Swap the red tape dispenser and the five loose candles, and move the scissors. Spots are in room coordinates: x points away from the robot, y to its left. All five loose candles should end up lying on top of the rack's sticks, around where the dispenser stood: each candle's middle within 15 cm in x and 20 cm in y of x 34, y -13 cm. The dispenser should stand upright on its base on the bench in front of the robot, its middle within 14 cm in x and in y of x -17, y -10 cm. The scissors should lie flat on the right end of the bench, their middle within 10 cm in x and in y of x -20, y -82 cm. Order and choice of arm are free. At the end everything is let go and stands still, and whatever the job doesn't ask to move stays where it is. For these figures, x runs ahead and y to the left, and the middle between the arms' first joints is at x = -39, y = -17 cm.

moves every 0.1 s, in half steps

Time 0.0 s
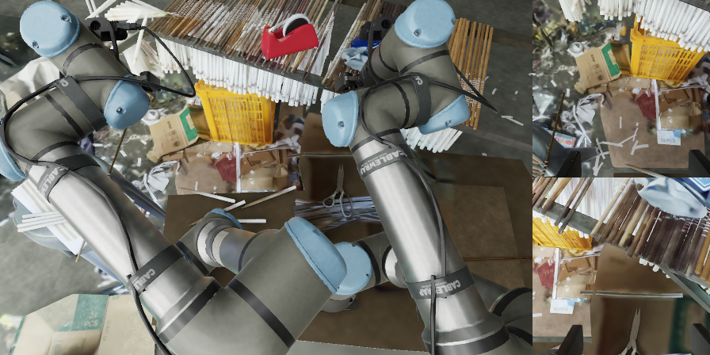C561 R561653392498590544600500505088 L426649387499588548600497507087

R501520492500502500460 L513518489498508502460
R500540486498502500460 L528536477498516504460
R501568476498504500460 L552568458495534509460
R503582470498504500468 L565584447493548511461
R502592466498508500484 L580602435488568517478
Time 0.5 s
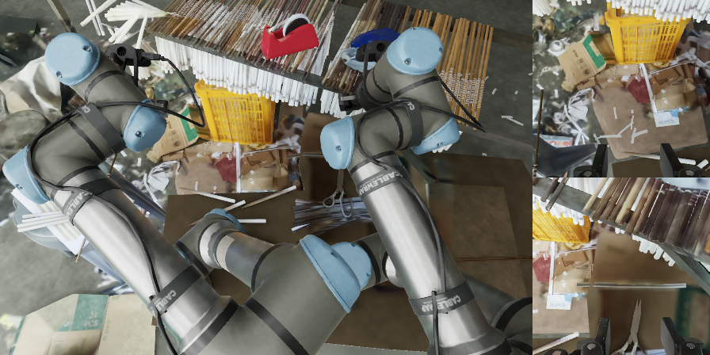C561 R561666387499590543600500503042 L435661379505590544599503483040

R502592466496508500492 L583606433488578519485
R503592470496510500500 L585612429484590524500
R503594472496508500500 L585612429484594524500
R503594474496510500500 L585612429483600526500
R503594475494510501500 L585612429484600524500
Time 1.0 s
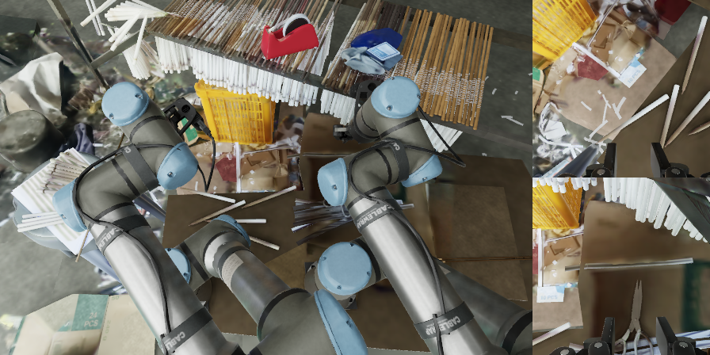C561 R562688380502592539600500495038 L454687363513596525561512421032

R504596479494510501500 L583610429484600524500
R504596483496510500500 L583610429484598524500
R505598487496508500500 L583610429484592524500
R505596489496508500500 L583612429486586522500
R506596495496508500500 L574600438488570517500
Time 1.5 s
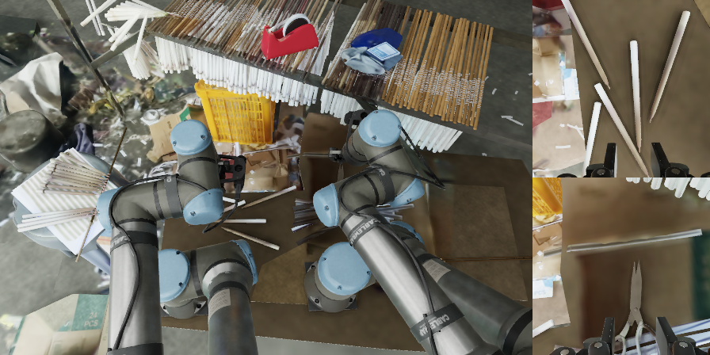C561 R562708377504593536599500489038 L471709348507599507496507400032

R504596498496508500500 L564588445492558515500
R504578504498506500500 L548564461493538511500
R504562504 L539552466497526506500
R502538504 L524534479496514502500
R502530502 L518526484498510502500
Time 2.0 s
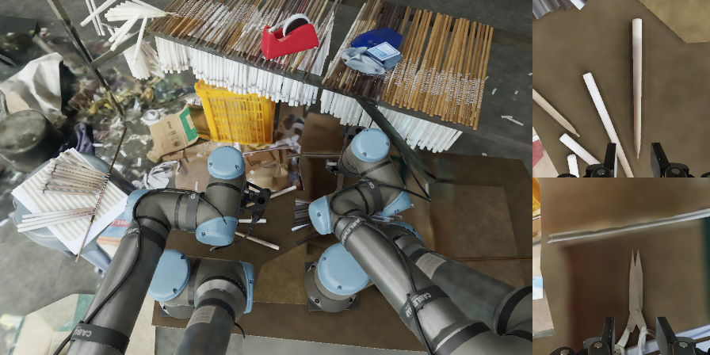C561 R563725377505594534599500485038 L483725338501600500465501406032

R500514500 L509512493
R500508500 L504506496
hold
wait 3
R503518506 L515522490
R505536512 L532544482
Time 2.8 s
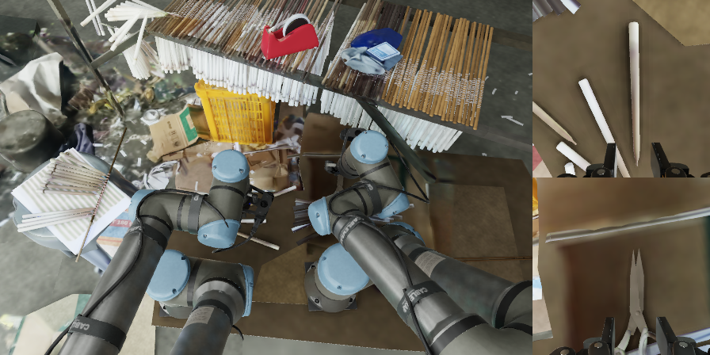C561 R564728378505594535599500485038 L485728337500600500463500407032

R508562517498502500500 L547566473500498500500
R508570519 L551570472
R508564515 L544560475500496500500
R507546511 L534546480
R503528508 L519528488
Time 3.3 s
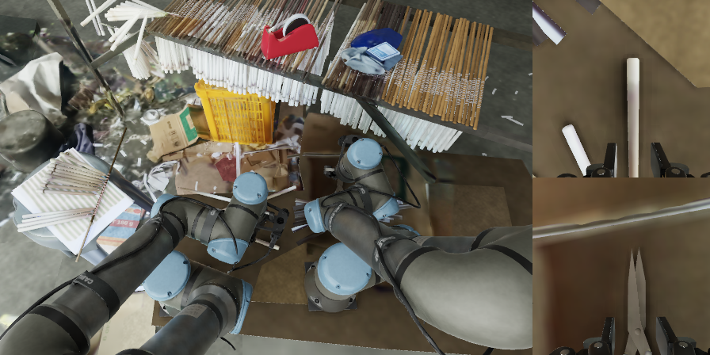C561 R565740382505594534599500484038 L494741331500600500465500406032

R503520506 L513520491
R500510502 L506508497
L504504498
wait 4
R500502500 L500502500
R502502500 L500504502
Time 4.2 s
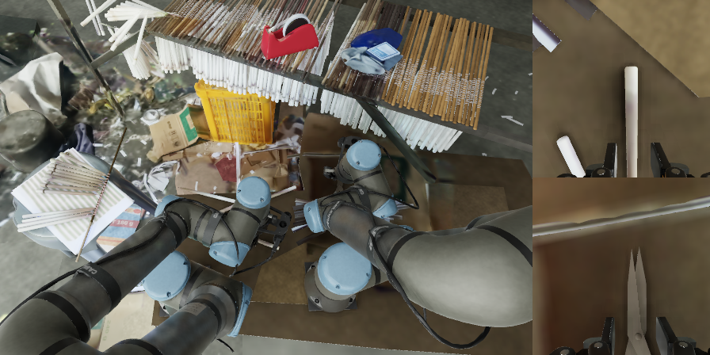C561 R565742382505594534599500484038 L495743331500600500465500406032

R502504500 L500506500
R504506500 L500506500
R502506500 L500506500
R502506500 L500504502
R502506500 L500504502
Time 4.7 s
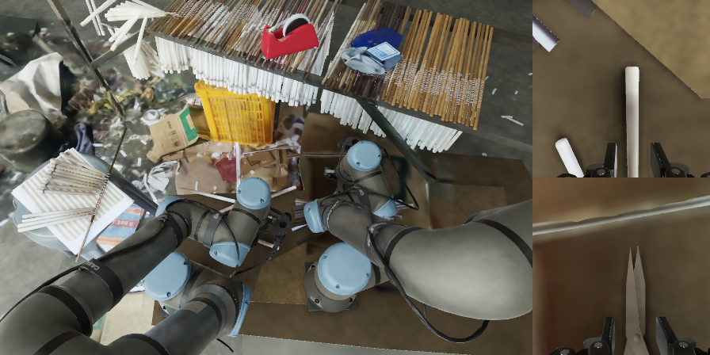C561 R566743382505594534599500484038 L496744331500600500465500406032

R502506500 L500504500
R504506500 L500506500
R502504500 L500504500
R502506500 L500504500
R500506500 L500504500
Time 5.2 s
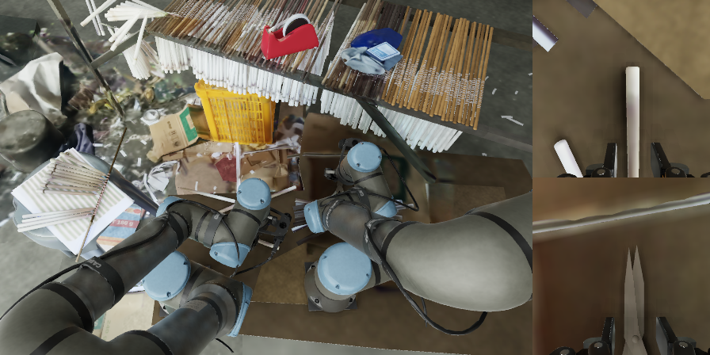C561 R566745382505594534599500484038 L496745331500600500465500406032

R500506500 L500506500
R500506500 L500506500
R500506500 L500506500
R500506500 L500506500
R500506500 L500506500
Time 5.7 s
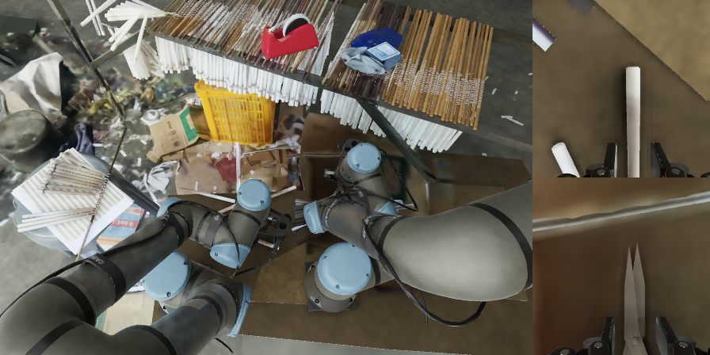C561 R566746382505594534599500484038 L496747331500600500465500406032

R500506500 L500506500
R500506498 L500506500
R500504498
R500504500
R500506500 L500504500
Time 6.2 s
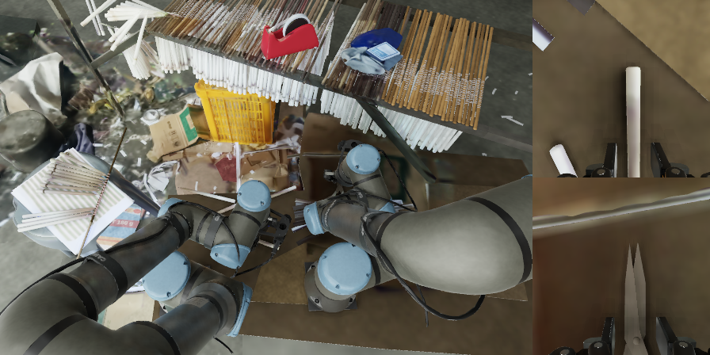C561 R566747382505594534599500484038 L496747331500600500465500406032

R502506500 L500506500
R502506500 L500506500
R500504500
R500504500 L500504500
R500504500
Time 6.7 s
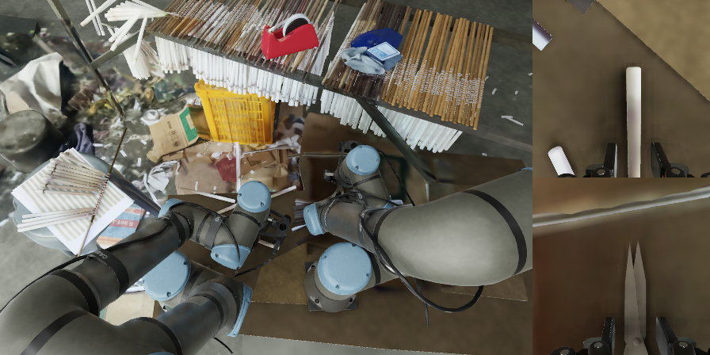C561 R566748382505594534599500484038 L496748331500600500465500406032

L500504500
R500504500
L500502500
L500502500
R500502500 L500504500
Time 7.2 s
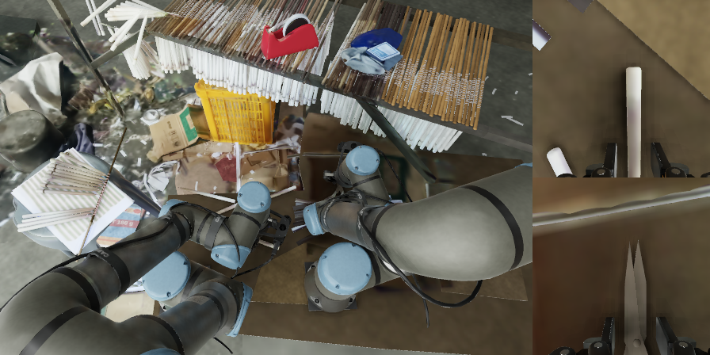C561 R566748382505594534599500484038 L496749331500600500465500406032

R500504500
hold
L500502500
R500502500
hold
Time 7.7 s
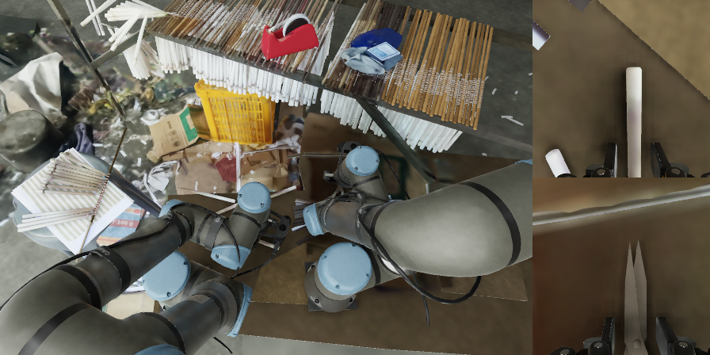C561 R566749382505594534599500484038 L496749331500600500465500406032

hold
hold
hold
R502500500500500500462 L500500500500500500468
R502500500500500500462 L500500500500500500468
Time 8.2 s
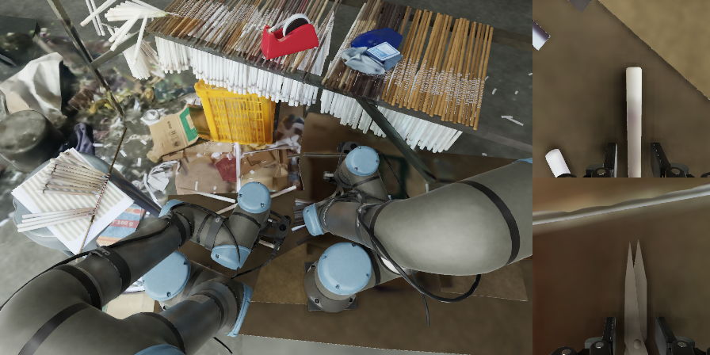C561 R566749382505594534599500484037 L496749331500600500465500406032

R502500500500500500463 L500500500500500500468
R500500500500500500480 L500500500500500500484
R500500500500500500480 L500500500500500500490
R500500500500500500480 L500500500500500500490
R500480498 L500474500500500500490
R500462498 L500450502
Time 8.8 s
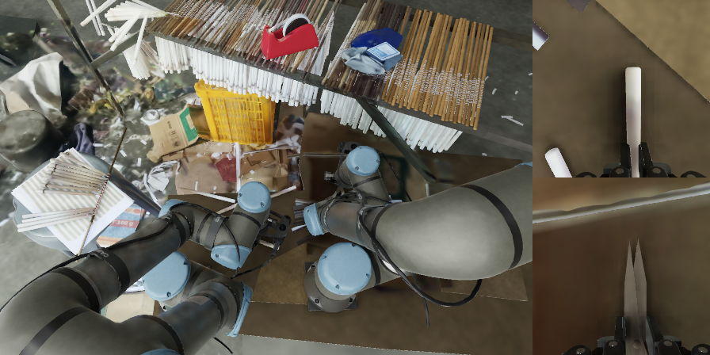C561 R566747381506594533599500484020 L495747331500600500465500406010

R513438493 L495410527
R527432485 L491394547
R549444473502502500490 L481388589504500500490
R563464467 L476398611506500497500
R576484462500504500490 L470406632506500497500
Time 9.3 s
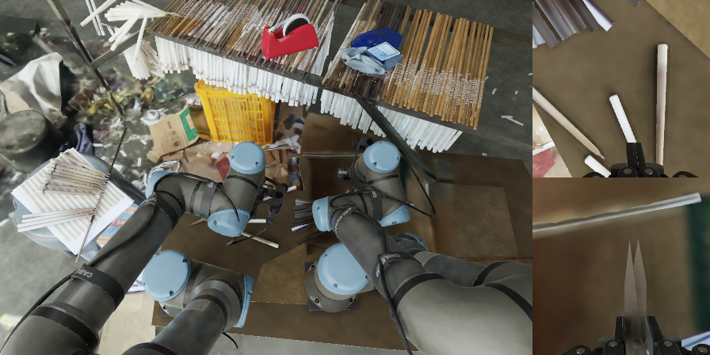C561 R576736376506594534599500483020 L492725347501600502465502406000

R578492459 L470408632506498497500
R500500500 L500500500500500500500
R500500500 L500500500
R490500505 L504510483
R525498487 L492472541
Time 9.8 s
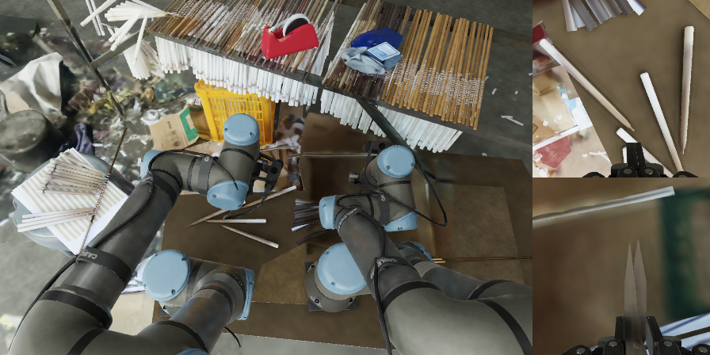C561 R581736373506594534598500482020 L490718356501600503465503406000

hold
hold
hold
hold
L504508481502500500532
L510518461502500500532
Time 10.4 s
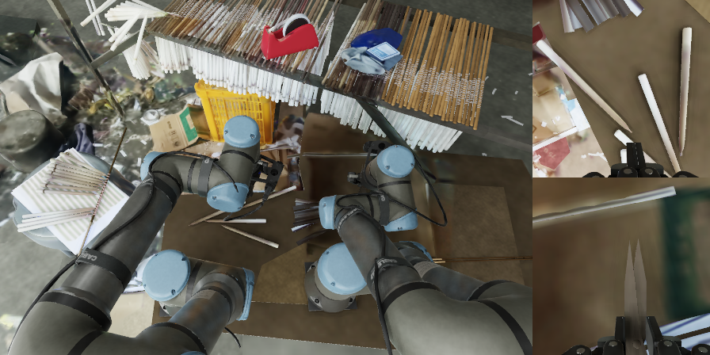C561 R581736373506594534598500482020 L490719354501600503465503406007

L515532434500500500531
L518540424498500500518
L518554422496500500505
L516560426
L511570438498502502500
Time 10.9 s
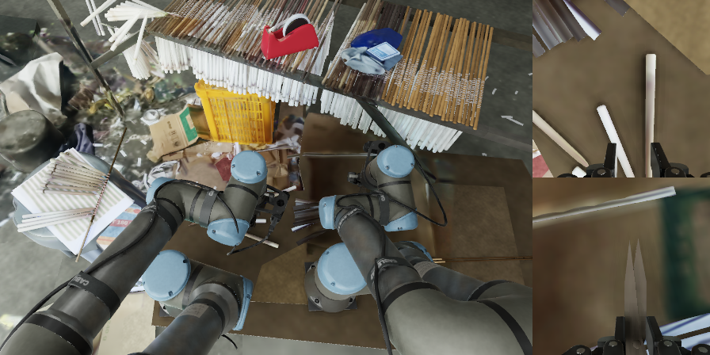C561 R581736373506594534598500482020 L494730338501600502465502406031

L511572449
L505564469
L504550479498500500500
L501532492
L501522494
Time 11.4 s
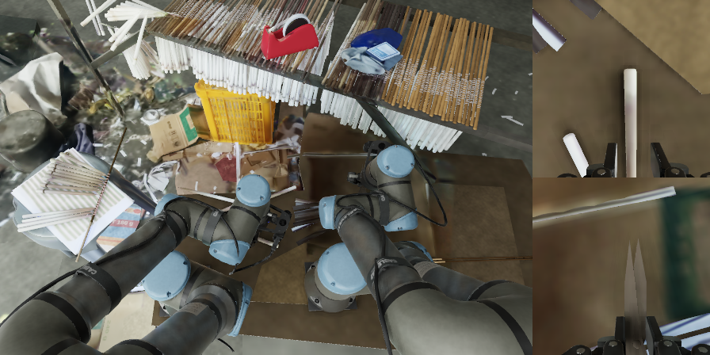C561 R581736373506594534598500482020 L495742332500600501464501407031

L500510498
L500504498
hold
hold
L500514500
L500526502498498500500
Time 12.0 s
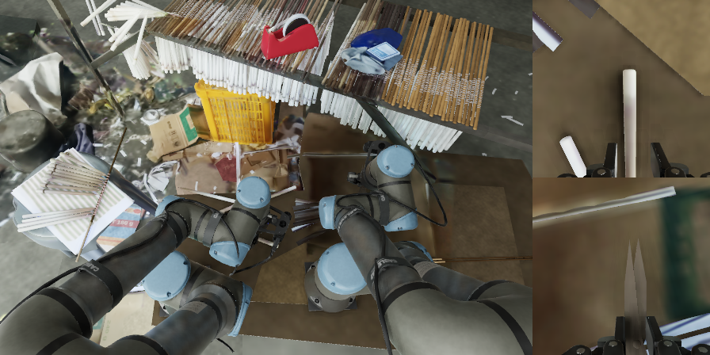C561 R581736373506594534598500482020 L495744332500600501464501407031

L500534504
L500530504
L500522502
L500512502
L500504502500500500468
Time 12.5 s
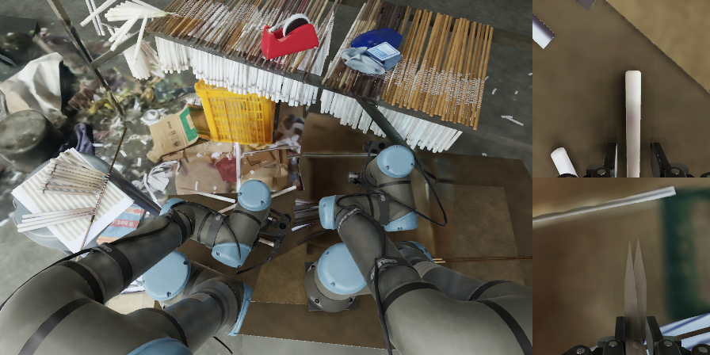C561 R581736373506594534598500482020 L496749332500600500465500406031

L500500500500500500468
L500500500500500500469
L500500500500500500485
L500500500500500500490
hold
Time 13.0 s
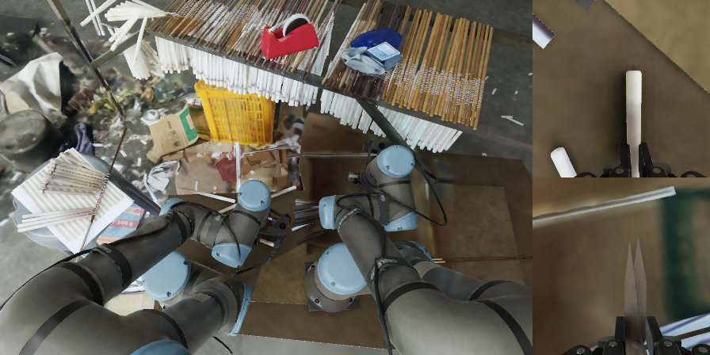C561 R581736373506594534598500482020 L496749332500600500465500406010

L500500500
L500498498500500500514
hold
hold
L500500502500500500493
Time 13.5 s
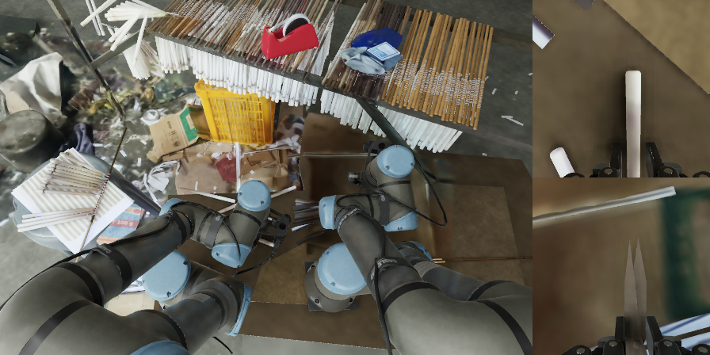C561 R581736373506594534598500482020 L496749332500600500465500406023

L500500502500500500486
L500500502500500500486
hold
hold
hold
R513500493 L500474502500500500490
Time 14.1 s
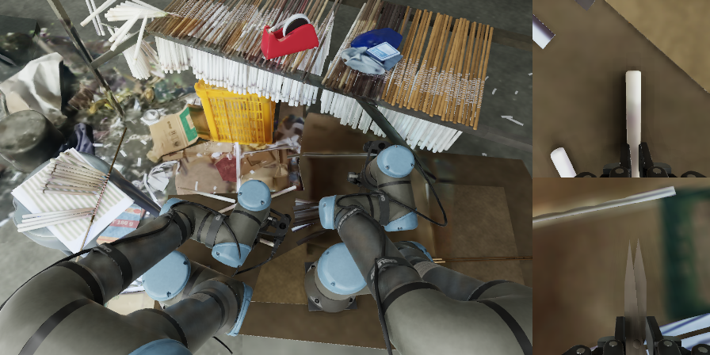C561 R581736373506594534598500482020 L496749332500600500465500406010

R527500487 L500450502500500500490
R544498477 L494412523502500500490
R553498472 L489394543
R559496470500502500490 L481388587
R559498470 L476400609504500498490
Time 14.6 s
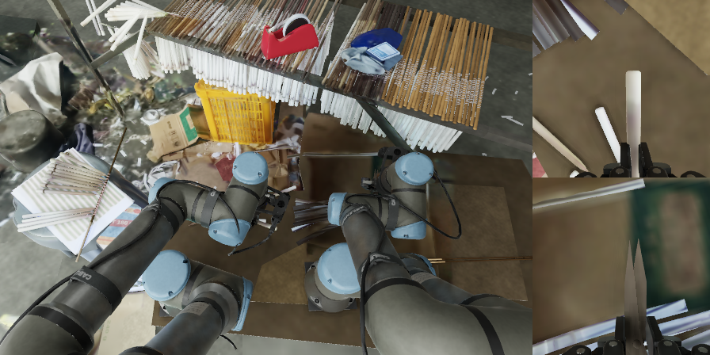C561 R592735368507594533598500482020 L493729342500600501465501406010

R559496471 L470410628506500497490
R559496470500502500490 L470410628508500497490
R559496470 L470410630508498497490
R559498470500504500490 L472410630508498497490
R561498473 L472412630508498497490
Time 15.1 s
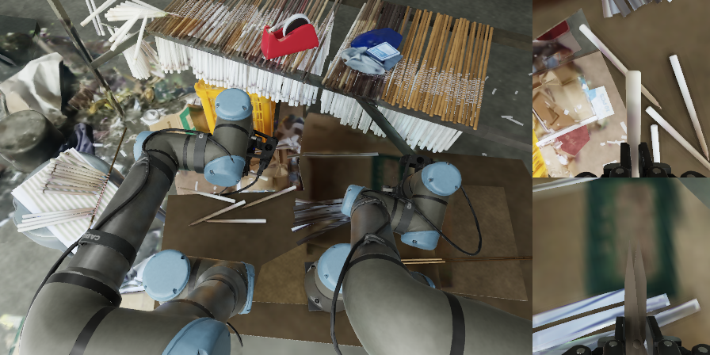C561 R606735361507594533598500480020 L487708372503600507466508406010

R562498475 L472412630508500497490
R564500477500502500490 L470410630510500497490
R564500479 L470410630510500497490
R565502483500504500490 L470412630510500497490
R565502487 L472414632510500497490
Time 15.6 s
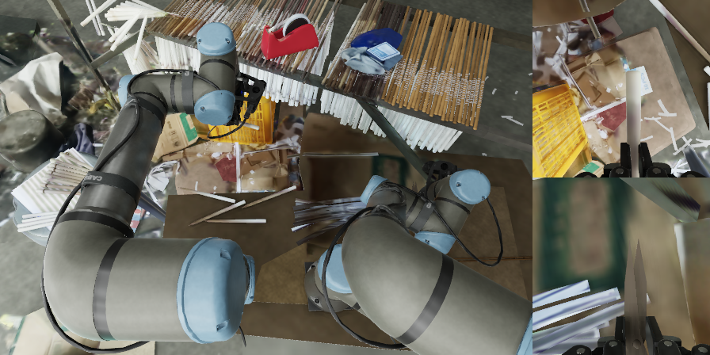C561 R620735356508594533597500478020 L480687402505599515466516407010

R565504491 L472416634510500497490
R568504493500502500490 L472420636510498497490
R568504493 L473428640508498495490
R568506493500504500490 L475436643508500497490
R566506495 L480448649506500497490
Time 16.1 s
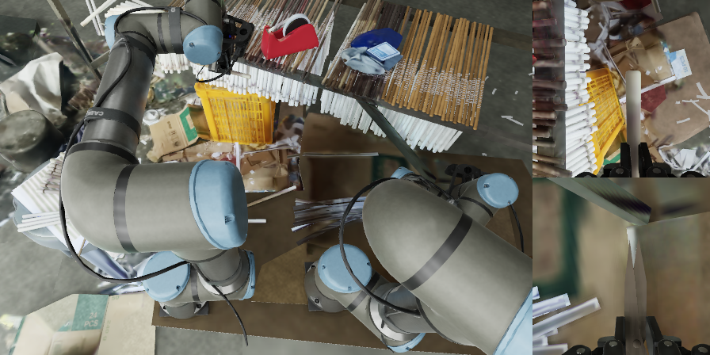C561 R635736354509594532597499476020 L474670435508597522467524409010

R566506495 L482456653506500497490
R566508497502502500490 L485472657
R566512495 L487486658
R562524499 L491500660
R557532504 L493506660
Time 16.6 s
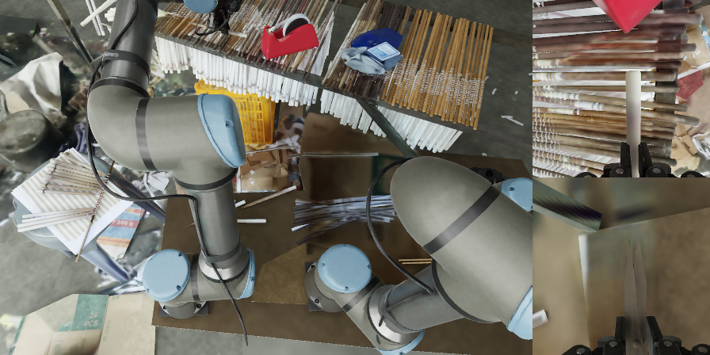C561 R650739353509594533597500474020 L471664471509597524468526409010

R543542507500502502490 L502520631
R533544510 L509532604
R519538508 L517538563
R513528509 L517534544
R504516504 L514526521
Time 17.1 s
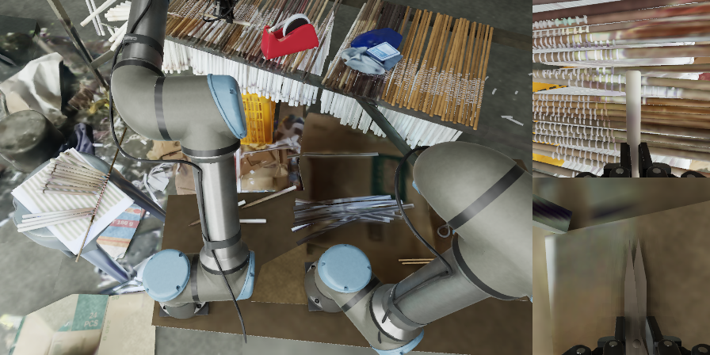C561 R656747355509594533596500473020 L473670490509597524468526409010

R502512504 L509516513
R500504502 L504508504
L502506502
L502504500
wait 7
L500504500
L500504500
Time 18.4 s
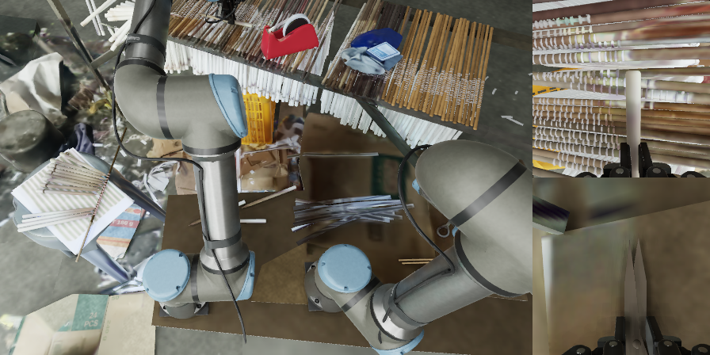C561 R656748355509594533596500474020 L474672491509597524468526409010

L500506500
hold
L500504500
L500502500
L500504500
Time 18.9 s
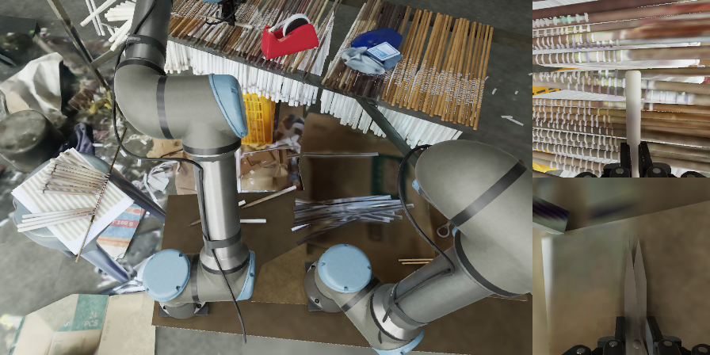C561 R656748355509594533596500474020 L474673491509597524468526409010

hold
L500502500
L500502500
hold
L500502500
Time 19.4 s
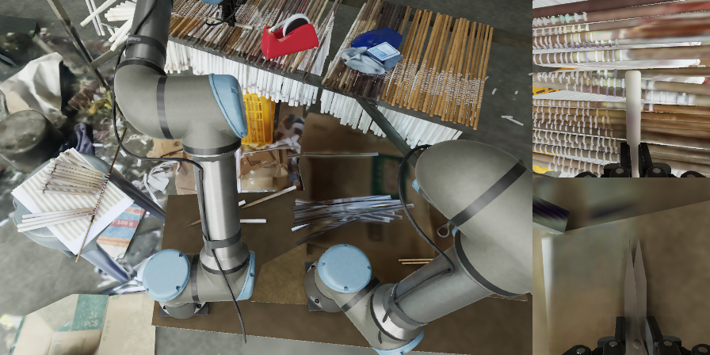C561 R656748355509594533596500474020 L474674491509597524468526409010

L500502500
hold
L500504500
L500500500
hold
L500498500
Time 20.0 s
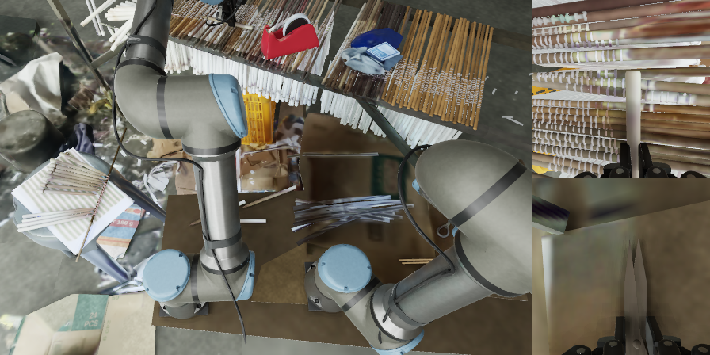C561 R656748355509594533596500473020 L474674491509597524468526409010

hold
hold
hold
hold
R500500500500500500516 L500496498500500500514
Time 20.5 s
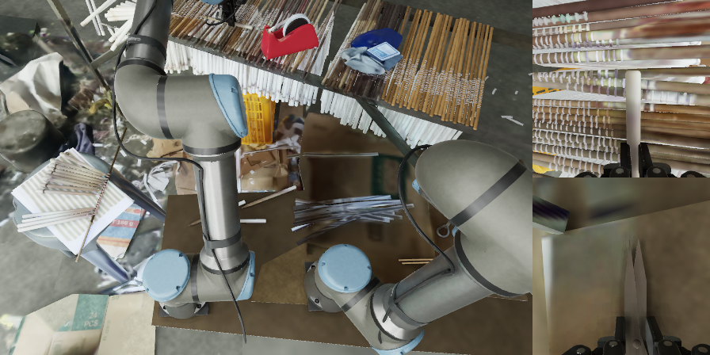C561 R656748355509594533596500473020 L474674491509597524468526409010

R500498500500500500516 L500492500500500500512
R500486500500500500516 L500480500500500500512
R500474500500500500508 L500468500500500500505
R502454500 L493462477
R504444498 L489456455
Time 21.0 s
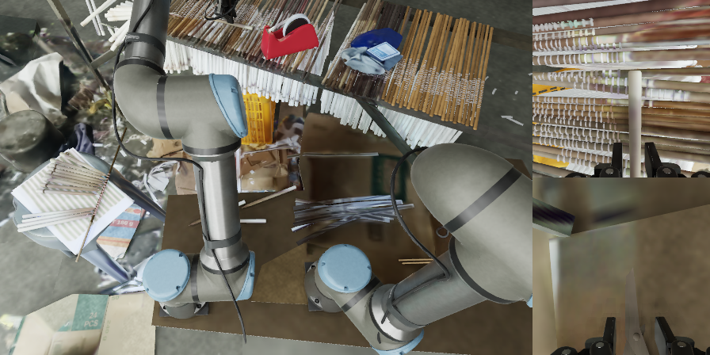C561 R656743355508594533596501473036 L473669489509597524468525409022

R504414485 L480464406
R505394475 L479474376
R505392467 L476490352498498500500
R504408465 L478492353496498502500
R503432470 L476508356494496503510
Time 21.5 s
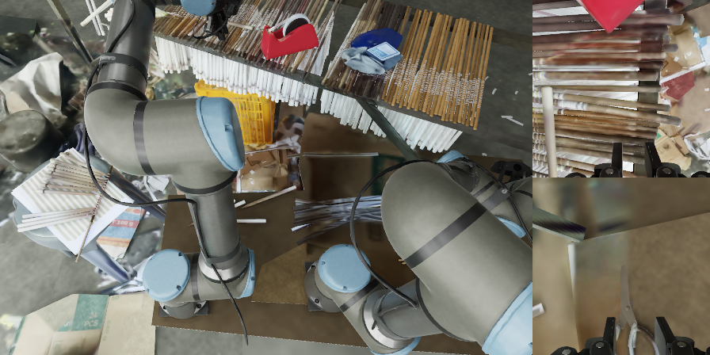C561 R656725350508594533596501473036 L469665463508597522468524408022

R503444475 L476518356494496503510
R504462483 L477540360492496503510
R505470487 L477550364492496503500
R503482494 L478568372490496503500
R502490498 L479574376490494503500
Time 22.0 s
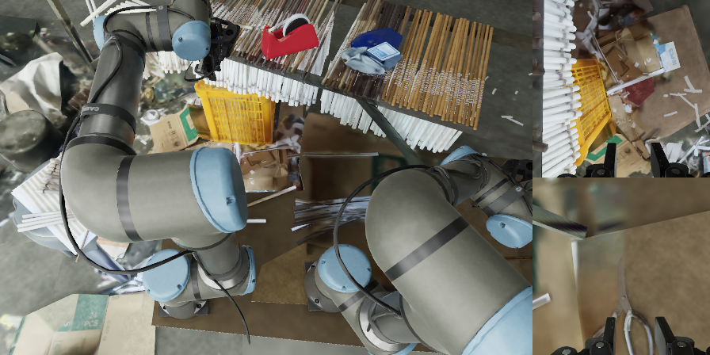C561 R656716345508594533596501473036 L465674431506599516471517406032

R502496500 L479586384490494503500
R502496502 L480590386492494503500
R502496502 L480596390492494503500
L480598391490496503500
L480600393490496503500
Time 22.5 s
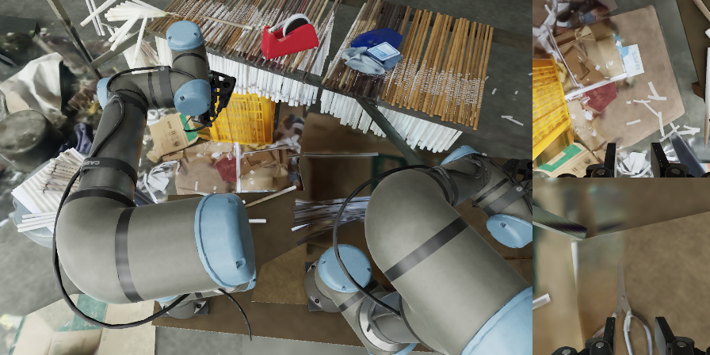C561 R656716345509594533596501473036 L461695405503600509474509404032

L480602393490496503500
L481602395492496503500
L481602395492496503500
L483606401494496503500
L486612407494496501500
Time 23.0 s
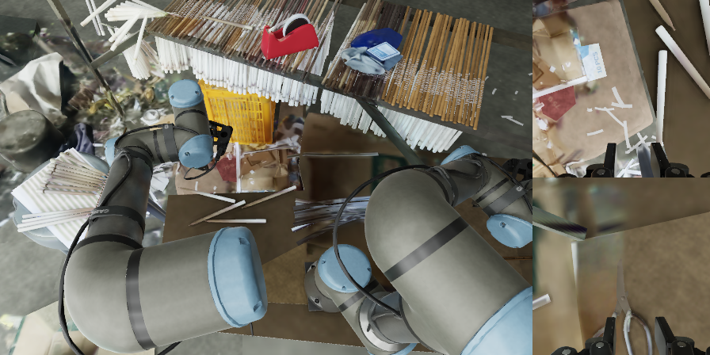C561 R656716346509594533596500474036 L456722379500600501477501403032

L490606429
L492598447
L497574468
L498560478
L499536490
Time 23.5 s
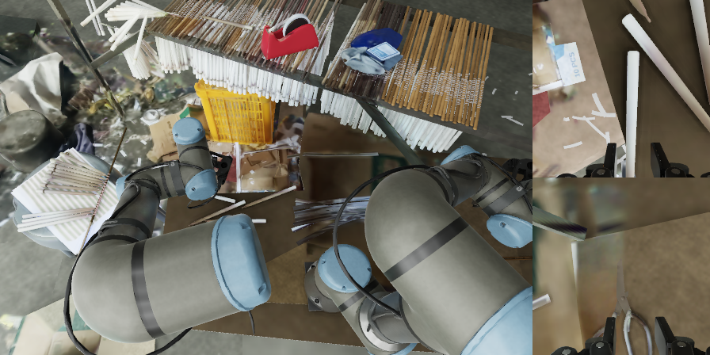C561 R656716346509594533596500474036 L455739370500600500478500402032

L499528494
L500512498
L500506498
hold
hold
L500512502500502502500
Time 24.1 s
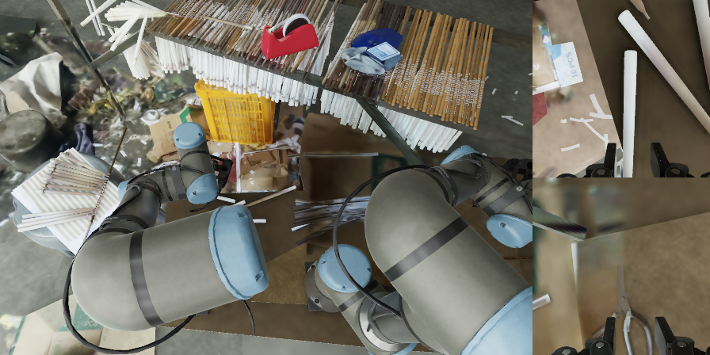C561 R656716346509594533596500473036 L455743369500600500478500402032

L500526504500506502500
L500534504500506500500
L502534504
L502522504
L500514502
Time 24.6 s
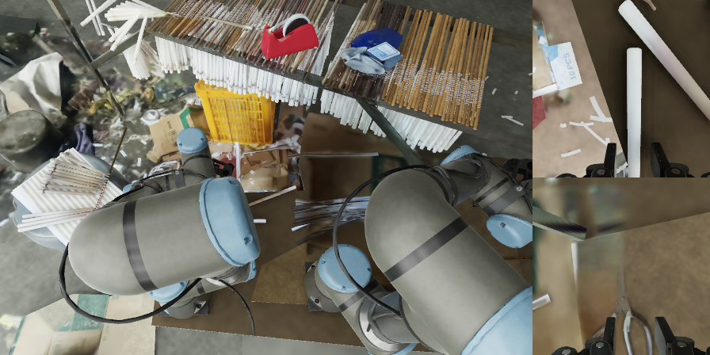C561 R656716346509594533596500473036 L455749370500600500475500403032

L500502500500502500468
L500500500500502500468
L500498500500500500468
L500500500500500502484
L500500500500500502490
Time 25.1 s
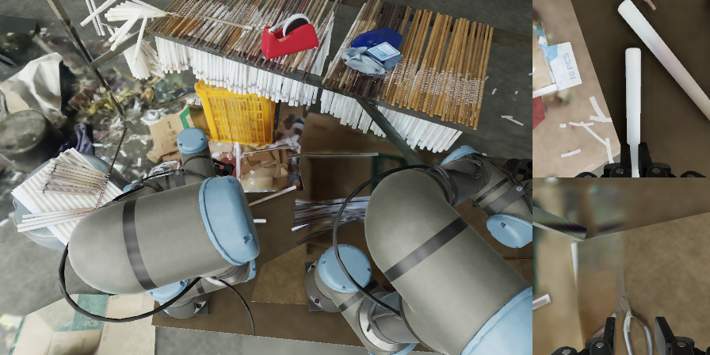C561 R656716346509594533596500473036 L455749370500600500475500403009

L500500500500500500490
L500500500500500500490
hold
hold
hold
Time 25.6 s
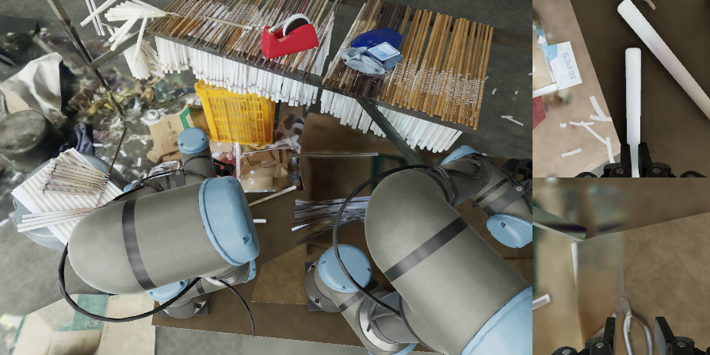C561 R656716346509594533596500473036 L455749370500600500475500403009

hold
L500476500
L500450502
L502408520
L504388536502500500490
L507376570506502497490
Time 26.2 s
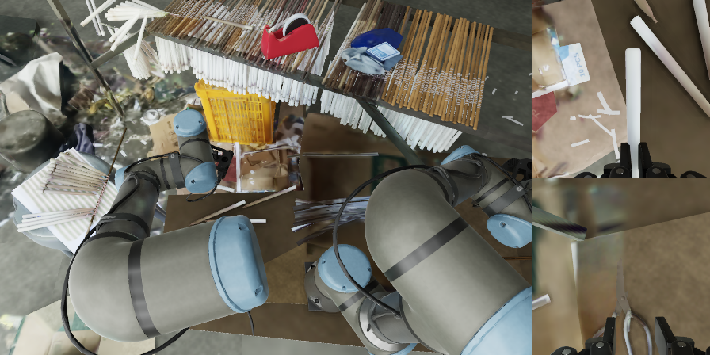C561 R656716346509594533596500473036 L456733374500600501475501403009

L510382589508502497490
L513386605508504497490
L514388607508504497490
L514388607510504497490
L512390607512504497490
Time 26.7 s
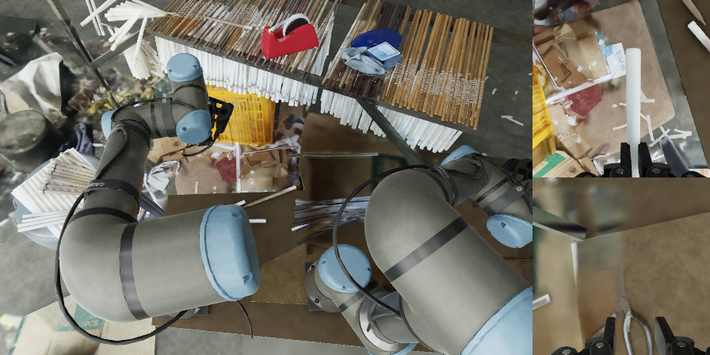C561 R656716346509594533596500473036 L458707398502600508472508404009

L512388607512504497490
L512390607512504495490
L514392609512504495490
L514394611512504497490
L515400617512504497490
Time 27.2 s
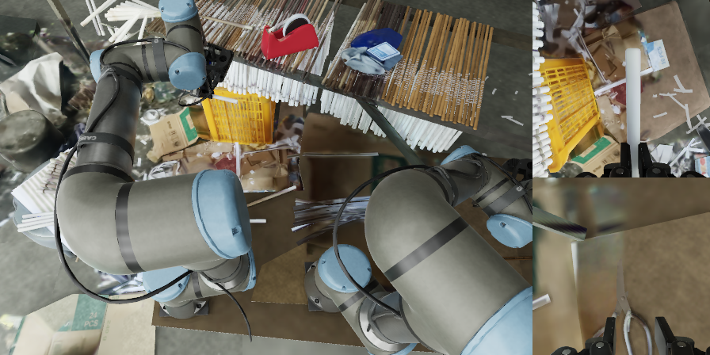C561 R656716346509594533596500473036 L461682423506598517470518406009

L513406621510504497490
L514420629510504497490
L515426635508504497490
L515450643506502497490
L514464647504502498490
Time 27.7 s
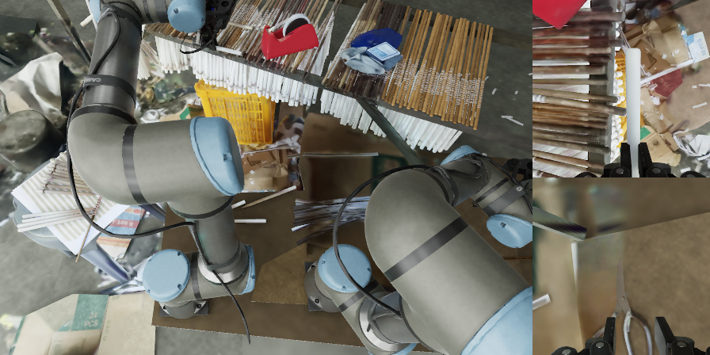C561 R656716346509594533596500473036 L463665450508597523468525409009

L514492651
L514504651
L516528627
L515536601
L513542561
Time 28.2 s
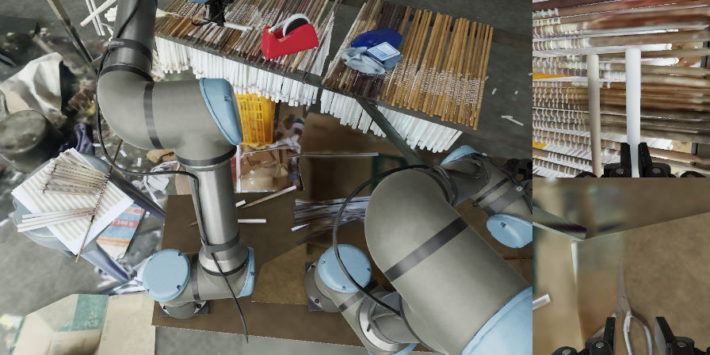C561 R656716346509594533596500473036 L467668483509597524468526409009

L511536543
L506526519
L503518514
L502508504
L502506502
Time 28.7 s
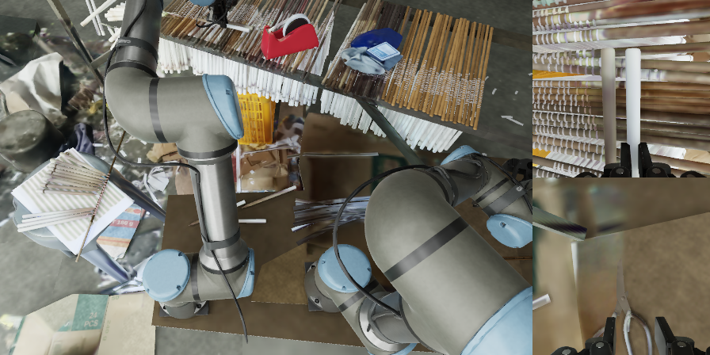C561 R656716346509594533596500473036 L468673487509597524468526409009

hold
hold
hold
L500500500500500500514
L500498500500500500512
L500486500500500500512
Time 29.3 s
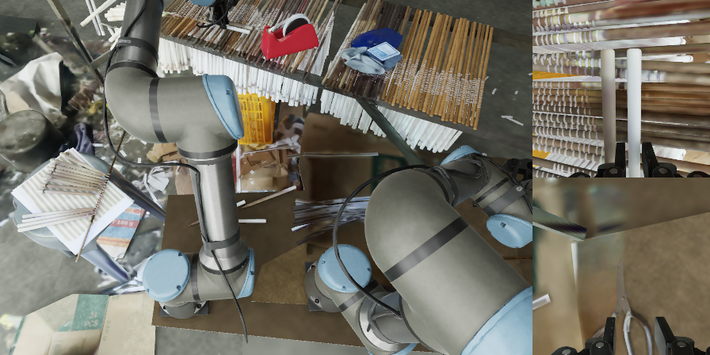C561 R656716346509594533596500473036 L468673487509597524468526409020

L500474500500500500505
L497462476
L495458452
L501466397
L509478362
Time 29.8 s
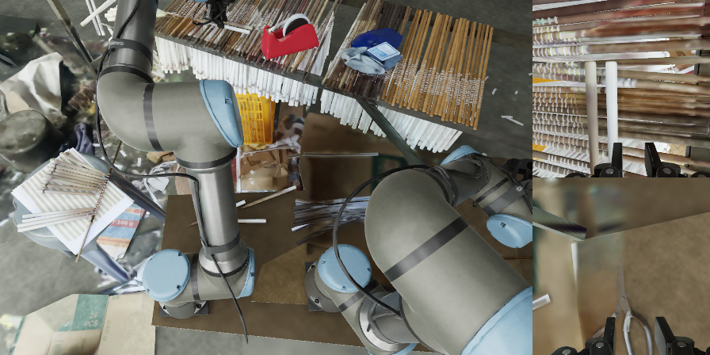C561 R656716346509594533596500473036 L468666476509597524468525409022

L516492335498496500500
L517494337496492500500
L517512339494490501510
L517528341492490501510
L516548345492488503510
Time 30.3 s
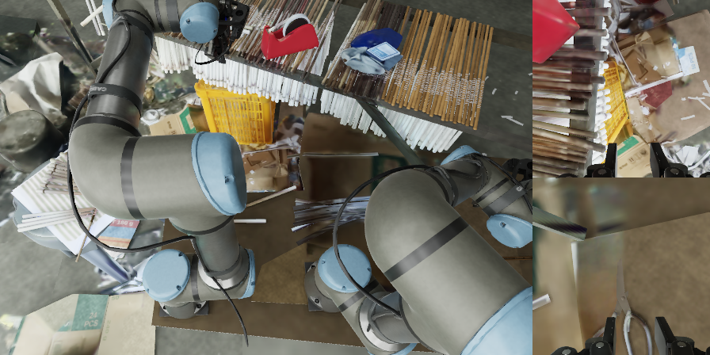C561 R656716346509594533596500473036 L472669439507598520473521406031

L514556350490486503500
L513570356490486503500
L513576358490486501500
L513586362490486501500
L512590366490486501500
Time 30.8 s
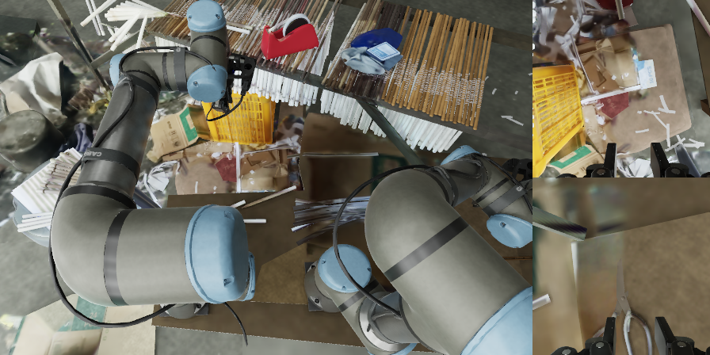C561 R656716346509594533596500473036 L475686406503599512484513402032

L512594368490486501500
L512596368490486503500
L512594368492486503500
L512596368490488503500
L510594368492488501500
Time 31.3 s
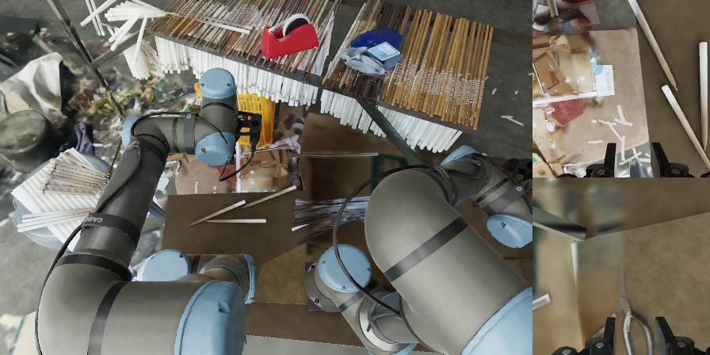C561 R656716346509594533596500473036 L477708376501600505494505400032

L510596368492490501500
L511602376494490501500
L512610384494492501500
L509606413496494500500
L505596435
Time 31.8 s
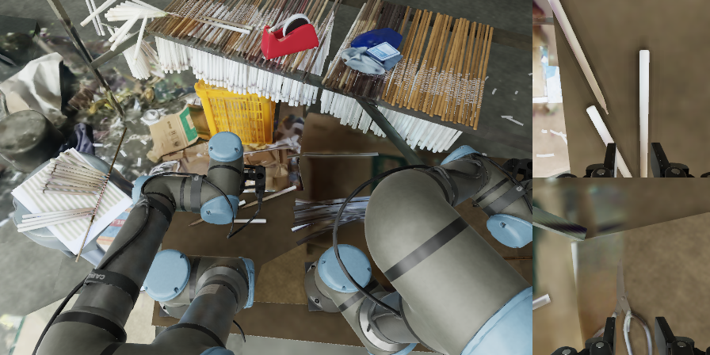C561 R656716346509594533596500473036 L480732350500600500501500400032

L502572466
L501558476
L499536488
L499528492
L500512498
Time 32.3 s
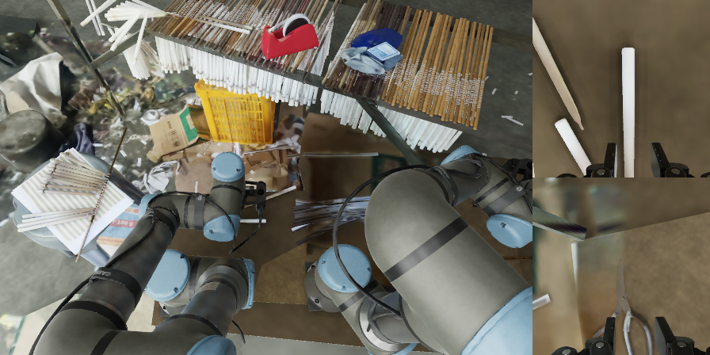C561 R656716346509594533596500473036 L480742346500600500501500400032

L500506498
hold
hold
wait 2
L500514502
L500526504
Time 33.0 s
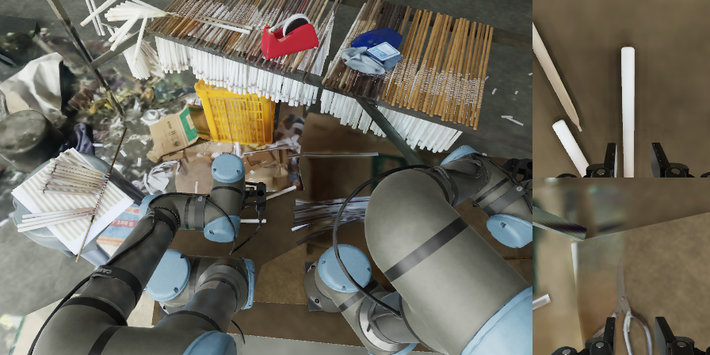C561 R656716346509594533596500473036 L480744346500600500501500400032

L501534506
L500532504
L500522504
L500514502
L500504502500500500468
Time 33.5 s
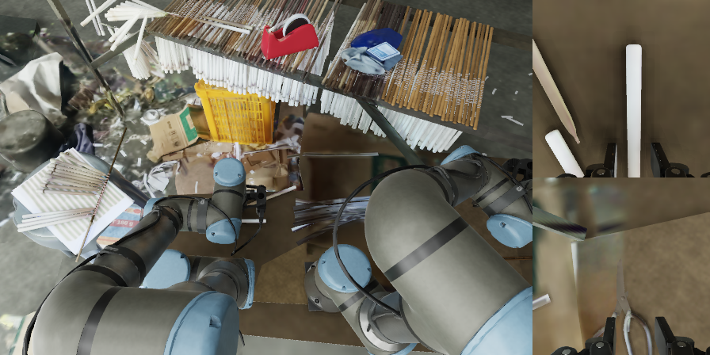C561 R656716346509594533596500473036 L480749347500600500501500400032

L500500500500500500468
L500498500500500500468
L500498500500500500484
L500500502500500500491
L500500502500500500491
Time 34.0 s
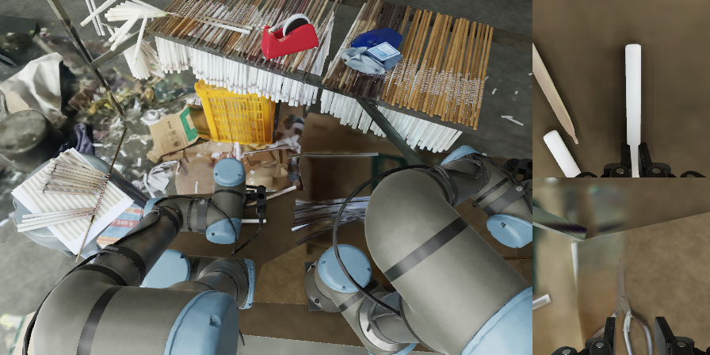C561 R656716346509594533596500473036 L480750347500600500501500400009

L500500502500500500491
hold
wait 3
L500474500
L498450502
L496410523
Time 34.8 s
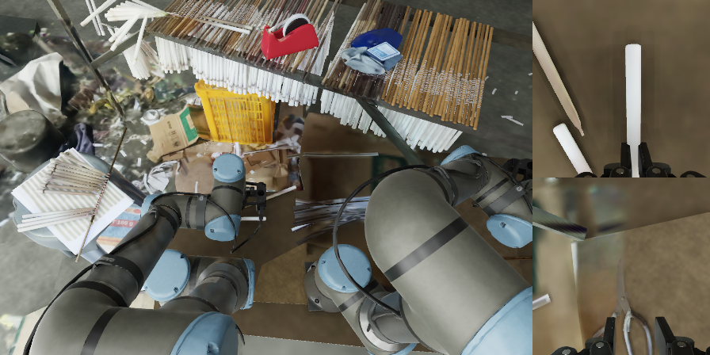C561 R656716346509594533596500473036 L480745347500600500501500400009

L495392543502502500491
L492384579504506500491
L489394602506508499491
L487402618508510499491
L487404618508510497491
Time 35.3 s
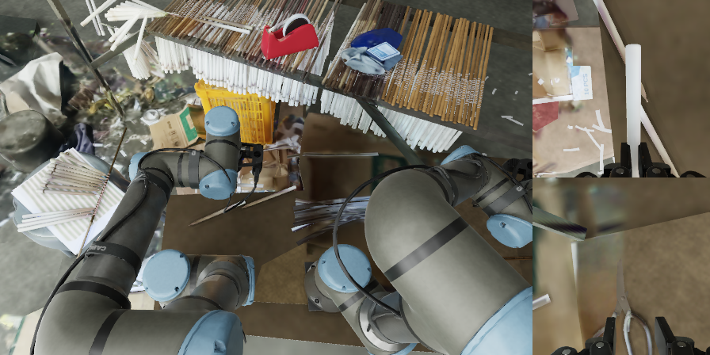C561 R656716346509594533596500473036 L478719367500600504495504400009

L487404618510512497491
L487406620510514497491
L487404620512514499491
L487406620510516499491
L487404620510514499491
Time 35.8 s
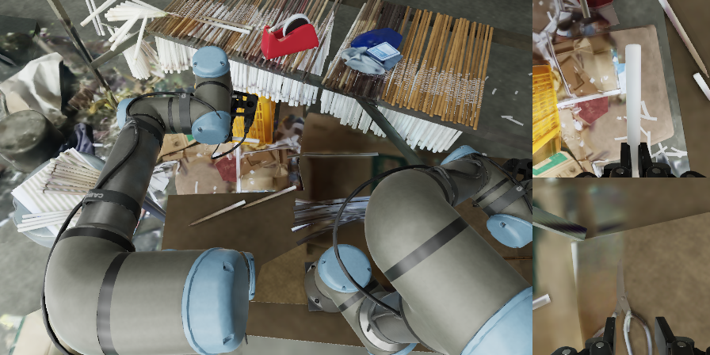C561 R656716346509594533596500473036 L475697395503599512484512402009

L487406620510516497491
L487406622512514497491
L485408622512514497491
L483414626510514499491
L484420628508514499491
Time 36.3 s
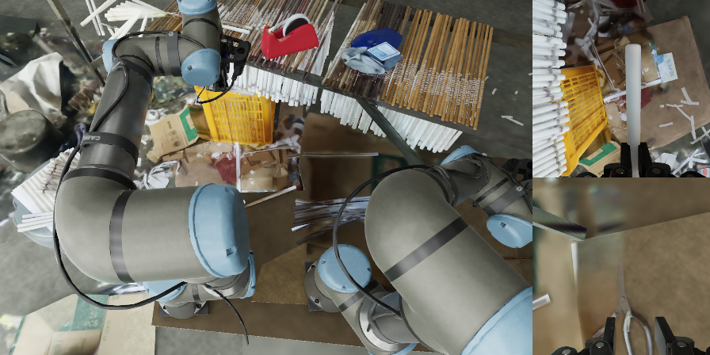C561 R656716346509594533596500473036 L472676423506598520473521406009

L482430635508512499491
L481438639508510497491
L477456645506506497491
L478470647502504500491
L476492651
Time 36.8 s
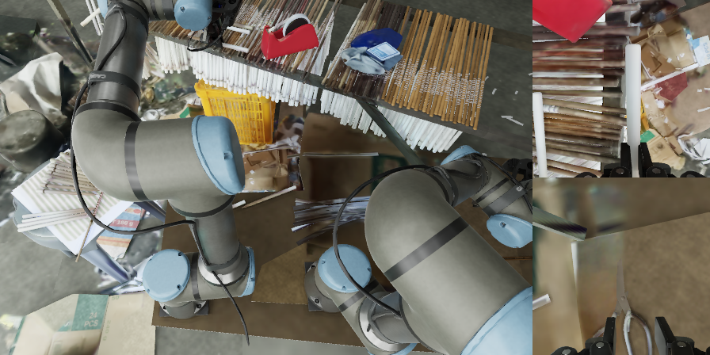C561 R656716346509594533596500473036 L467664456508597524468526409009

L476504651
L483528626
L491540602
L499544563
L505538544
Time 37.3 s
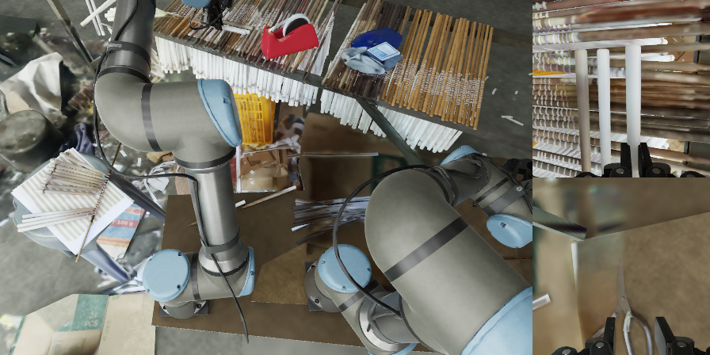C561 R656716346509594533596500473036 L464669480508597524468525409009

L504526520
L503518514
L500508504
L500506502
hold
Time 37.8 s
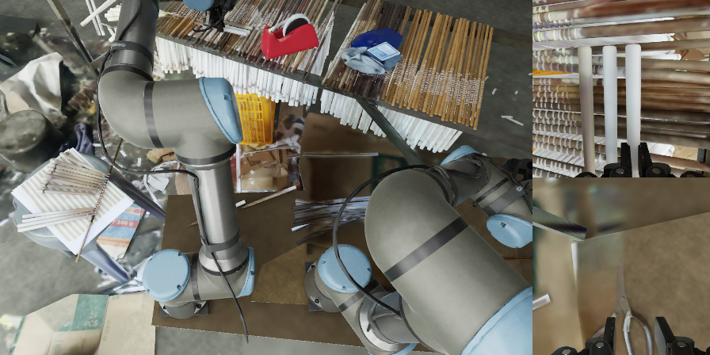C561 R656716346509594533596500473036 L465673482508597524468525409009

hold
L500502500500500500514
L500500500500500500513
L500488500500500500513
L500476500500500500505
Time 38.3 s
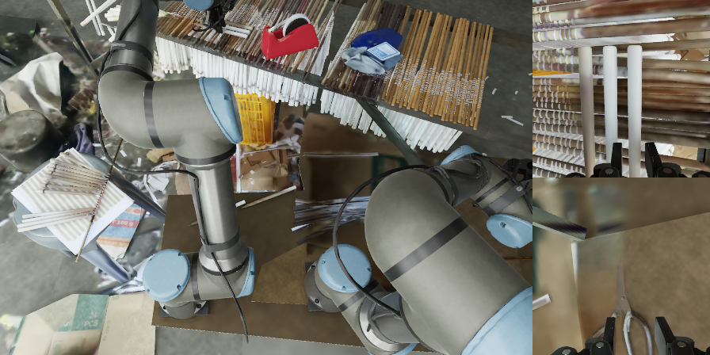C561 R656716346509594533596500473036 L465672482508597524468525409022

L495462476
L493458452
L493466402
L498476371500496498500
L502494349498490498500
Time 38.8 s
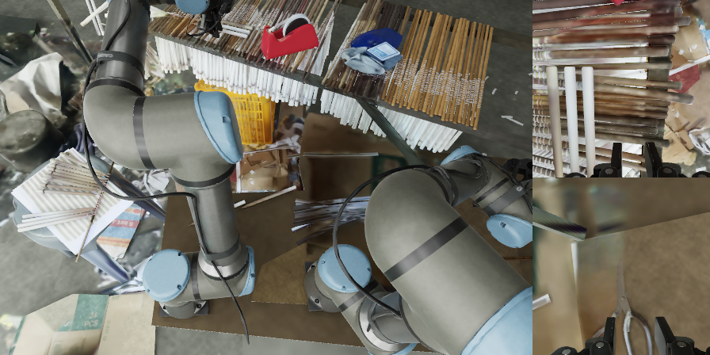C561 R656716346509594533596500473036 L465665464508597524469525408022

L502500351496484498500
L500522353494478501509
L499536355492476501509
L499556361492472499509
L500564365490472499500
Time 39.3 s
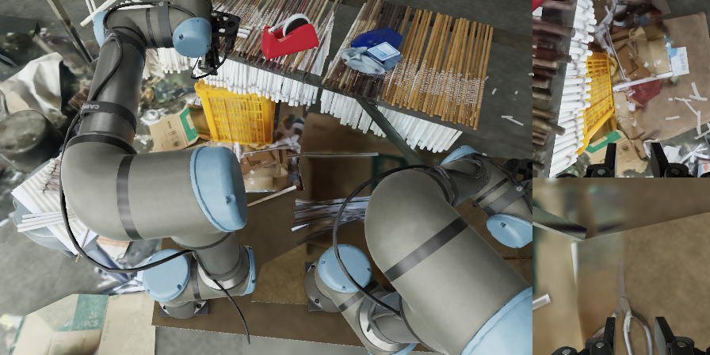C561 R656716346509594533596500473036 L465671434505598519484520403031

L498574369490470499500
L498578371490468501500
L499584375490468499500
L499588379490466499500
L499590381490468499500
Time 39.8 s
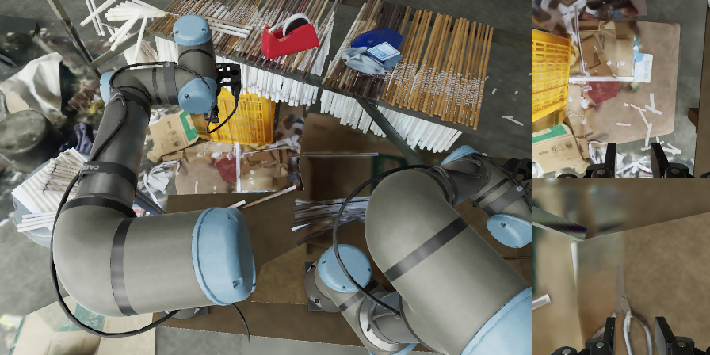C561 R656716346509594533596500473036 L465692402502599511511511401031

L499590381490468499500
L497590382490470499500
L497592380490470499500
L497592382492472501500
L499592381492474501500
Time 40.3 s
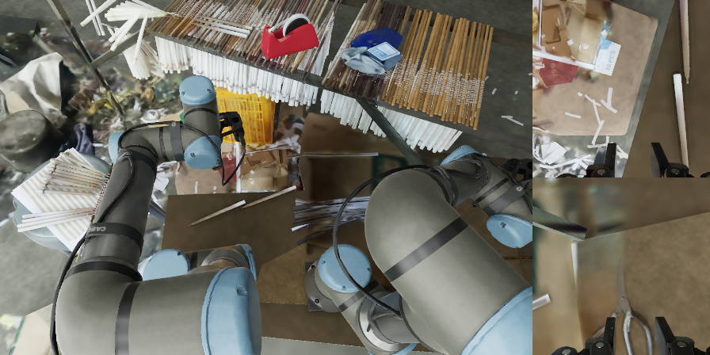C561 R656716346509594533596500473036 L465711377500600504532504405031

L500598389494478501500
L499606394494480499500
L499602420496488498500
L500594440498492500500
L500572466
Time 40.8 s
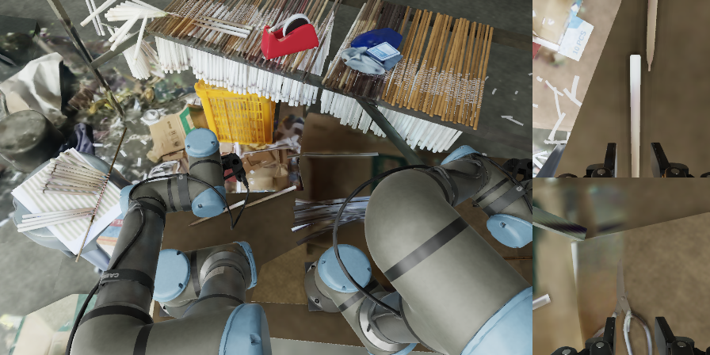C561 R656716346509594533596500473036 L465736355500600500544500410031

L499558476
L499536490
L499528494
L500512498
L500506498
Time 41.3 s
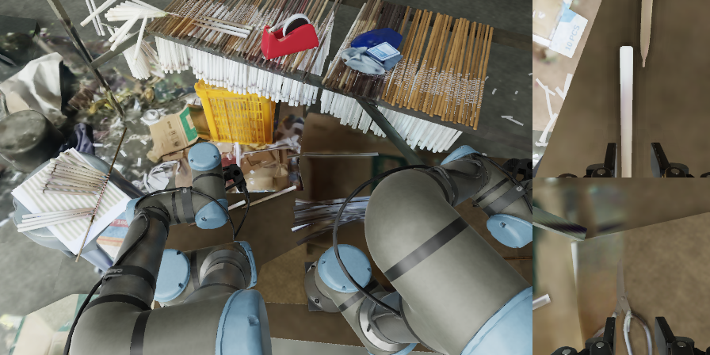C561 R656716346509594533596500473036 L465743353500600500544500410031

hold
hold
L498512504
L495524509500502500500
L495534509
L496534504
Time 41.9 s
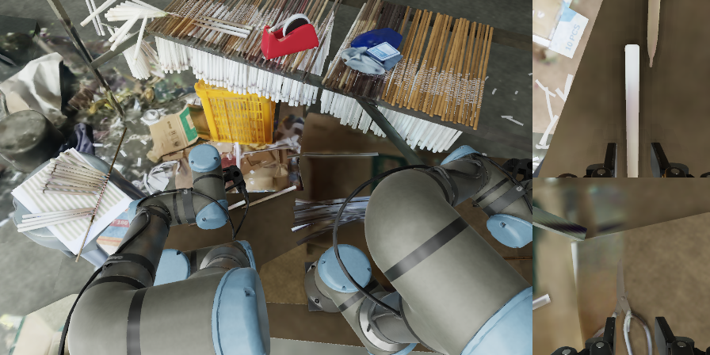C561 R656716346509594533596500473036 L464747354500600500544500410031

L500524502
L500514500
L500504500500500500468
L500500500500500498468
L500498500500500498469
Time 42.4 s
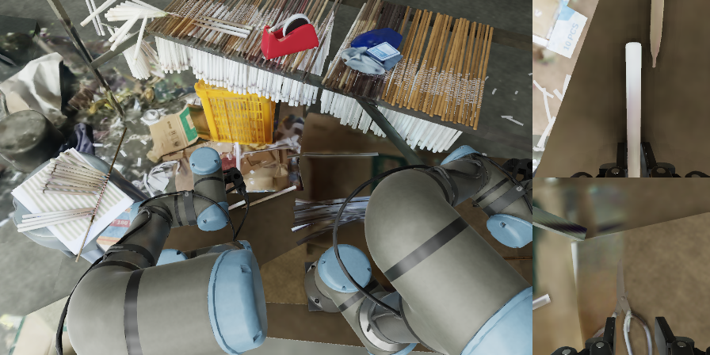C561 R656716346509594533596500473036 L464750354500600500544500410015

L500498500500500500485
L500500502500500500491
L500500502500500500491
L500500502500500500491
hold
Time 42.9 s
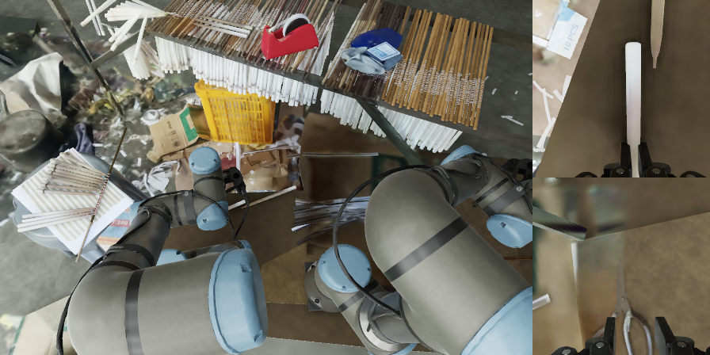C561 R656716346509594533596500473036 L464749354500600500544500410009

hold
hold
hold
L500474500
L500450502
L498410522502502500491
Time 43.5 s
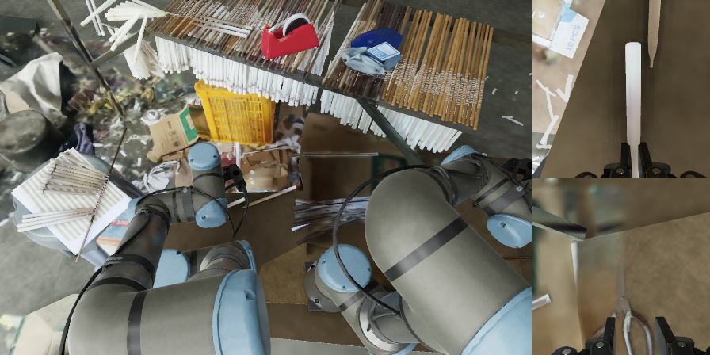C561 R656716346509594533596500473036 L464744355500600500544500410009

L498392540502506500491
L500382576504514500491
L501392599506520499491
L500398617508526501491
L501398619510530501491
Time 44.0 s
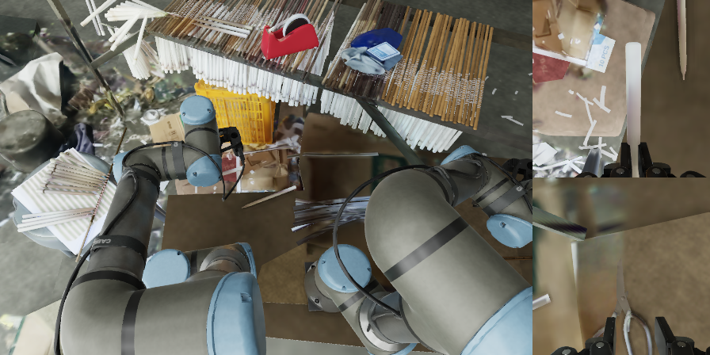C561 R656716346509594533596500473036 L464718375500600505531505405009

L501400619510534501491
L501400619510536501491
L501400619512536501491
L501398619512538501491
L501400619512538501491
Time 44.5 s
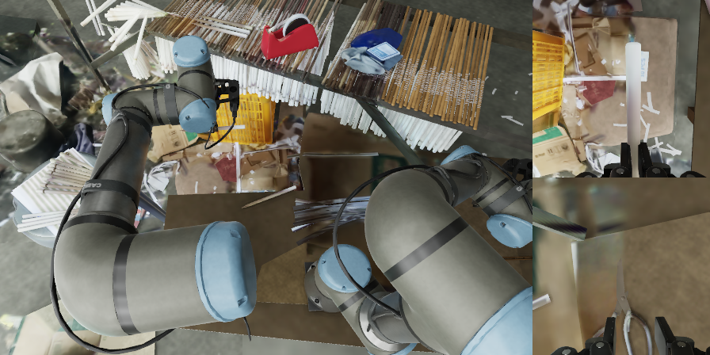C561 R656716346509594533596500473036 L464697399502599513506513401009

L499400621512538501491
L501404623512534501491
L499406625512534501491
L498414629510530501491
L498418633508530499491
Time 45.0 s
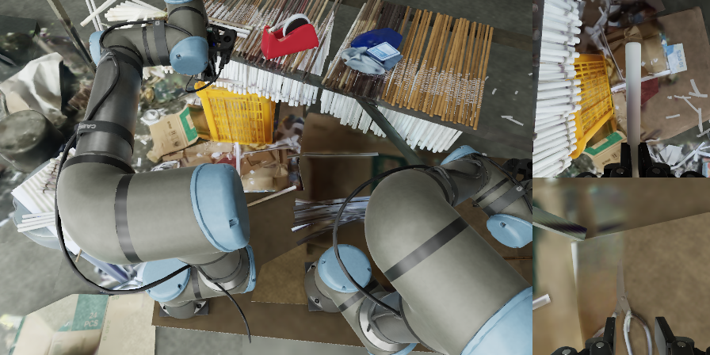C561 R656716346509594533596500473036 L463673431507597522476523406009

L497432639506522499491
L495444643504518500491
L494474650502508502491
L494498651
L500526629
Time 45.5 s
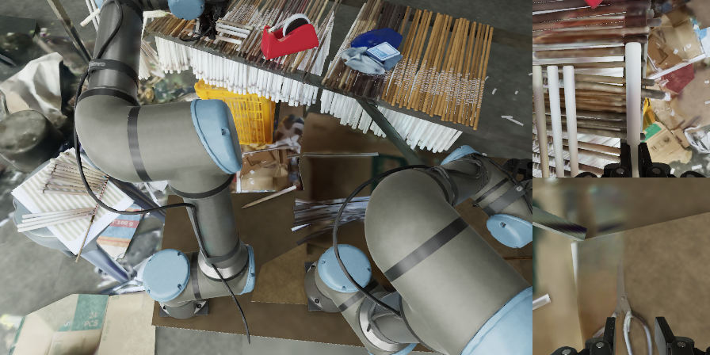C561 R656716346509594533596500473036 L462665465508597524467526409009

L503538602
L509544561
L506538542
L506528519
L505520513
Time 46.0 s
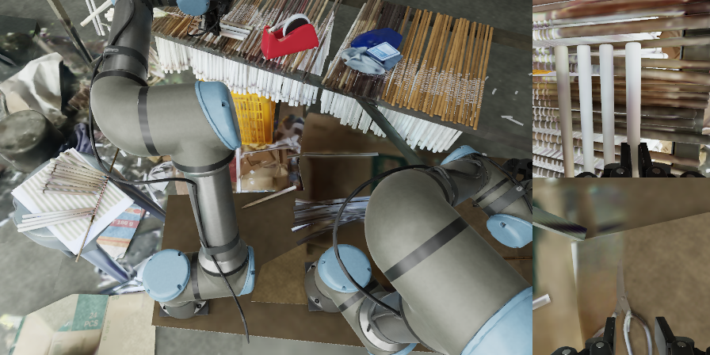C561 R656716346509594533596500473036 L463673477509597524468526409009

L505508506
L502504502
hold
hold
hold
L502500500500500500514
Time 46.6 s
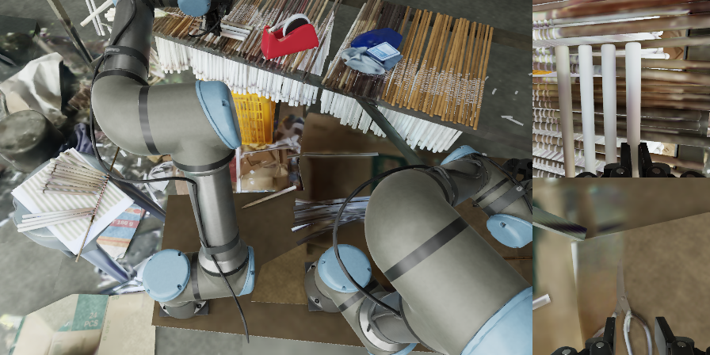C561 R656716346509594533596500473036 L463673477508597524467526409009

L502500500500500500513
L502488500500500500513
L500476500500500500505
L502460478
L503456453
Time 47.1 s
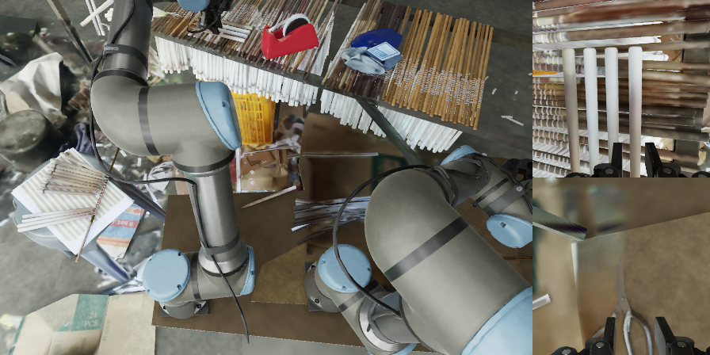C561 R656716346509594533596500473036 L463669475508597524467526409022

L526464405500498500500
L547478376498494498500
L565494354496488498500
L565498358494482499500
L565520358492478501510
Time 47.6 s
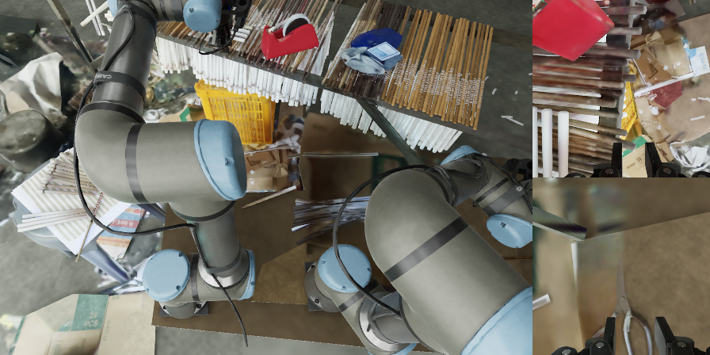C561 R656716346509594533596500473036 L475666447507597522475523406022

L564536362492474501510
L558560367490472501510
L555568373490468499500
L551586380488468499500
L550594384488466499500
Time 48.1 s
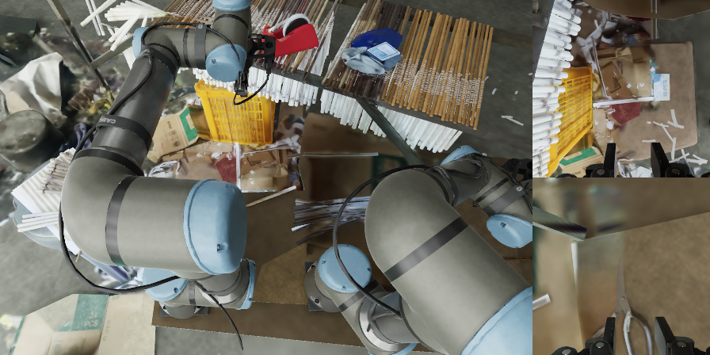C561 R656716346509594533596500473036 L488681417503599514499514401032

L548602388488468499500
L547604392490466499500
L545608395490468499500
L543608395490468501500
L543610397490472501500
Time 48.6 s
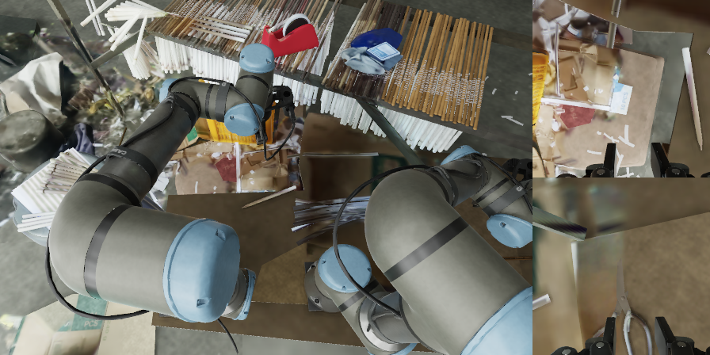C561 R656716346509594533596500473036 L498706393500600506524506403032

L545610397490472499500
L542616403492476499500
L538620405492478499500
L527612429494486501500
L518600446496492500500
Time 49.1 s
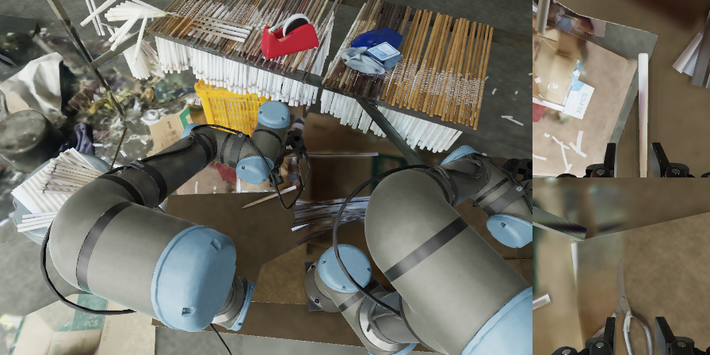C561 R656716346509594533596500473036 L506732373500600500540500408032

L509576471
L506560477
L501538490
L501528492
L500512498
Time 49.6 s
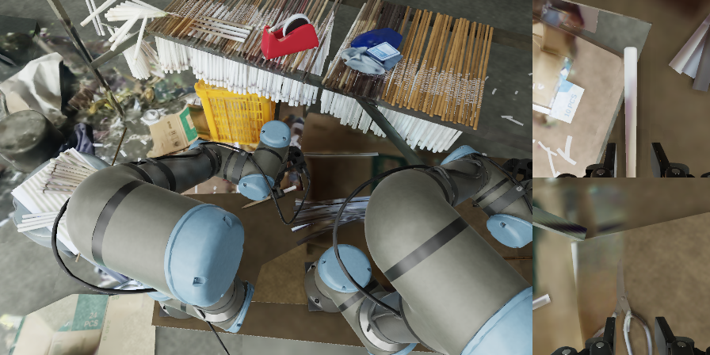C561 R656716346509594533596500473036 L507743369500600500540500408032

L502504500
hold
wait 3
L500514500
L500526500
L498536500
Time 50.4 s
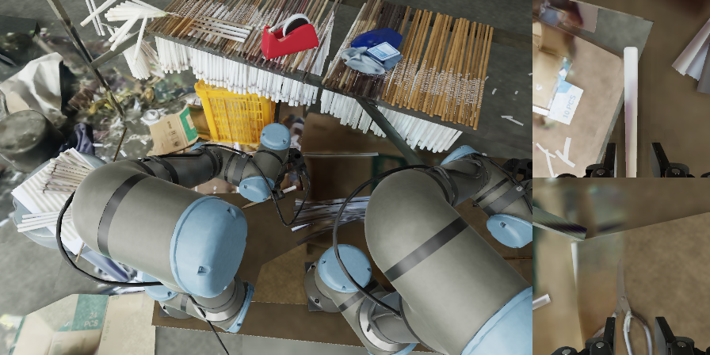C561 R656716346509594533596500473036 L507746369500600500540500408032

L498532502
L498524502
L500514502
L498504500500502500468
L498500500500502500468
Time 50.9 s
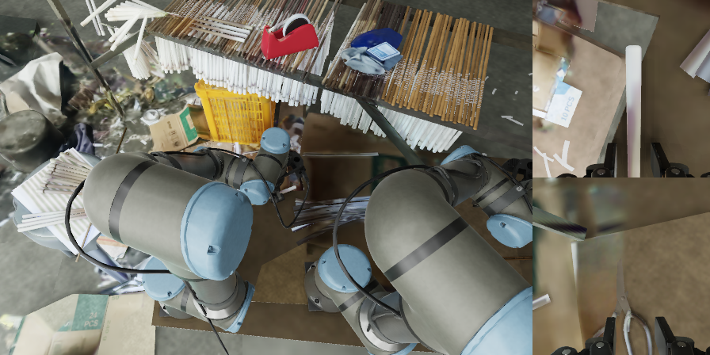C561 R656716346509594533596500473036 L507750369500600500540500408032

L498498498500500500468
L500500498500498500484
L500500500500500500490
L500500500500500500491
L500500500500500500491
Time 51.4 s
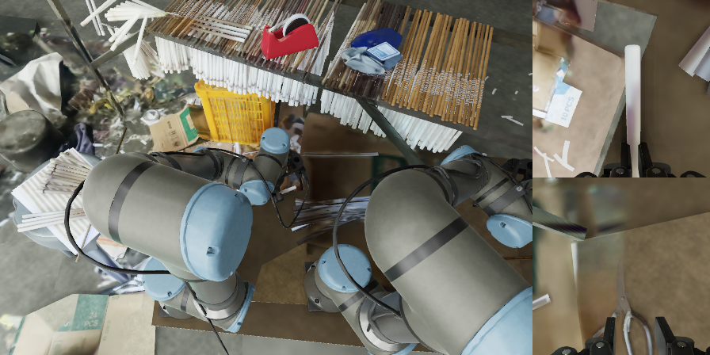C561 R656716346509594533596500473036 L507749369500600500540500408009

hold
hold
L498474502
L498450502
L492408519502504500491
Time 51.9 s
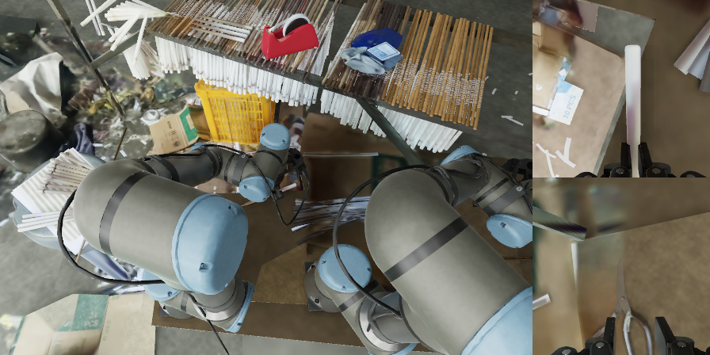C561 R656716346509594533596500473036 L507744369500600500540500408009

L486388534502506500491
L473376563506514499491
L464384580508518499491
L458390595510524499491
L456392597510526501491
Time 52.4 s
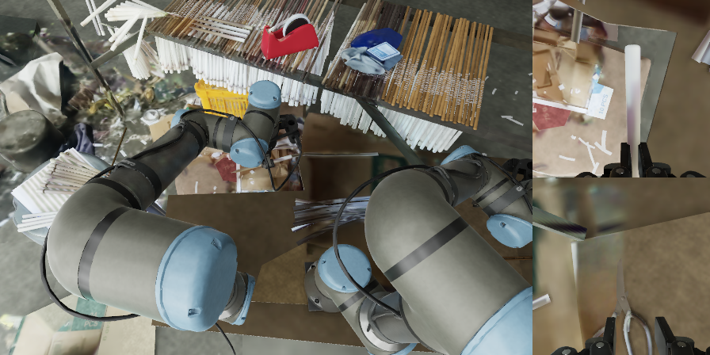C561 R656716346509594533596500473036 L500718385501600505527504404009

L456392597510532501491
L456392595512534501491
L456392595512534501491
L458392595514534500491
L456394597512534501491
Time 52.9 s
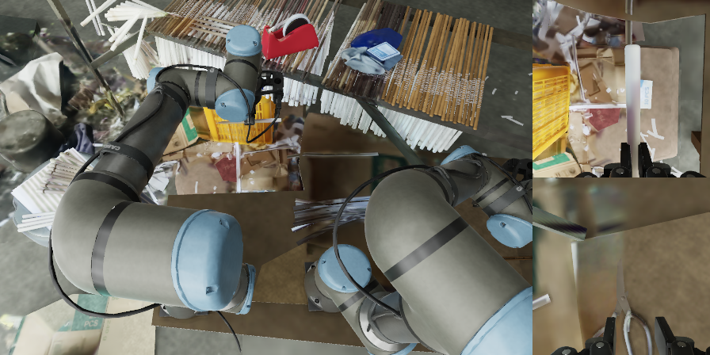C561 R656716346509594533596500473036 L490693407502599514501514401009

L456396597512534501491
L453402604510532501491
L451406606512532501491
L448416610510530499491
L444424613510526499491
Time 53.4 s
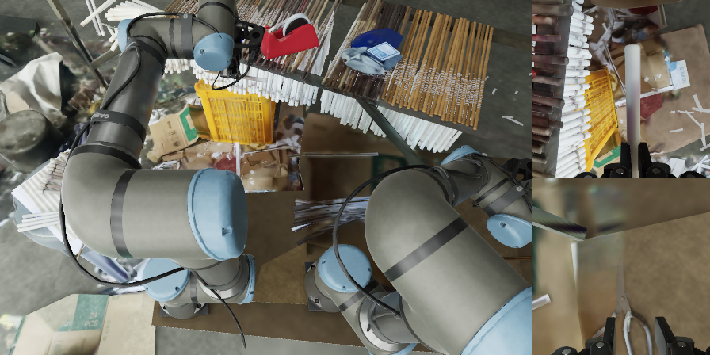C561 R656716346509594533596500473036 L479671431507597522476523406009

L439444621506520499491
L433458626506516501491
L432484630502508500491
L430500630
L446524614
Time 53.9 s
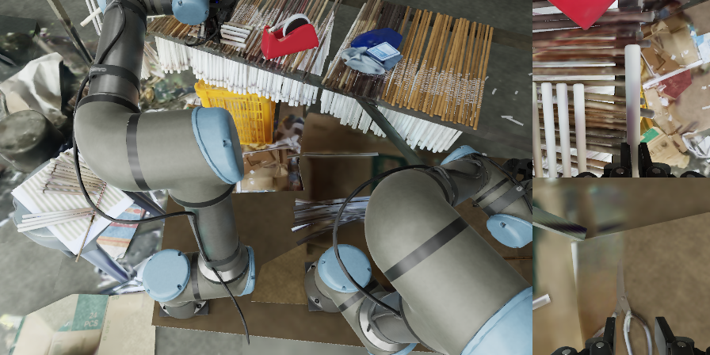C561 R656716346509594533596500473036 L464665460509597524468526409009

L464538594
L487544562
L494538541
L500526520
L501518514
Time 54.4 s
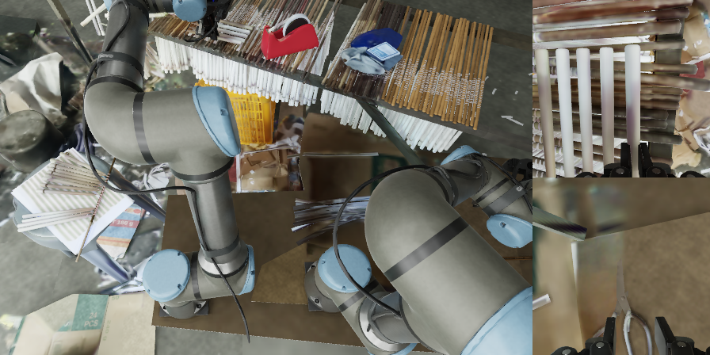C561 R656716346509594533596500473036 L461672471509597524468526409009

L503508506
L500504504
hold
hold
L500500500500500500514
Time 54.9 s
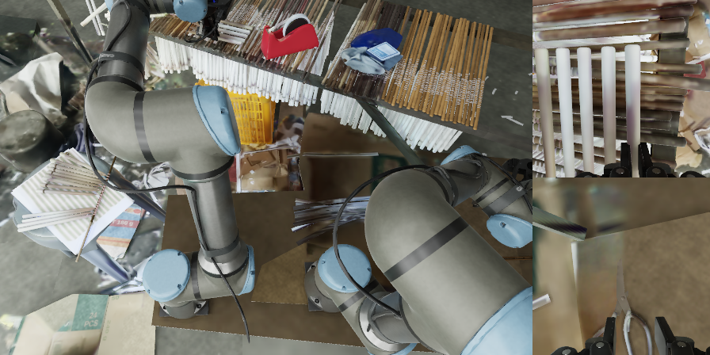C561 R656716346509594533596500473036 L461673472509597524468526409009

L500498500500500500513
L500486500500500500513
L500476500500500500505
L506452495
L511434491498496498500
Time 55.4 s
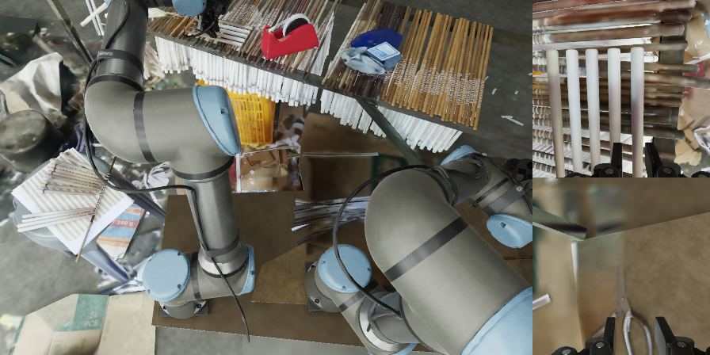C561 R656716346509594533596500473036 L462669472509597524468526409022

L538410478493484493540
L561400469490472485540
L589406464486460479540
L597416467485456477540
L614440472483452476539
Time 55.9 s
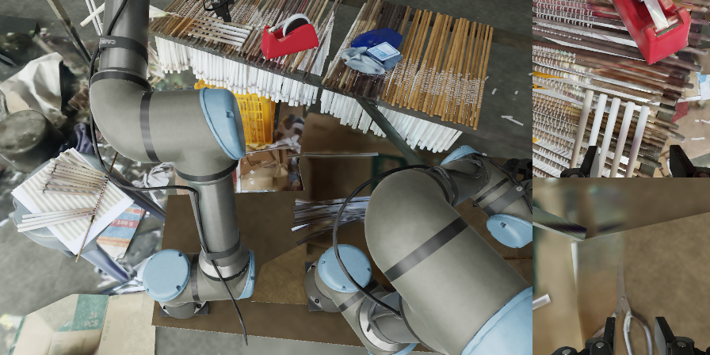C561 R656716346509594533596500473036 L476649466515597519492520402062

L622458477483450474525
L633484484481452474513
L633496488481454476500
L624506491486462479500
L610508490488468483500
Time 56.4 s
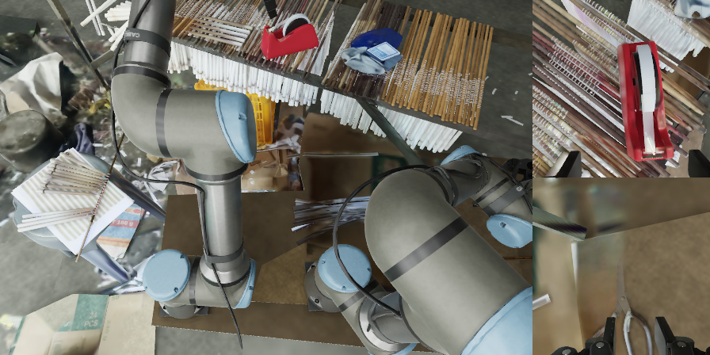C561 R656716346509594533596500473036 L507644462529595514533504406087

L584506493493480489500
L564506495495488492500
L540502498
L528504499
L514504499
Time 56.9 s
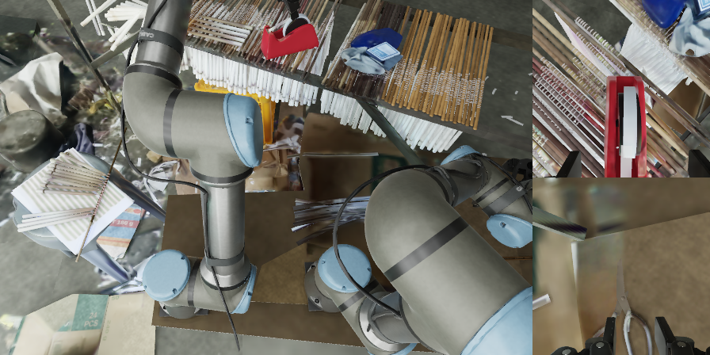C561 R656716346509594533596500473036 L519645461532594514540500408087

L506502499
hold
hold
L505512506
L507524511
L514546517
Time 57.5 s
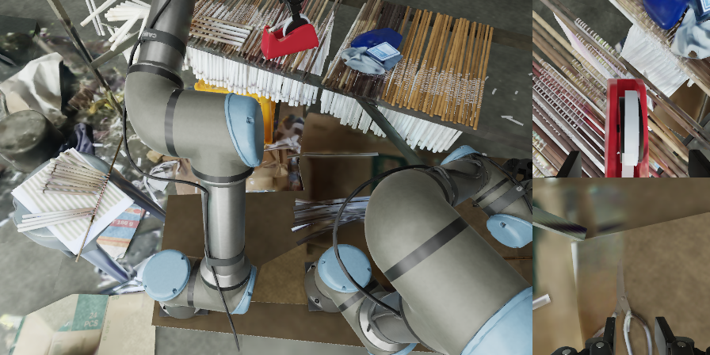C561 R656716346509594533596500473036 L520646462532594514540500408087

L516560518498502502500
L518568514
L515566508
L512554503
L510536503
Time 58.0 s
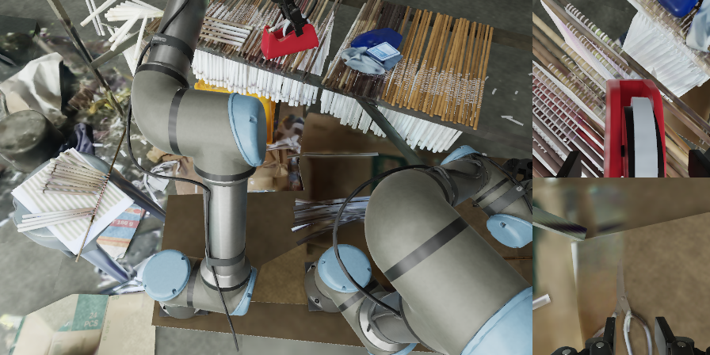C561 R656716346509594533596500473036 L523661465531594513539500408087

L506518501500500500483
L504512500500500500483
L500510500500500500460
L500506500500500500460
L500502500500500500460
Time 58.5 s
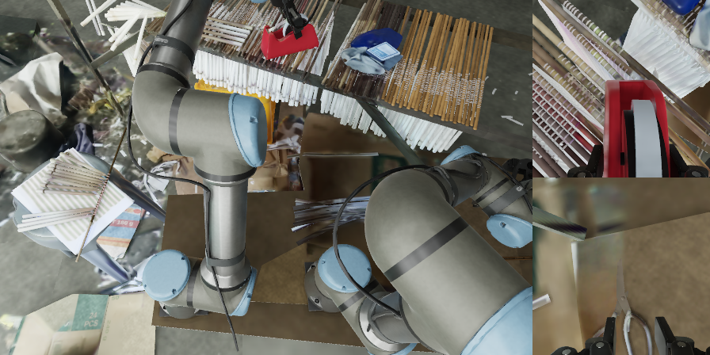C561 R656716346509594533596500473036 L524663465531594513539500408052

L500500498500500500460
L500498498500500500460
L500496498500500500460
L500498498500500500460
hold
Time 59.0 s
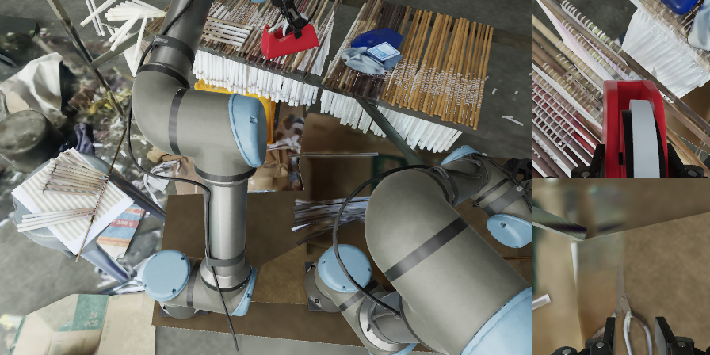C561 R656716346509594533596500473036 L524663465531594513539500408049

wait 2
L497478494
L497458490
L488442461
L479442438
L466462393
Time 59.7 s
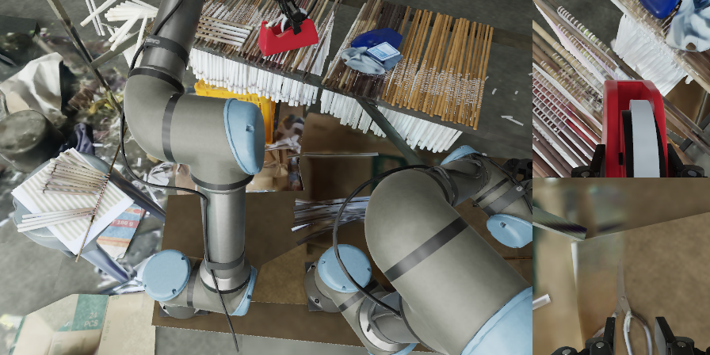C561 R656716346509594533596500473036 L522654457531594513539500408049

L460482372
L456500352500504500490
L456498354502508500490
L458512356500514500490
L458522356500518498490
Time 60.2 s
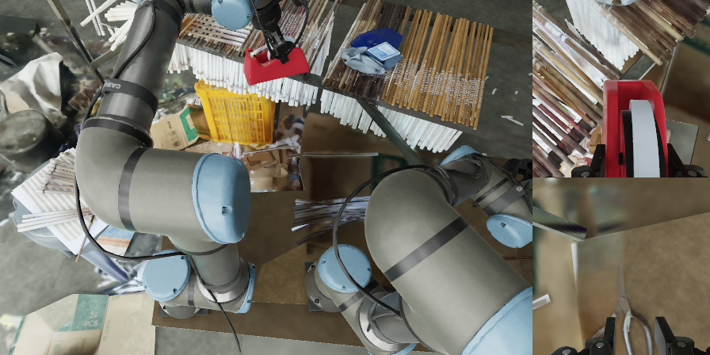C561 R656716346509594533596500473036 L512654424532594511534500406049

L459542362500524498490
L459554364500526500490
L462574375500530500490
L465582381500530500490
L468596391500532498490
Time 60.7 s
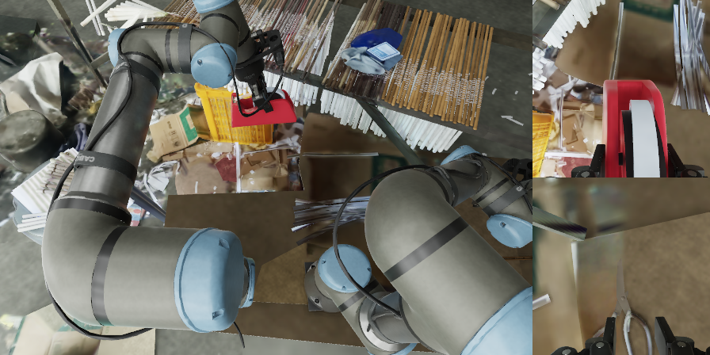C561 R656716346509594533596500473036 L504669394534594504512500401050

L469602395500532500490
L469610401500532500490
L469610401502530500490
L469610401502530500490
L469608401500528500490
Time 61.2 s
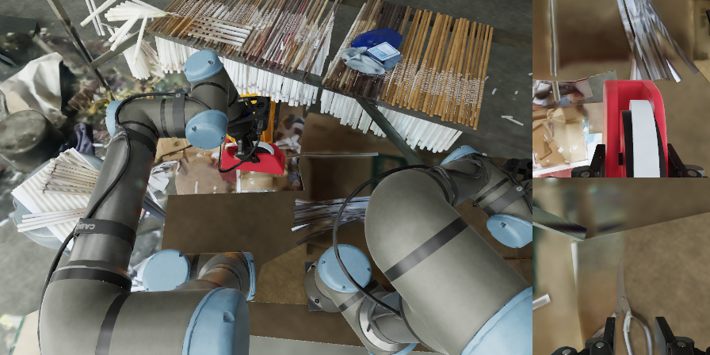C561 R656716346509594533596500473036 L497694371534594496487500401050

L471612403500526500490
L472616406500524500490
L475624420500518500490
L481632432500514500490
L489620455500506500490
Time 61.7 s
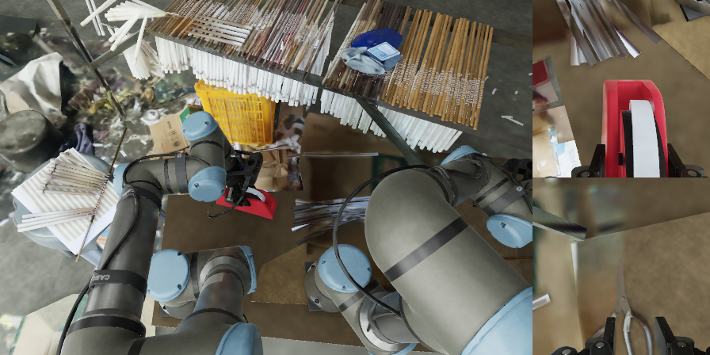C561 R656716346509594533596500473036 L491722352533594490472500404050

L493602471
L497570488
L499552490
L500526498
L500518498
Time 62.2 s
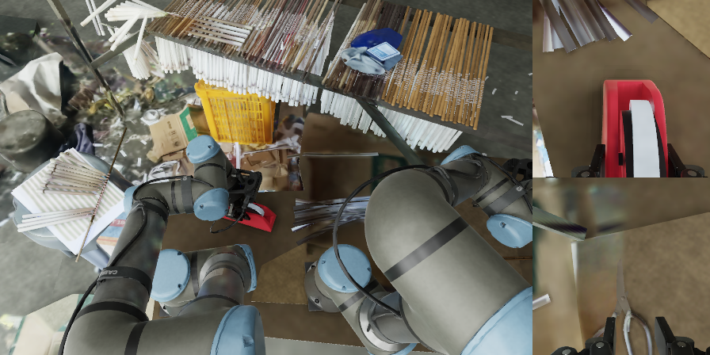C561 R656716346509594533596500473036 L491736349533594491471500404050

L500506500
L500504498
hold
hold
L500500498500500500538
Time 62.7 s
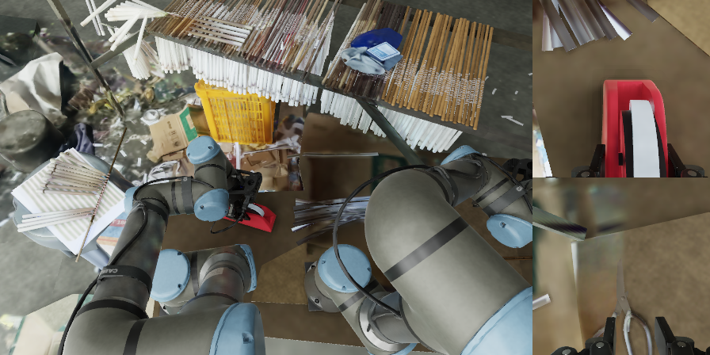C561 R656716346509594533596500473036 L491736349533594491471500404050

L500500498500500500538
L500492500500500500538
L500486500498500500532
L500462502500500500519
L500446500500500500505
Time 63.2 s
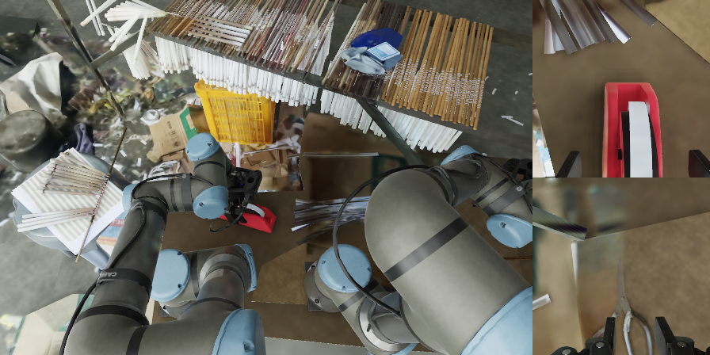C561 R656716346509594533596500473036 L491732349533594490471500404087

L497408506
L495386511
L492382517
L490400517
L490424517
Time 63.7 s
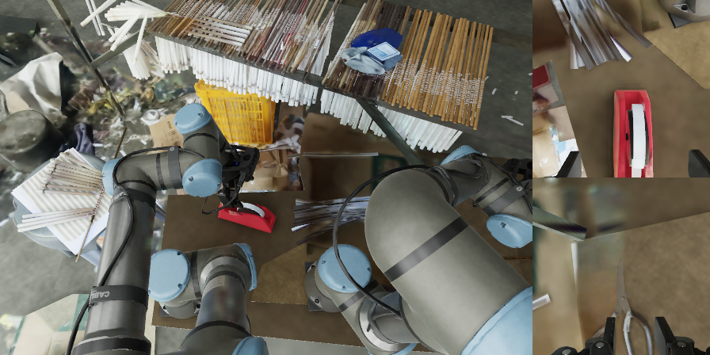C561 R656716346509594533596500473036 L489709352533594490471500404087

L492440515
L493460511
L495468509
L496484504
L498494502
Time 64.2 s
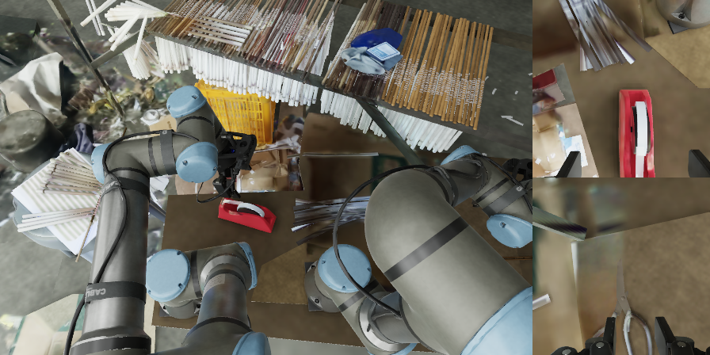C561 R656716346509594533596500473036 L488701354533594490471500404087

hold
hold
hold
hold
hold
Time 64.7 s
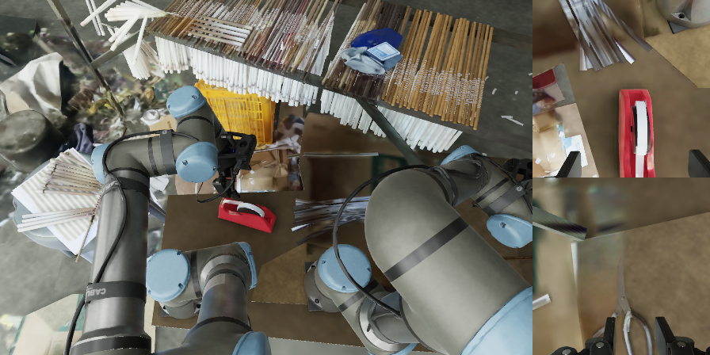C561 R656716346509594533596500473036 L488701354533594490471500404087

hold
hold
hold
hold
hold
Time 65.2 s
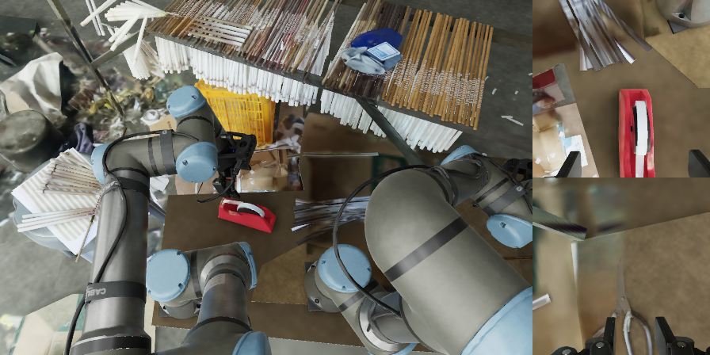C561 R656716346509594533596500473036 L488701354533594490471500404087

hold
hold
hold
hold
hold
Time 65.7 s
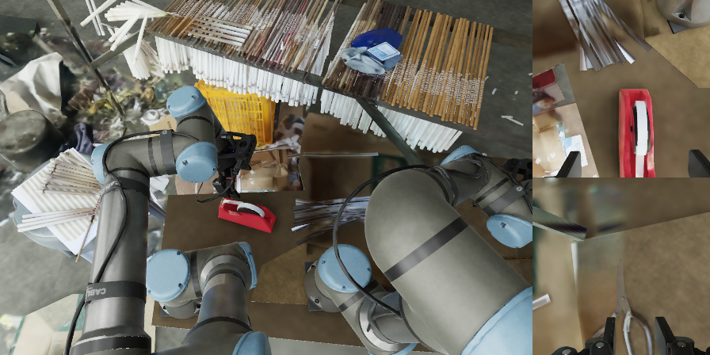C561 R656716346509594533596500473036 L488701354533594490471500404087

done
